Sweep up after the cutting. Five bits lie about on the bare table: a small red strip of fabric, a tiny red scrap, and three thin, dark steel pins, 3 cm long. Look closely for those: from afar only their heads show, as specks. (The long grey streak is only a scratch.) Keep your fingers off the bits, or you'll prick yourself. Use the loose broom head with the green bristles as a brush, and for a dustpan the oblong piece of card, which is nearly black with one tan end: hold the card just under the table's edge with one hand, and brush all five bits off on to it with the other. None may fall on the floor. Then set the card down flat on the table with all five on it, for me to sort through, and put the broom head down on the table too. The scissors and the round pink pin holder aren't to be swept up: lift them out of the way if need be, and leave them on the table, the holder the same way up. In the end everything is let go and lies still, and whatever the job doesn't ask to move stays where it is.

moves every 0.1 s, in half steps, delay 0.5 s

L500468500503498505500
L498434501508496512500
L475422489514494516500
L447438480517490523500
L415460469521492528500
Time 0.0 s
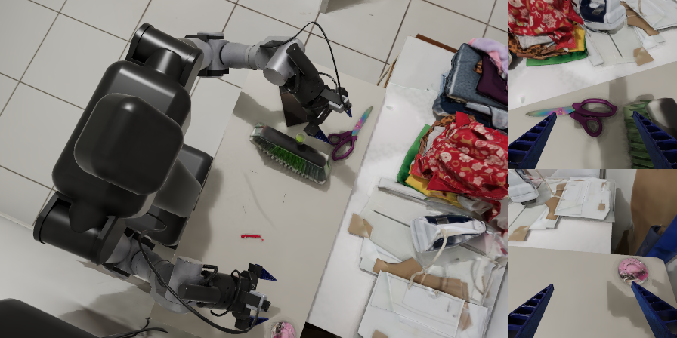C579 R511795214579559482477502403104e410789245 L563795334564559450438500422103e467781389

L397476462523490531500e595394535
L388492463524490533500e597344563
L383508475530490537500e596334533
L403514481524492529500e572382493
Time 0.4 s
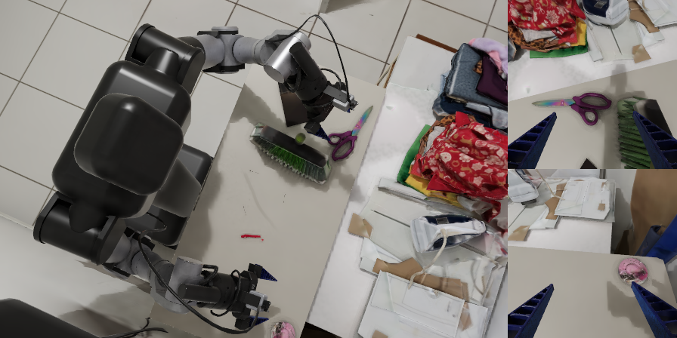C579 R511795214579559482477502403104e410789245 L560786335559568456442498419103e476777391

L437512487517496518500
L467508491509498509500
L494500496e507484497
Le502488504
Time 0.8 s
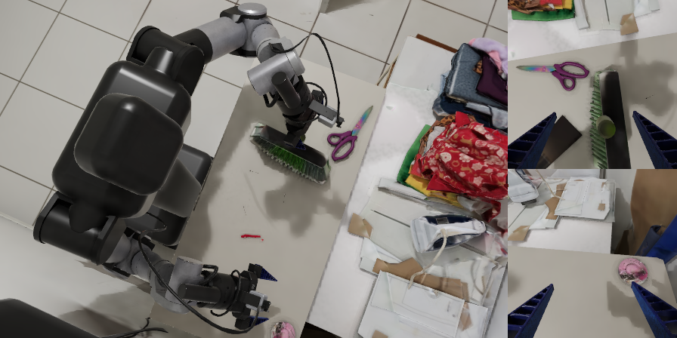C579 R511795214579559482477502403104e410789245 L536782327540588474451497413103e497756395

hold
hold
hold
L500528500503498507487
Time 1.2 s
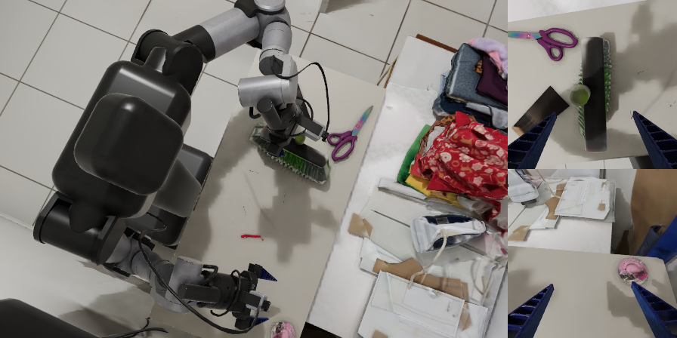C579 R511795214579559482477502403104e410789245 L525784324530594484454500411103e506742393

L500556500507498515487
L498574501508496518478e501504497
L498578501508496518484e503498497
L503558505507496510485
L501540502502498504492
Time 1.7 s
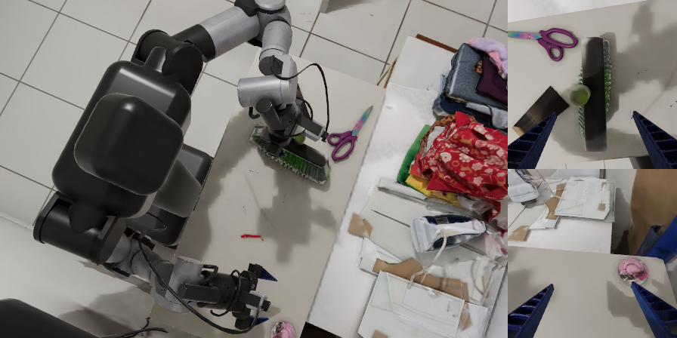C579 R511795214579559482477502403104e410789245 L525785324530594485455500411101e506741393

L497522499501500502460e500490504
L498510501501500502460e503484503
L503500503500500500460
L503500501500500500460
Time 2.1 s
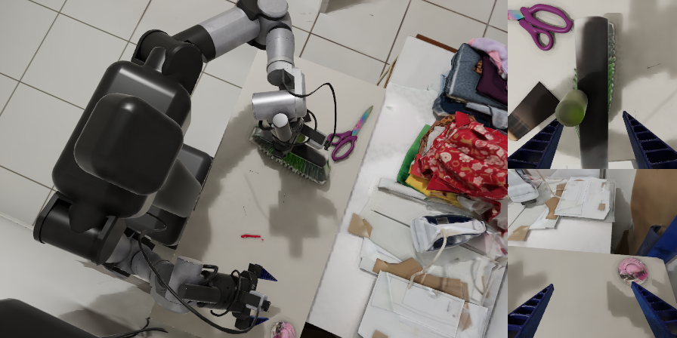C579 R511795214579559482477502403104e410789245 L525798324520598491457500410075e507742392

L503498501500500500460
L503498501500500500460
L502498499500500500460
hold
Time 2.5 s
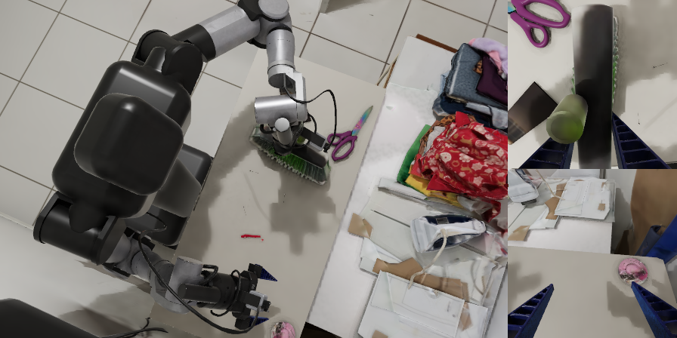C579 R511795214579559482477502403104e410789245 L525802324518598491457500410043e507742392

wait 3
R505494482 L498474496
R511486466 L496448491
R514482454e505484429 L489452466497500497490
R514482454e499478421 L475470445496498500490e528472461
R513484457 L454488420493500503490e533480438
R515484460 L452494405492500502490
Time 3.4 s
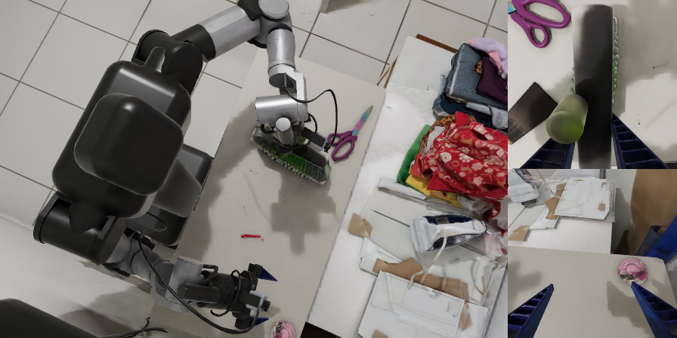C579 R511795213579559482477502403104e410789244 L525801324518598491457500410042e507741392

R509490476 L444500396491500504490
R502496490e491490476 L444500398491498504490
Re485492476 L444500398493498503490e518490406
L444502398493500503490e512478406
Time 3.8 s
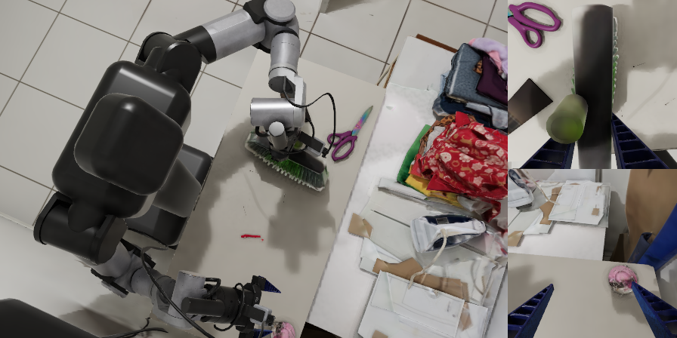C579 R514792205579559482477502403104e411786233 L521793316518598489459497409042e512738384

R499504503 L447500399493500503490
L444502398491498504490
L446502397491498504490
L444502398493498503490e485478410
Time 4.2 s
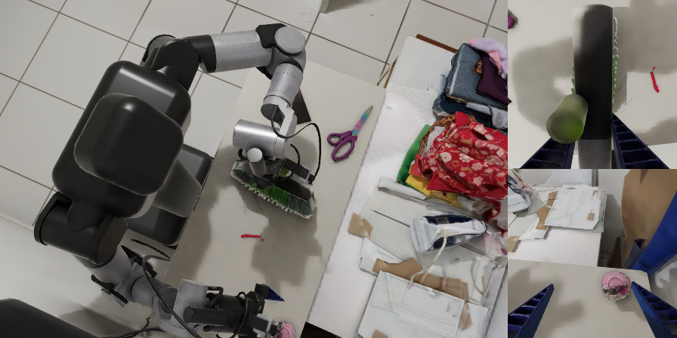C579 R515790201579559482477502403104e413784228 L511793298516597483460491409042e516741368

Re492494488 L448500401493498503490e483472415
Re492494488 L450502406492498502490
L464518431495498503490
L475530454496500502490
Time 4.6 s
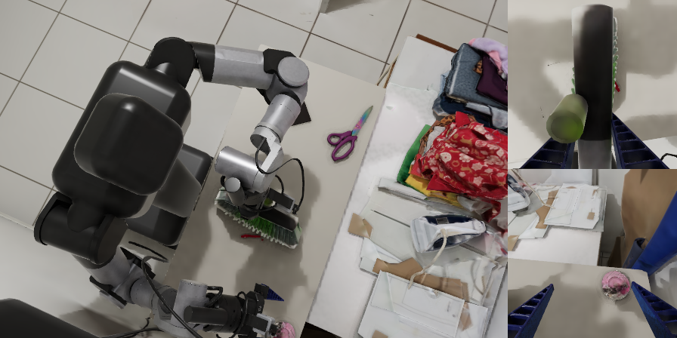C579 R515790201579559482477502403104e412784227 L498793273513596477462483409042e516739346

L491538480
L492542497e497508499
L506528523e509500520
L518510544504498498490
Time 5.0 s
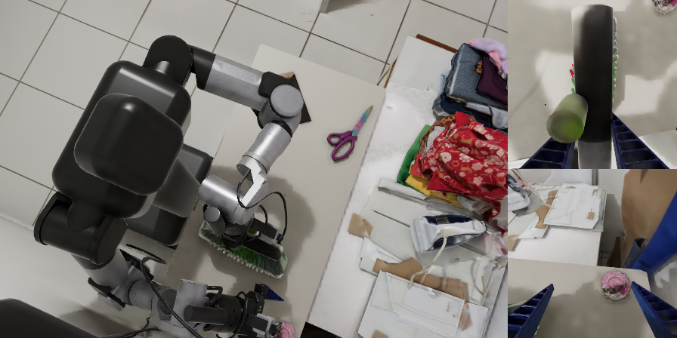C579 R515790201579559482477501403104e411783226 L489793255511595472464478409042e513736330

L520504553
L518504553
L521504554503500501490
L519504555504502500490
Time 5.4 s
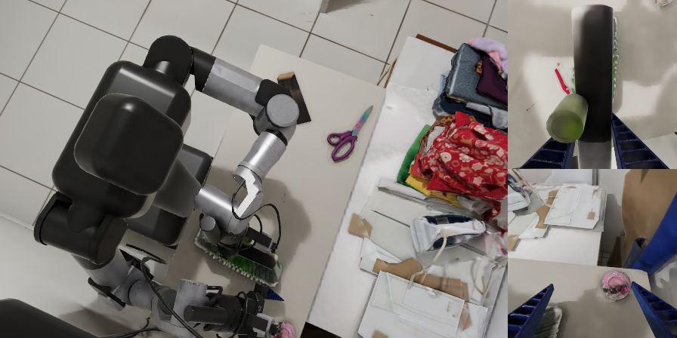C579 R515790201579559482477501403104e411783226 L486800250511595470464476410042e511739327

L519502555
L521500554502500499490
L520502553504500498490
L520502553
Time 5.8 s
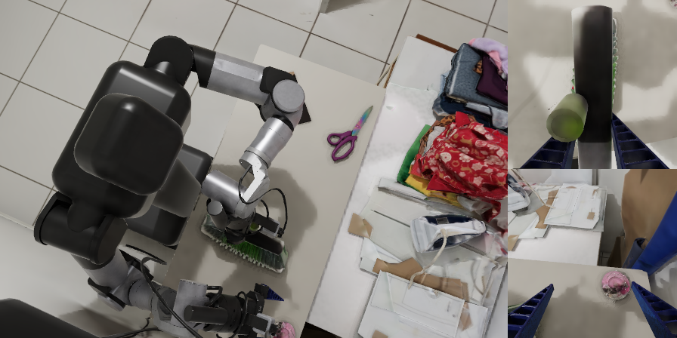C579 R515790201579559482477502403104e411783226 L490801260512595472465477409042e514738336

L518502553504500500490
L517502552
L519502551504500498490
L519502551
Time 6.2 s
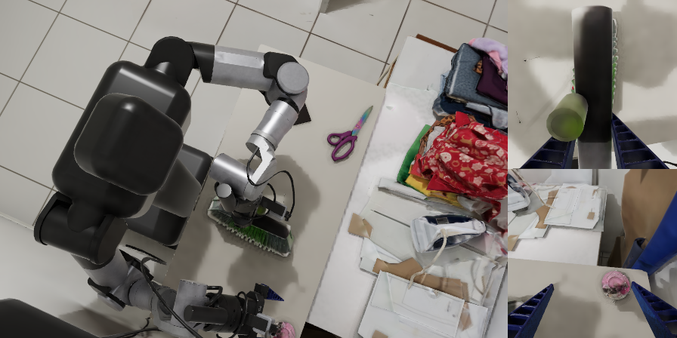C579 R515790201579559482477502403104e411783225 L495801271513596474464480409042e517737347

L517502552504500500490
L519502551506500499490
L519502551
L519504551504500498490
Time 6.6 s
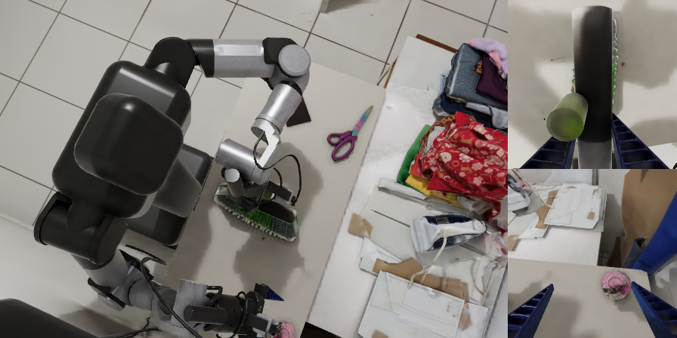C579 R515790201579559482477502403104e411783225 L500801282514596477464483408042e518736357

L517504547505500497490
L515502542
L504480509508502498490
L496458478512504497490
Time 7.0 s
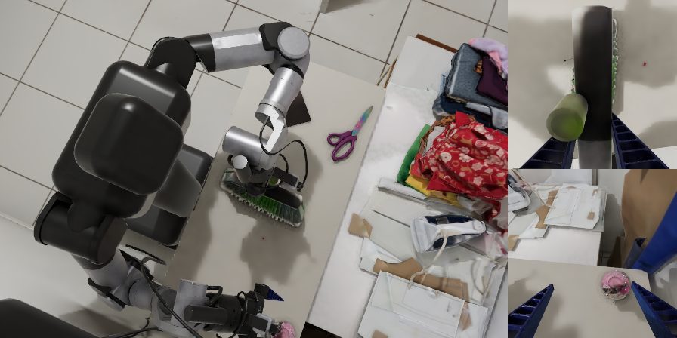C579 R515790201579559482477502403104e411783225 L504801293515597480464486408042e518733367

L511460462506522495490
L528476474505534496490
L541492479503548497490
L548498476499558498490
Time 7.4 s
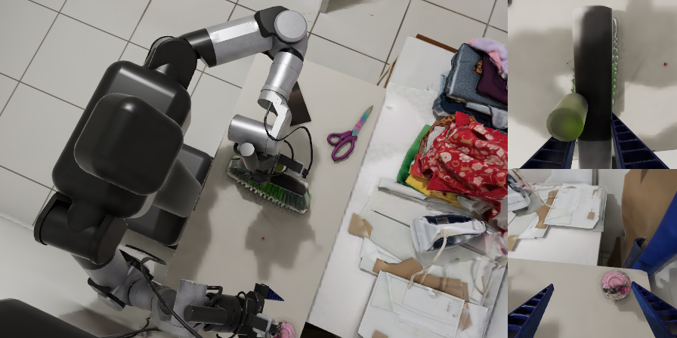C579 R515790201579559482477502403104e411783225 L508801302516597484464491407042e517731374

L555500481500558500490
L557502480500560500490
L559502480500560500490
L557502480502560499490
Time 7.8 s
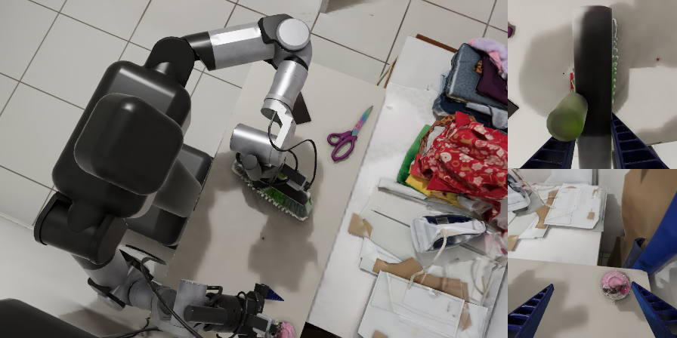C579 R515790201579559482477502403104e411783225 L511795297516598486445497417042e519727367

L557500476499560498490
L556500474499560498490
L555502477500556500490
L552504478500554500490
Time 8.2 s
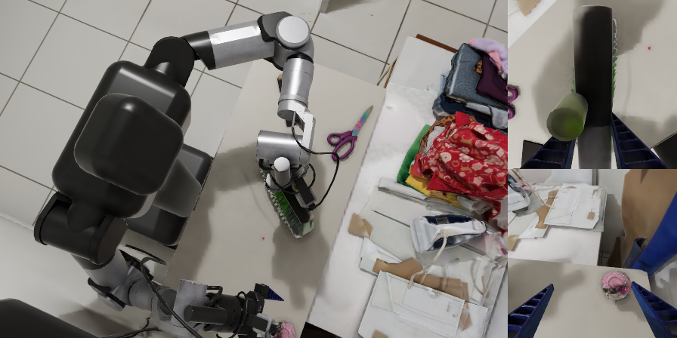C579 R515790201579559482477502403104e411783225 L522794292509598481412498452042e519727367

L542516485502540499490
L528528489502528499490
L513536494501514502490
L504540498
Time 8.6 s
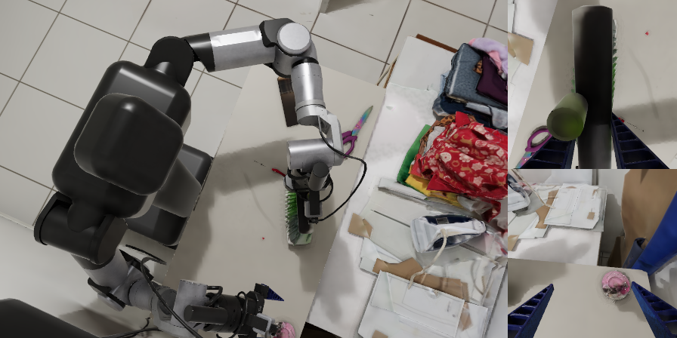C579 R515790201579559482477502403104e411783225 L534794288500598479400500499042e519727363

L498530501
L496512502
L498504501
L498504501
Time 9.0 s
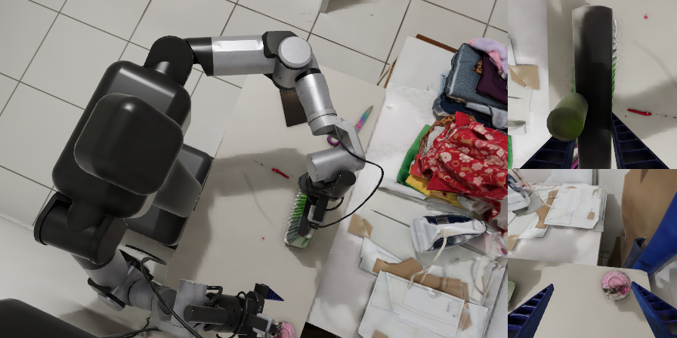C579 R515790201579559482477502403104e411783225 L541797285495598480404500527041e519728356

L497504499
L497504499
hold
hold
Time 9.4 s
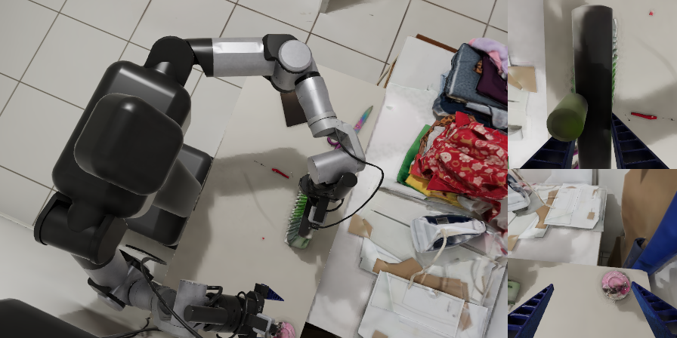C579 R515790201579559482477502403104e411783225 L542802285494598480404500527041e519730355

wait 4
L496476495
L491452489500496500490
L480452470498478501490
L472468458496464502490
L458486447497452503490
L451490437495442504490
L445494433495442504490
L446494435496440506490
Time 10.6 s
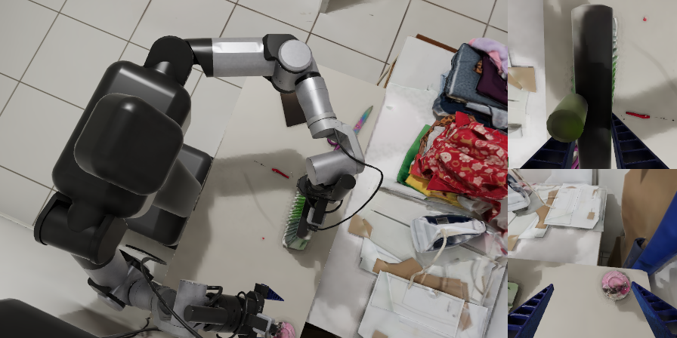C579 R515790201579559482477502403104e411783225 L540797283494598480403499522041e519729354

L445494433496440506490e487516449
L448494434495438504490e485518443
L443494434494438507490
L444494435496440506490
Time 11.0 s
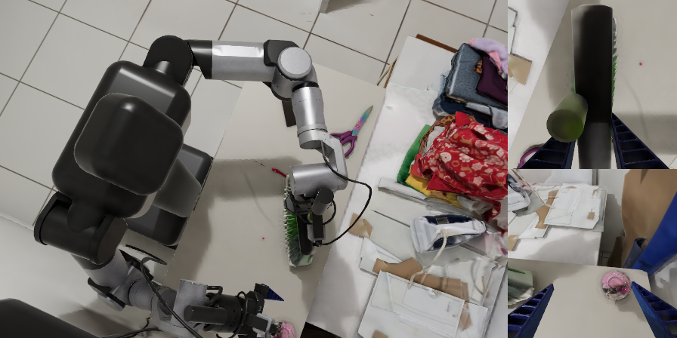C579 R515790201579559482477502403104e411783225 L532795274499597477401496488041e519728349

L448494436497442503490
L453496440497444503490
L467508456497458503490
L477520469499470503490
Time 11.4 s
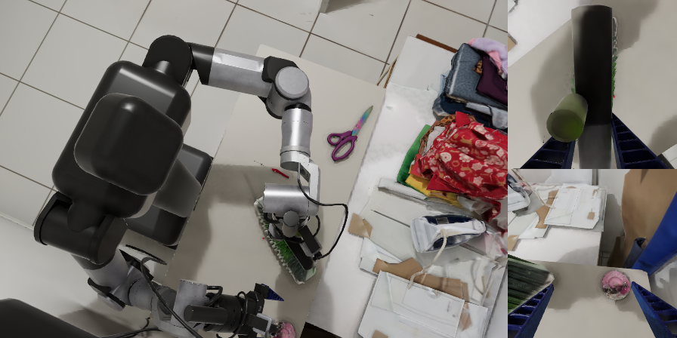C579 R515790201579559482477502403104e411783225 L519795258506597476422490438041e516731337

L492532486500484500490
L497536495
L513524523
L520506544
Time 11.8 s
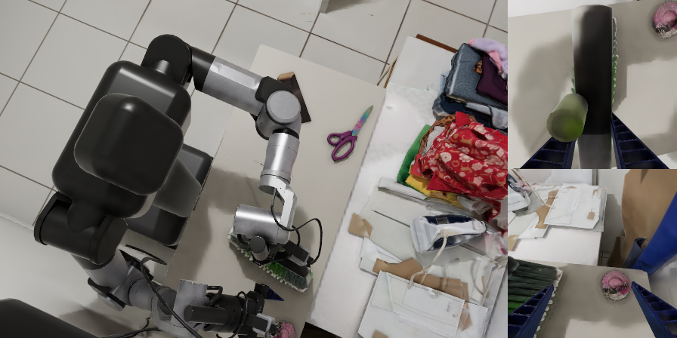C579 R515790201579559482477502403104e411783225 L509795247512597477452486413041e511732325

L527502558
L526502561
L524504562504498500490
L526504561
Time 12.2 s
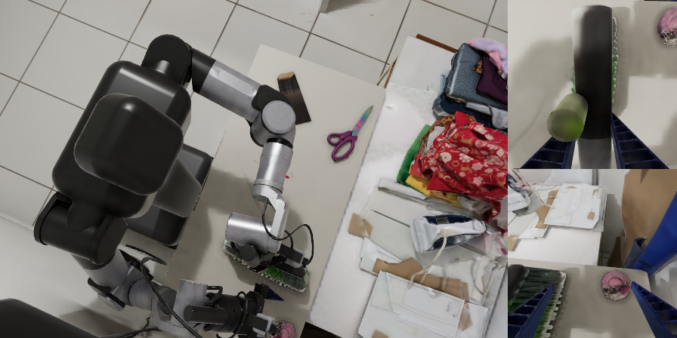C579 R515790201579559482477502403104e411783225 L506801243514597478463485408041e508735322

L526502561
L526502561
L526504561504500500490
L526504561
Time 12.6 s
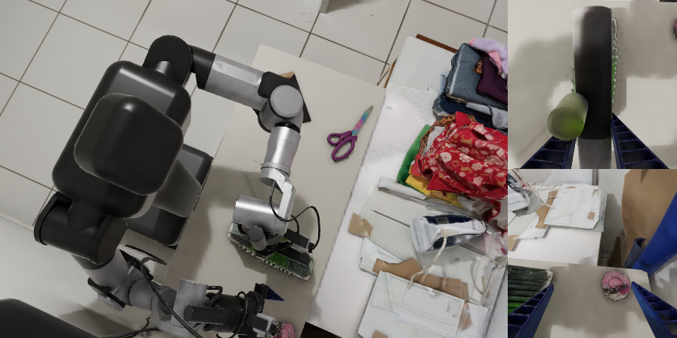C579 R515790201579559482477502403104e411783225 L510801252514596478463484408041e513736330

L526502561
L524504562504500498490
L525504559
L525502559
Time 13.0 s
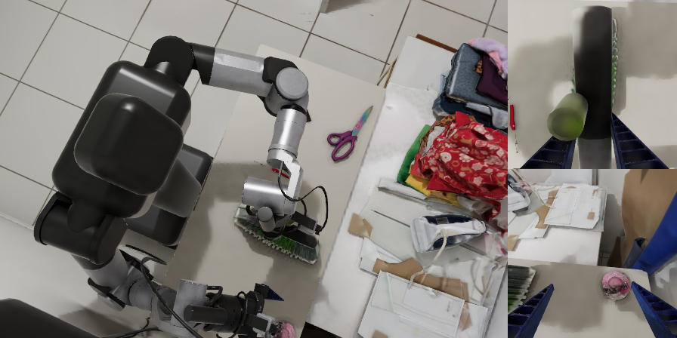C579 R515790201579559482477502403104e411783225 L515801265514597479464486408041e516736342

L526502561
L524502562504498500490
L523502555
L521502550
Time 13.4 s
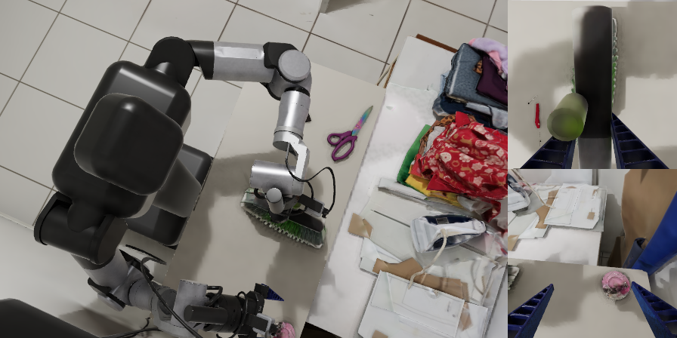C579 R515790201579559482477502403104e411783225 L520801276515597481463487408041e518735353

L510482517505502497490
L501462488511504495490
L504460474508522494490
L514474483505536496490
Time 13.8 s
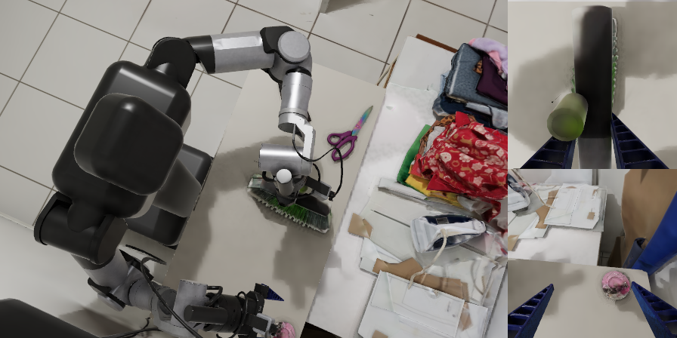C579 R515790201579559482477502403104e411783225 L525801288515597482463489408041e518734363

L520488491503548497490
L520490491501558497490
L524492495501560497490
L529494496501558497490
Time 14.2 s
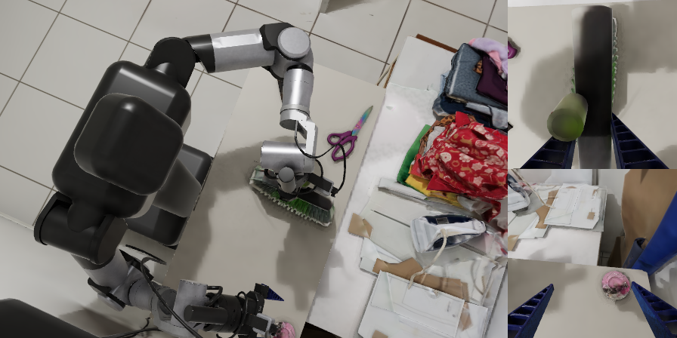C579 R515790201579559482477502403104e411783225 L526797290516598486459494409041e519731363

L529496496499558498490
L527496496499560498490
L529496496499560498490
L528494494499560498490
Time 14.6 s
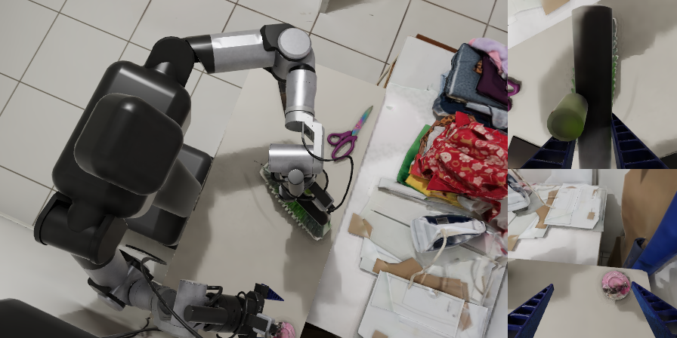C579 R515790201579559482477502403104e411783225 L529795288512598483426497433041e519729362

L524498491499558498490
L524502491499554498490
L519510493499542498490
L515516495500530500490
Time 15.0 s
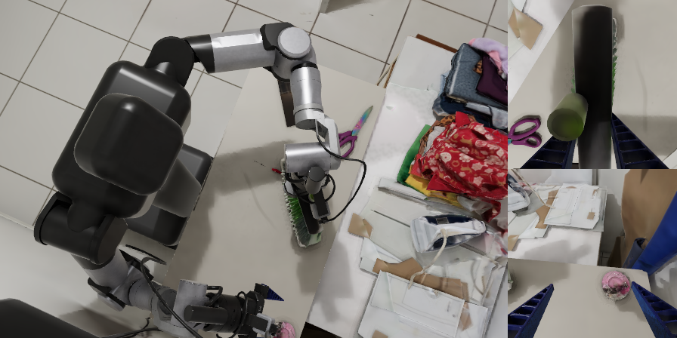C579 R515790201579559482477502403104e411783225 L533796287504598480403498475041e519729362

L509526496500514500490
L504534500
L501524502e497522499
L500506500e497514499
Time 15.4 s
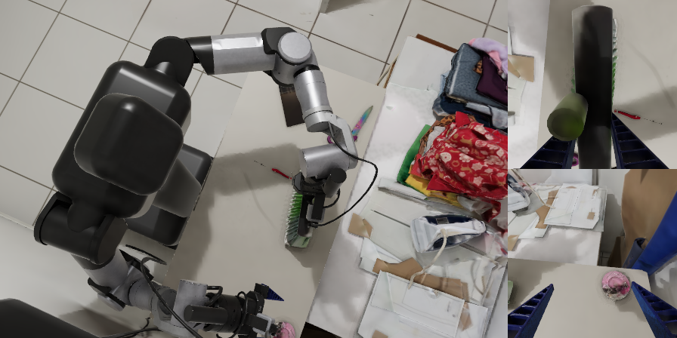C579 R515790201579559482477502403104e411783225 L538796286496598480402500518041e519729359

hold
hold
hold
L501500502500500500535
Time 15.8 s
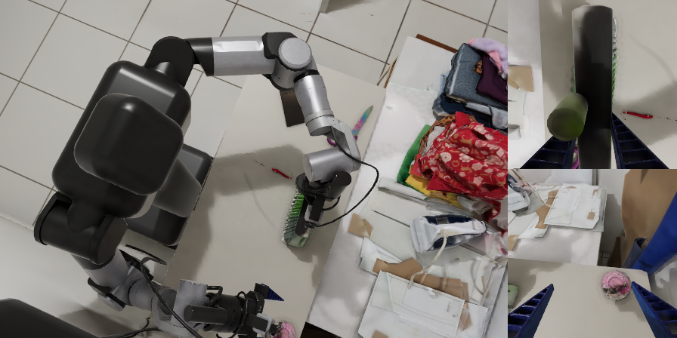C579 R515790201579559482477502403104e411783225 L539801286495598480404500527041e519731357

L501500502500500500535
L500500500500500500528
L500500500500500500509
hold
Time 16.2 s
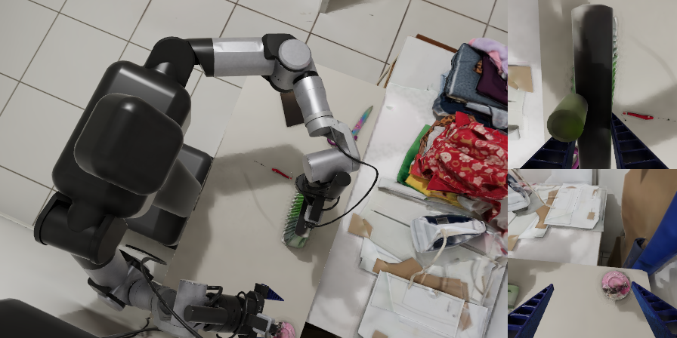C579 R515790201579559482477502403104e411783225 L539802285495598480404500527041e519733357

hold
hold
L503470505500500500508
L504440509500500500508
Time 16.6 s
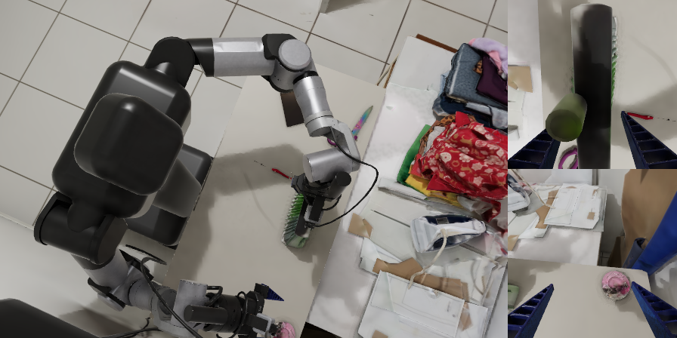C579 R515790201579559482477502403104e411783225 L539802286494598480404500527073e519733357

L521420512491492495513
L527418516485484491510
L540442521475470485507
L547466520465460481500
L547490527463456482500
L546498523462456480500
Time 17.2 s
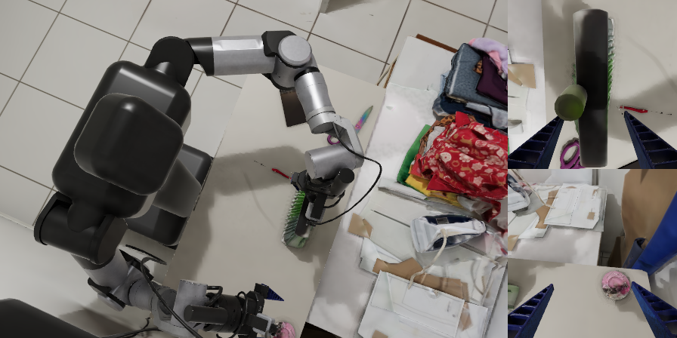C579 R515790201579559482477502403104e411783225 L540795287494598479403500526083e519730359

L544502524464458479500
L544502524465458481500
R510496531501492502500 L542502525463458482500e460536558
R519492562499482503500 L541502527463458482500e461550549
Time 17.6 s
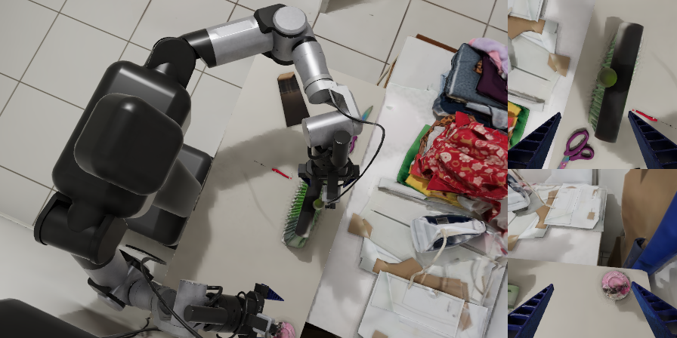C579 R515790201579559482477502403104e411783225 L550784291513591460401514500091e517727375

R534484599499472503500 L536506536461458483500
R540482620498466505500 L536508541461458483500
R540480620498462505500 L525520563462460484500
R536482611496460506500 L519522584459462483500
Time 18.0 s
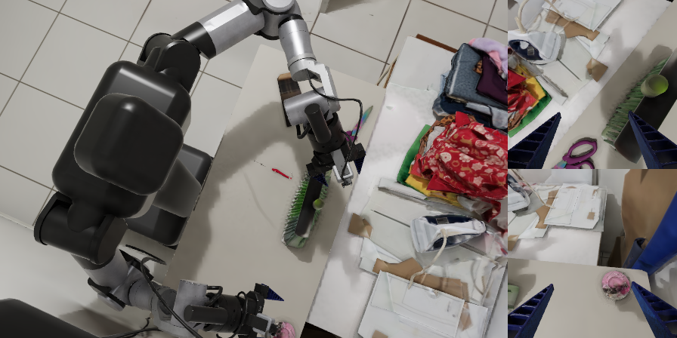C579 R515791202579559483478502403104e411783225 L561783295543573447411524461091e509731392

R530490594495460509500e549472473 L495534610469476490500
R528492584494458507500e548466469 L474542626479492497500
R523494564494460507500 L457542632494506501500
R522494562494460507500 L447544630504516505500
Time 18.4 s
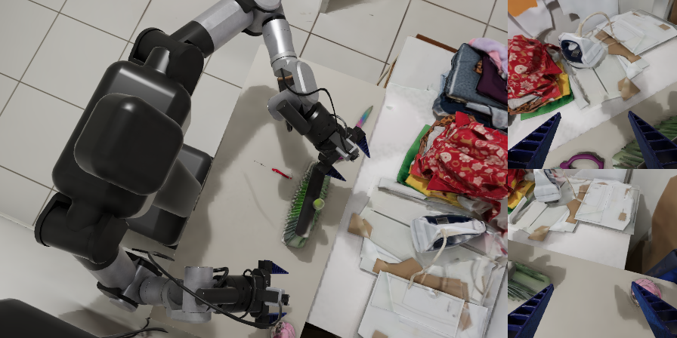C579 R520789219579562496494501400104e418782225 L570783302567552447430521432091e501741400

R518496553493460508500 L444540627507522506500
R515498552493460508500e545458477 L442540628510522507500
R516500545493460508500e545454477 L441540630510522507500
R515500542493460508500 L442540628510524507500
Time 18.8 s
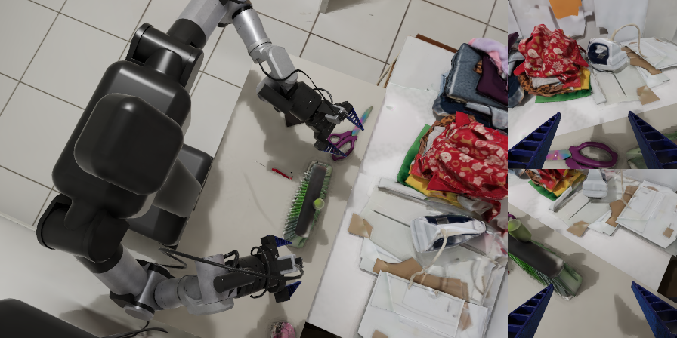C579 R527786242572566520528498404104e429776221 L569788326579531448443508418092e477750414

R514498540494462507500 L443540630510522507500
R512500541493460508500 L442538628510524507500
R513500542493460508500e554446504 L434542620514528511500e519470502
R513500542493460510500e553442506 L430548616519530513500
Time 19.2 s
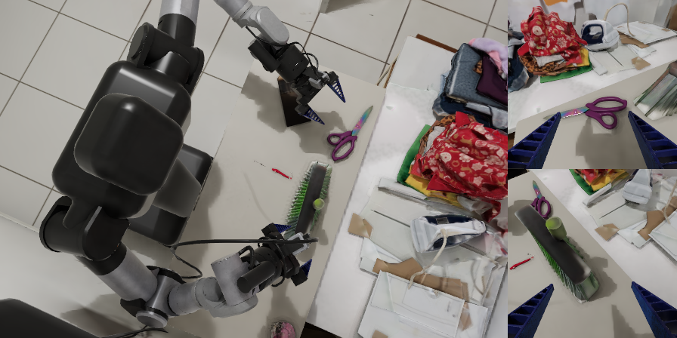C579 R530786254559571537556496417104e439769218 L557796350568536436429509430092e459737424

R513500538493460508500 L424554588525534521500
R512500541493460508500 L425554561532536527500
R510500537494468507500 L444536532525528521500
R510498531494474507500 L458526519518520516500
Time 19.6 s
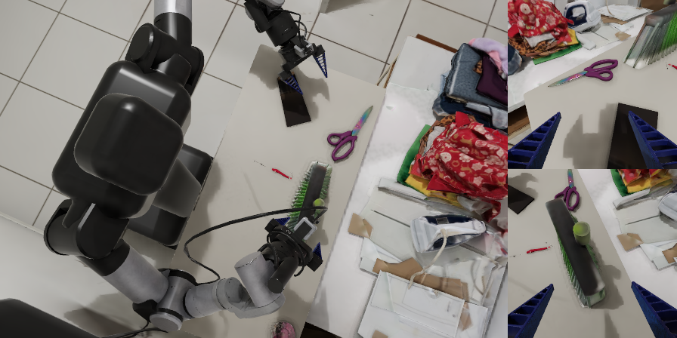C579 R533786263542576549578496438104e450760218 L543803375552543426416509446092e454730426

R503500516498484505500e523464512 L479512507509510509500
R501498506e506480495
R502502495
hold
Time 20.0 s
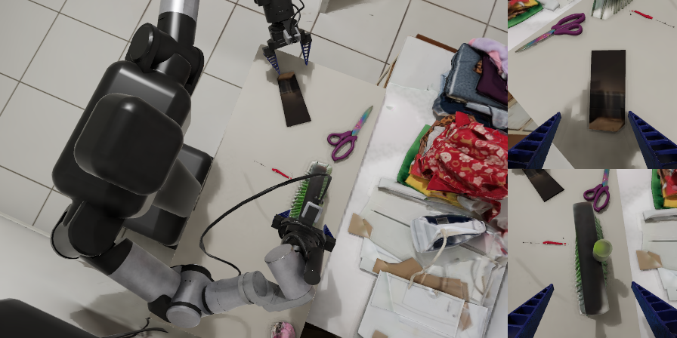C579 R535786271523580555593498464104e460750222 L528813391526563427405504470092e463724425

hold
hold
hold
hold
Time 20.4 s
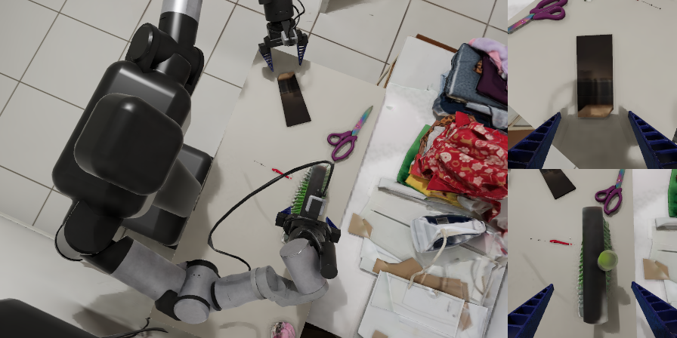C579 R536786274515582556596501472104e465744225 L524816393518568429403500476092e466722425

hold
R503522505499500498489 L502520486500500500495
R506544513500500500489 L505540472500498500495
R503560516499498503481 L504542470499498498493
R505562515498500501486 L502538475
R502556514500500500483 L500530487
R502548514501500502489e500508504 L500522496
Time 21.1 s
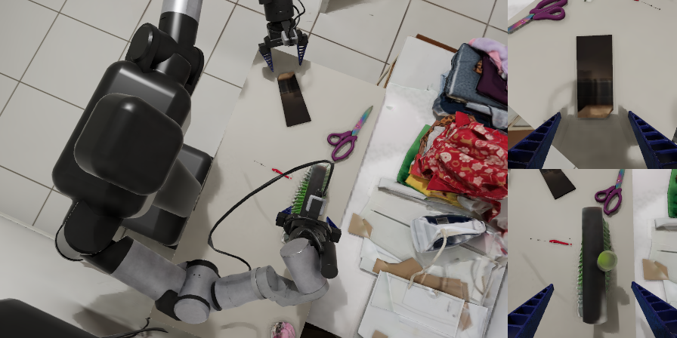C579 R536786274516582555596500472101e465744225 L524816392518569429403500476091e466722424

R501526506501500502460e502498499 L500510500500500500460
R500510496498500501460 L499504498498500501460
R501500497500500500460 L500502500500500500460
R502500499500500500460 L500502500500498500460
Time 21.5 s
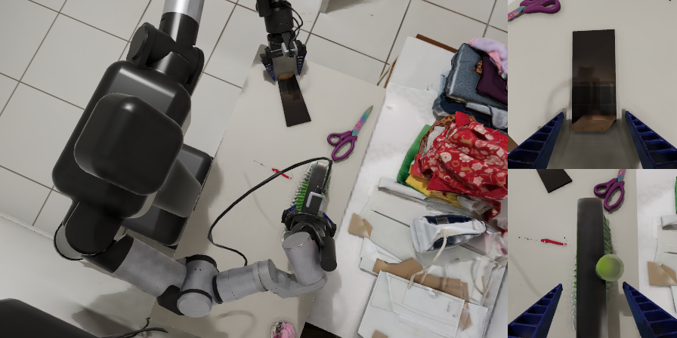C579 R538797277516582555596499473078e465747228 L525824388518568429403500475084e466728424

R502498499500500500460 L500502500500500500460
R500498500500500500460 L498502501500500500460
R500498500500500500460
L495480503
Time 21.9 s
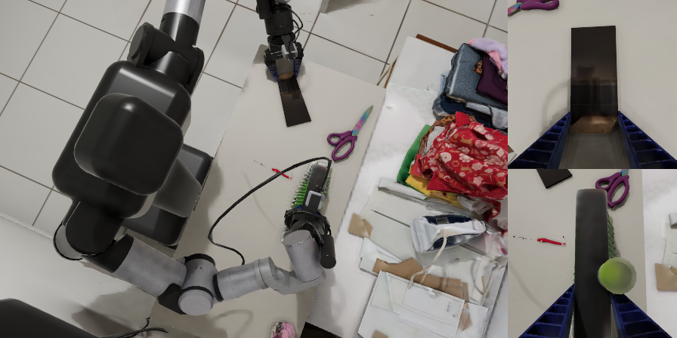C579 R538802279515582555596500473043e464748228 L525826387518568429403500475063e467730424

L491460504
L493456503
L492462502
L494480501
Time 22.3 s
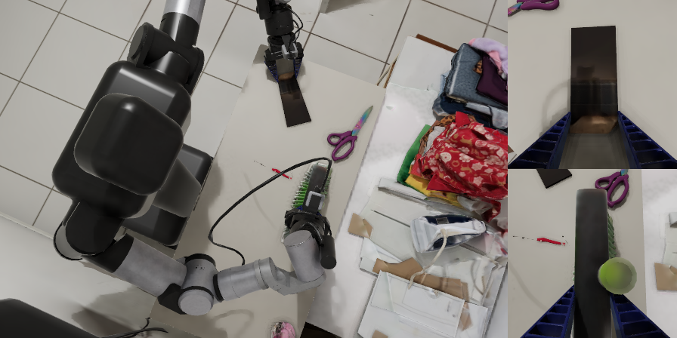C579 R538802279515582555596500473041e465748228 L525826387518568429403500475063e467729424

L498494501
hold
hold
hold
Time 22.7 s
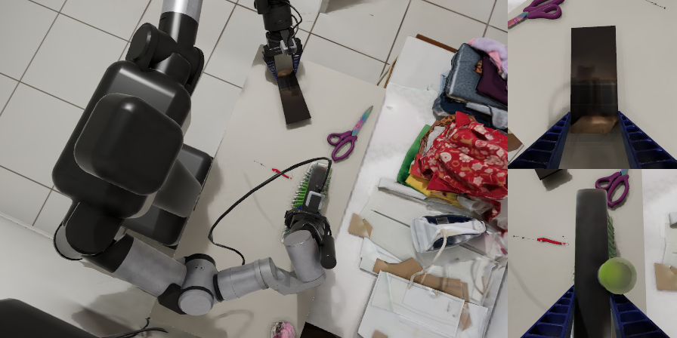C579 R538802279515582555596500473041e465748228 L524820388519568429403500474063e465724425

L472498491500504500490
L441496481500506500490
L403498472501508502490
L381498466498510501490
L371496463498510501490
L372496462498510501490
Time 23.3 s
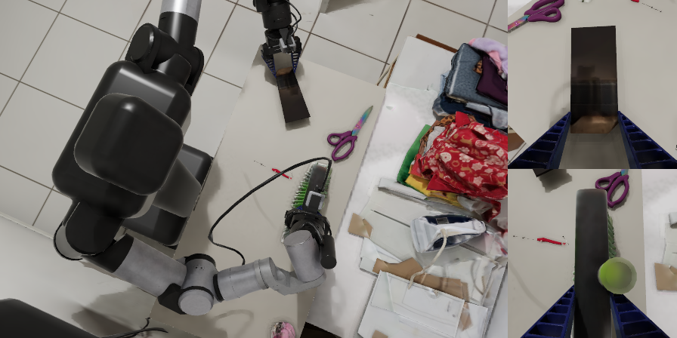C579 R538802279515582555596500473041e465748228 L522818388518568429403500475063e464720425

L372494460498512501490
L372496462499510503490
L374496461499510503490
L372496460498510501490
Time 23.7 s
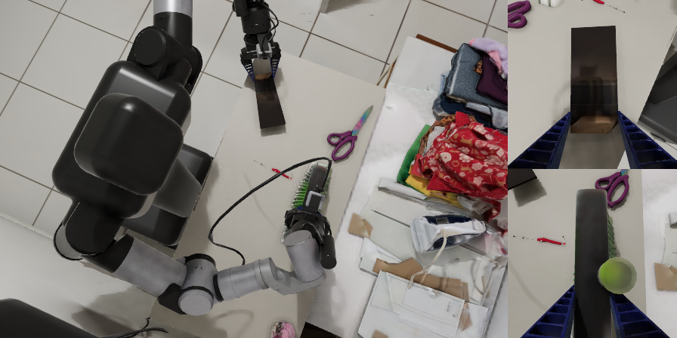C579 R538802279515582555596500473041e465748228 L505817383514568428402501481063e455715426

L385502465498508501490
L400510469499508503490e471490489
L438540480e495524504
L466566489
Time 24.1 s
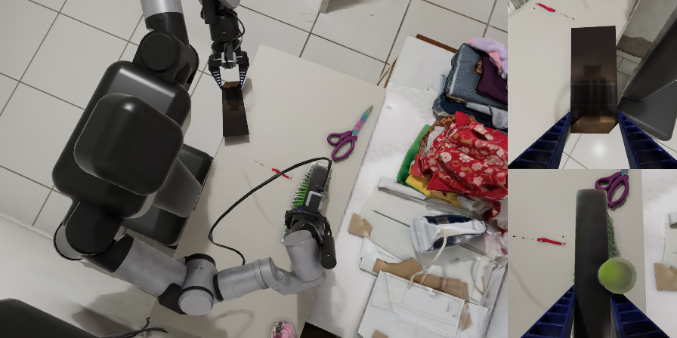C579 R538802279515582555596500473041e465748228 L476817375507568427400500490063e439709424

L495574494
L505570491
L521542473
L535516456
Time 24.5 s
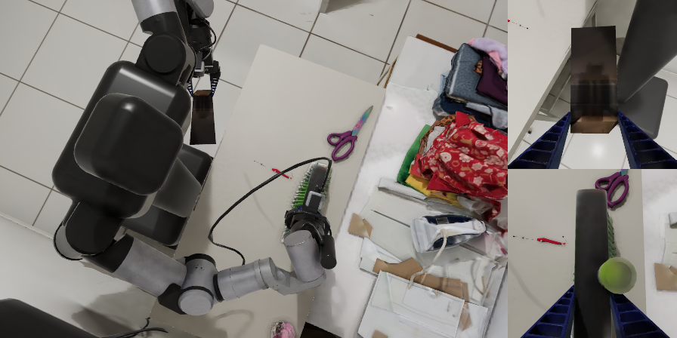C579 R538802279515582555596500473041e465748228 L454819369502568427400500497063e431707422

L540500444
L540498444
L536498448
L532498455
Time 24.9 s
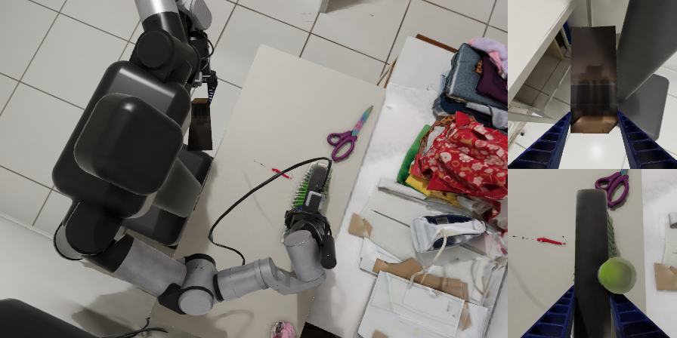C579 R538802279515582555596500473041e465748228 L452833367502568427400500497063e432719424

L516498473
L504498489
hold
hold
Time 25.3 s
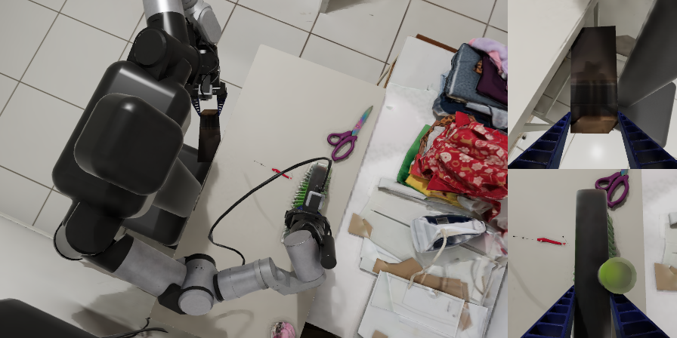C579 R538802279515582555596500473041e465748228 L460834357502568427400499497063e439723425

hold
R478502510
R455502521
R441506525
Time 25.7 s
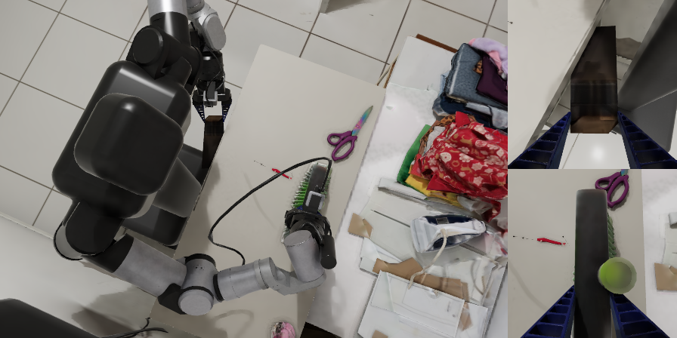C579 R538802279515582555596500473041e465748228 L463834353502568427400500497063e444724426

R442504527
R440502528
R440502528
R440504528
R440504528
R440502528
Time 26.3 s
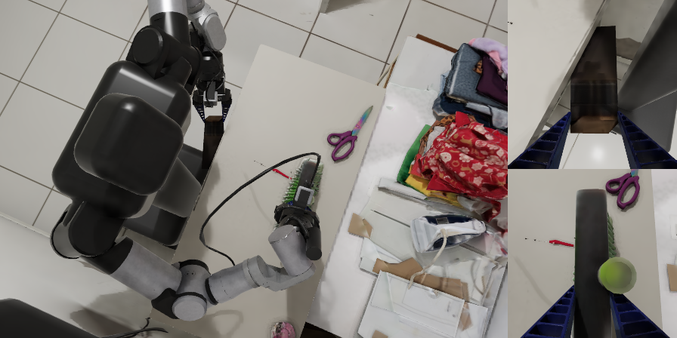C579 R529802282515582555596501473041e459753224 L463834352502568427400500497063e444724426

R439502526
R439502526
R440502528
R440502528
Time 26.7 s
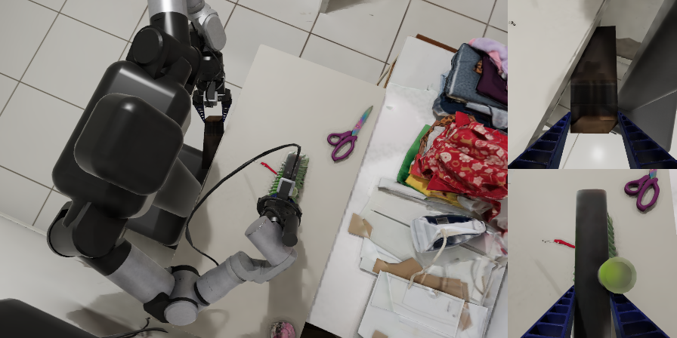C579 R518802288515582555596500473041e453759221 L463834352502568427400500497063e444724426

R440502528500500500490
R440502528
R440502528
R444502526
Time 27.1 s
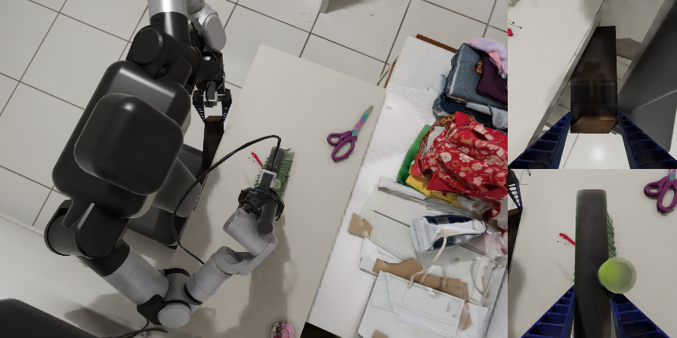C579 R506802293515582555596500473041e448763219 L463834352502568427400500497063e444724426

R447502524500496500490
R453502522500494500490e492498493
R455502521500492500490e496496491
R459500517499492498490
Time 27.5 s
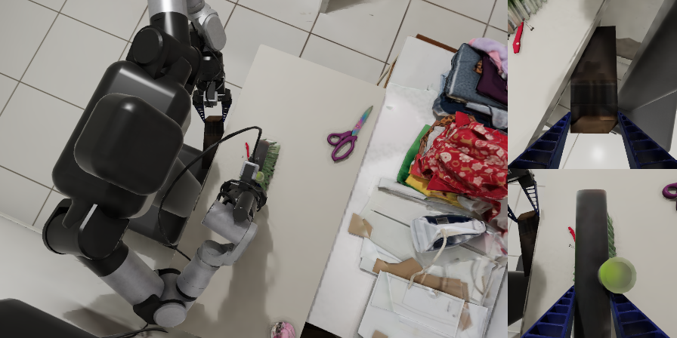C579 R494802299516582555596500472041e444766219 L463834352502568427400500497063e444724426

R462500518500494500490
R464502517500494500490
R466502518
R465500516502494499490e500496496
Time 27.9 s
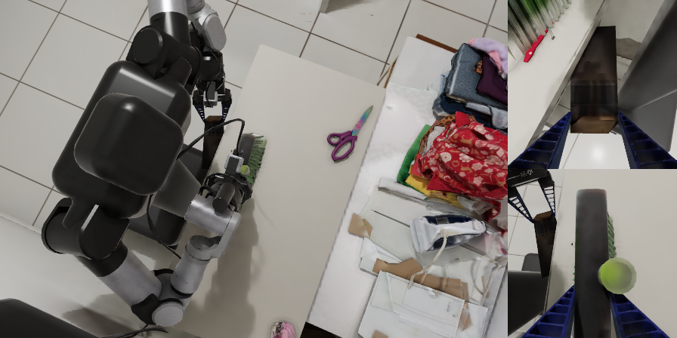C579 R484802303514582555597501474041e442768219 L463834352502568427400500497063e444724426

R467500515503494501490e501492493
R471500513500494500490
R472500515
R472500515500496500490
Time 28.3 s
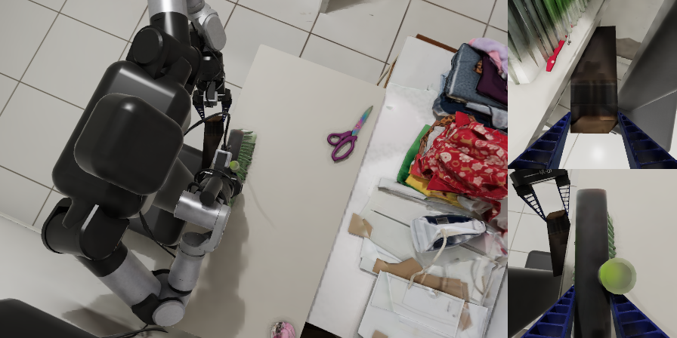C579 R477802306513582555598500478041e442768218 L463834352502568427400500497063e444724426

R471500513500494500490
R482500508
R492500506e503494497
R521490493e513482490
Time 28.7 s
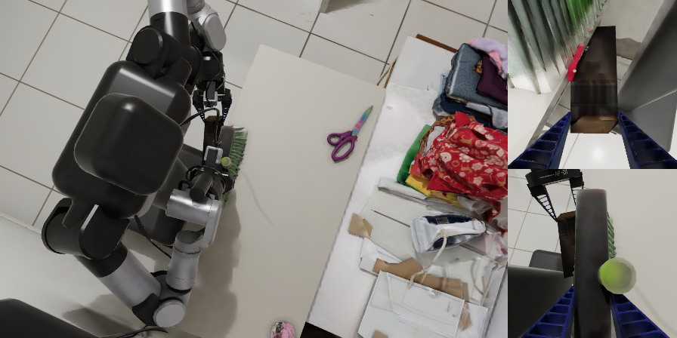C579 R472802309511582556598500481041e442768218 L463834352502568427400500497063e444724426

R547480483
R584478468502504499490
R601482460502506499490
R614490450499508498490
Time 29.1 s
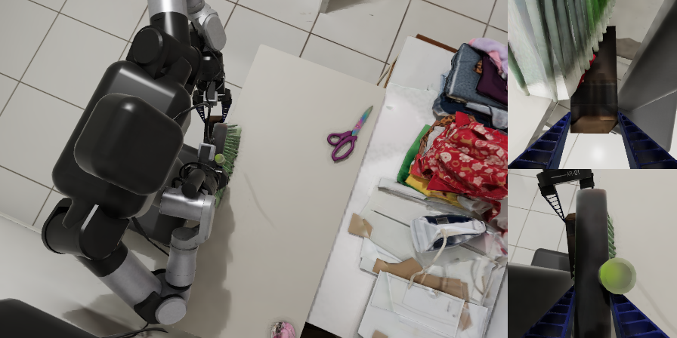C579 R467802311510582556599500483041e442768219 L463834352502568427400500497063e444724426

R612496451500508500490
R611500449500510500490
R611500449500508500490
R608498453500508500490
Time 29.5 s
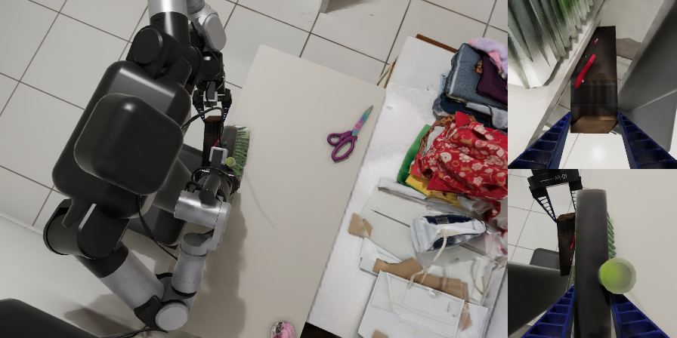C579 R478798306509582557599500484041e446763217 L463834352502568427400500497063e444724426

R609498454502508499490
R589500464502506499490e530486526
R572504469501506502490e525490526
R537516485
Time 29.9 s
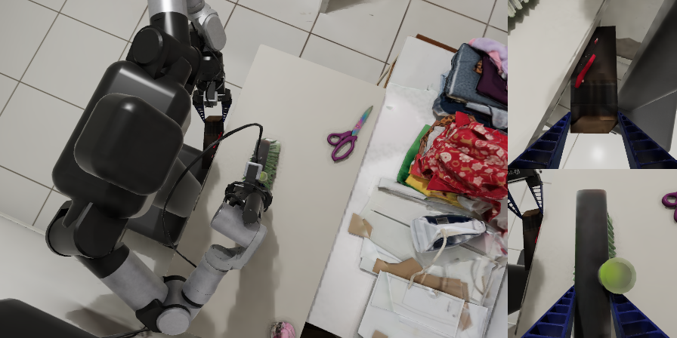C579 R501798296512582556598500479041e450758216 L463834352502568427400500497063e444724426

R515524493
R501518502
R498510501
hold
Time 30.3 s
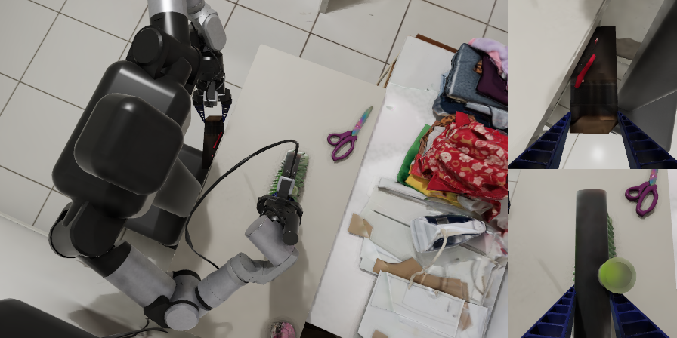C579 R521798287515582555597500475041e456754219 L463834352502568427400500497063e444724426

hold
hold
hold
R499502503500500500540 L484500518
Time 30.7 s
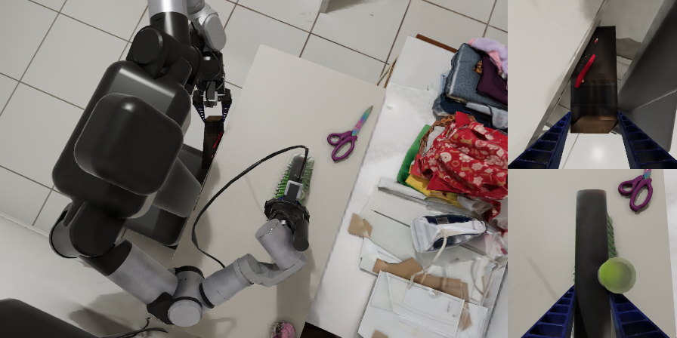C579 R524801285514582555597500474041e457754221 L463834352502568427400500497063e443724426

R501500502500500500540 L468500537
R500500500500500500540 L459504550
R499500498500500500522 L457504550
R499500498500500500507 L461500549
L463494548
R496478491 L478468530
R492454482 L491446515
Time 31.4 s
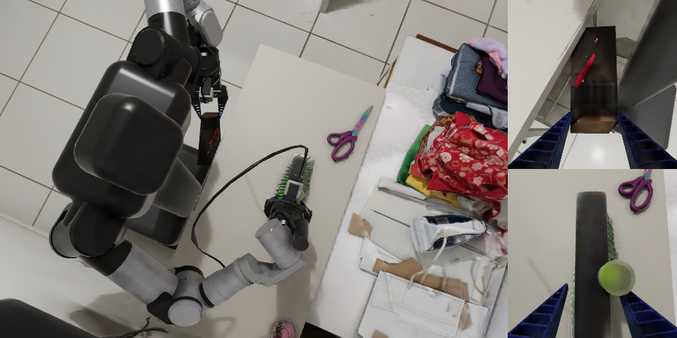C579 R524801286515582556597500474073e457754221 L459834357501568426400500498063e439723425

R493430475 L504434500
R491418471 L513434499500498500490
R493430475 L543458489500494500490
R496448482 L569482484500490500490e541488508
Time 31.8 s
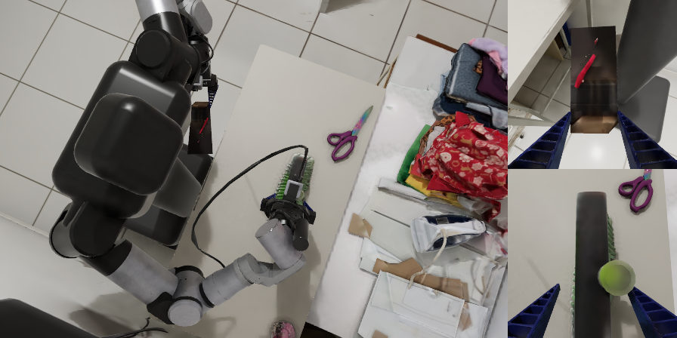C579 R524801285514582556597500474087e457753221 L451832365502568427400500498063e432719424

R496476491 L586496481499490498490
R500492496 L587500480499490498490
R499500498e497484488 L591502478501488497490
Re498482486 L591502478501488497490
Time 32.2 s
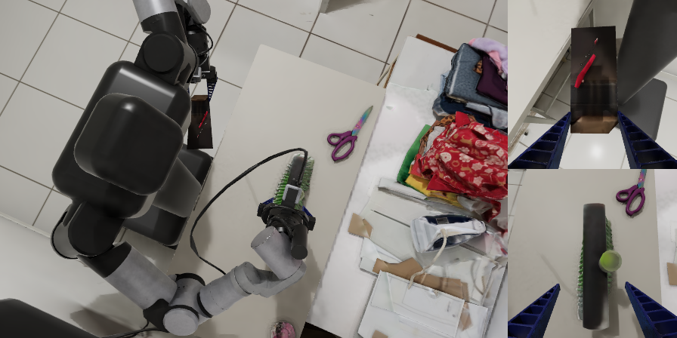C579 R522789281514582556597501474087e457749217 L452821366503568427400500496063e431708422

L591500478499490498490
L591500478499490498490
L582506482499490498490
L572512485500490500490
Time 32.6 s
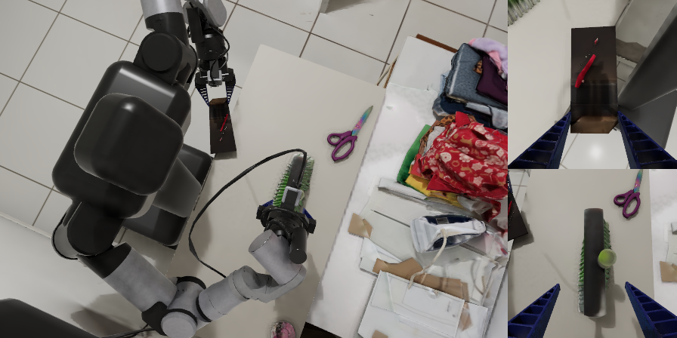C579 R521782279515582556597500475087e458746215 L471819362509568427401499487063e441708424

L543520493
L518524496
Re498488492 L503526501
Re498488492 L503524501
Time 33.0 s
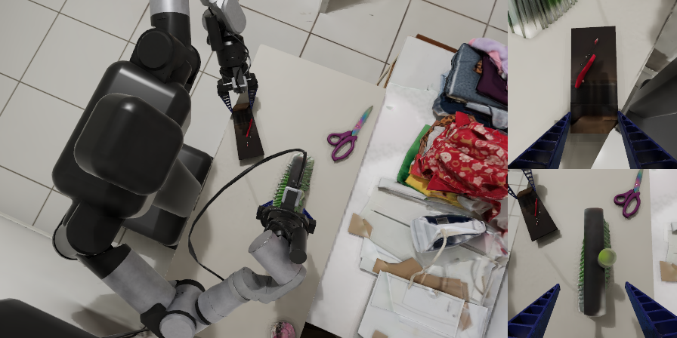C579 R521782279515582556597500475087e458744214 L489820357516568428402500478063e451712426

L502514504
L503504503
hold
hold
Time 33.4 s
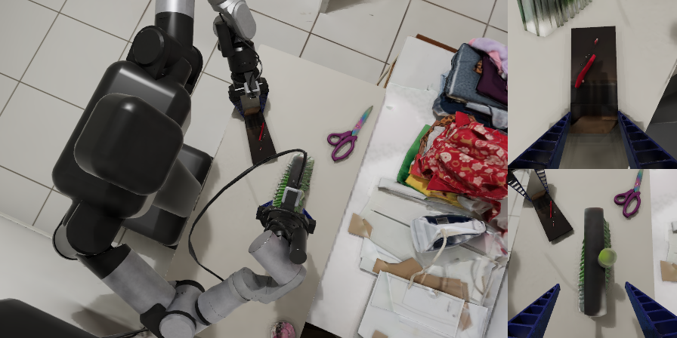C579 R521783279514582556597500474087e457744214 L497824355518568429403499475063e457717426

hold
hold
L501500502500500500518
L500500500500500500518
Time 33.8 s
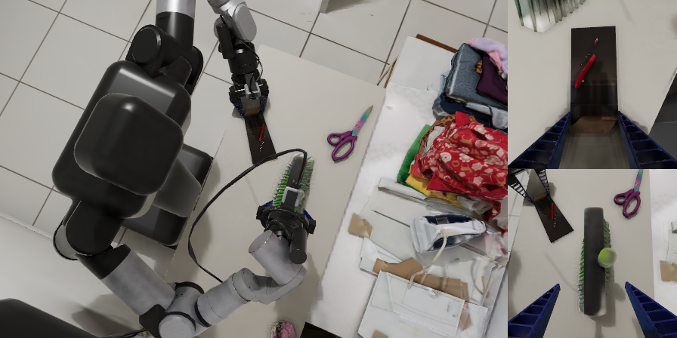C579 R521783279515582556597500474087e457742213 L497826356518568429403499475063e457719426

L500500500500500500514
hold
hold
hold
hold
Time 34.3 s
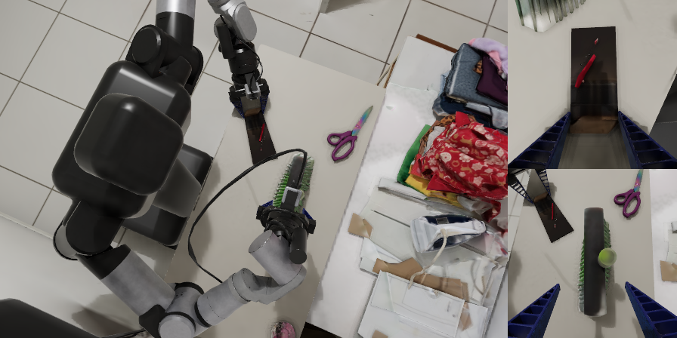C579 R521783279515582556597500474087e457742213 L497826356518568429403500475071e457719426

L497478508500500500505
L496458515500500500505
L493440523500500500509
L490428527500500500507
L491440524502500499506
L495458518
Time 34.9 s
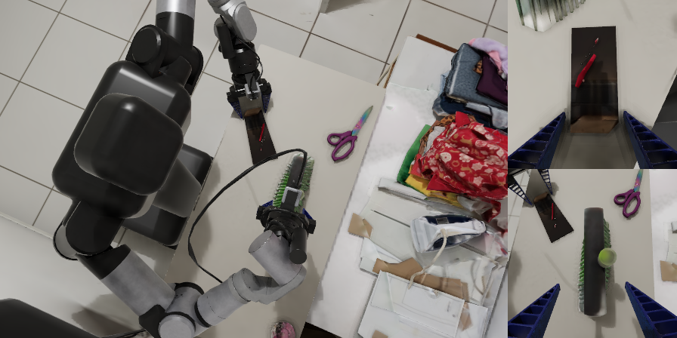C579 R521783279515582556597500474087e457742213 L497825356518568429403500475080e457718426

L497480508
L499494503
hold
hold
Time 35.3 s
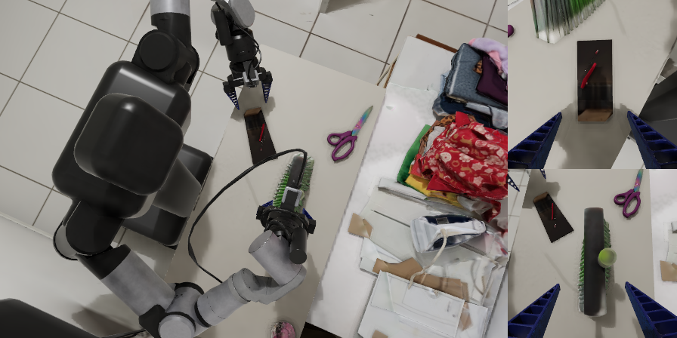C579 R521783279515582556597500474087e457742213 L496813360519568429403500475090e452707425

hold
hold
hold
hold
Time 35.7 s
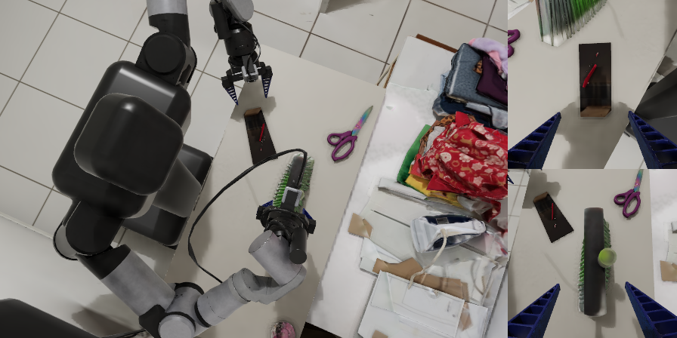C579 R521783279515582556597500474087e457742213 L496809362519568429403501475091e449703424

hold
hold
hold
hold
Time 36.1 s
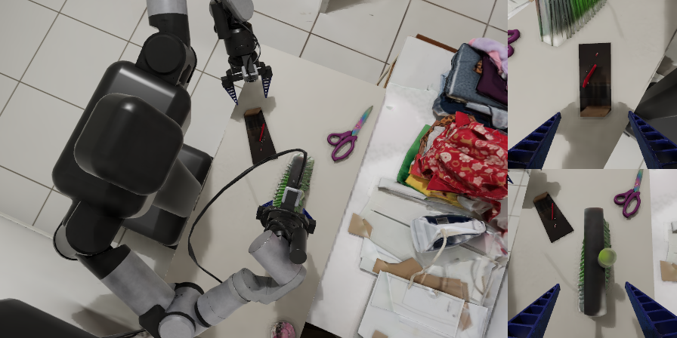C579 R521783279515582556597500474087e457742213 L496809362519568429403501475091e449703424

hold
hold
hold
hold
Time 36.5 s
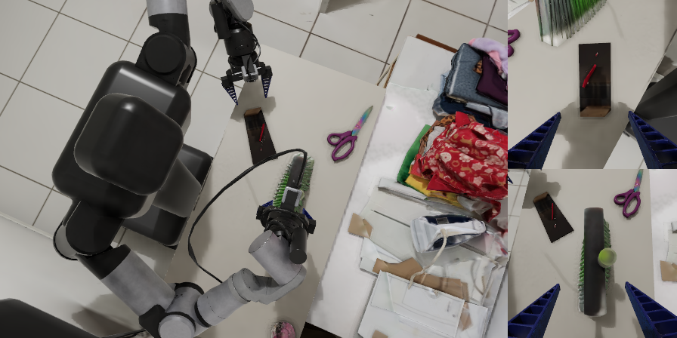C579 R521783279515582556597500474087e457742213 L496809362519568429403500475091e449703424

done
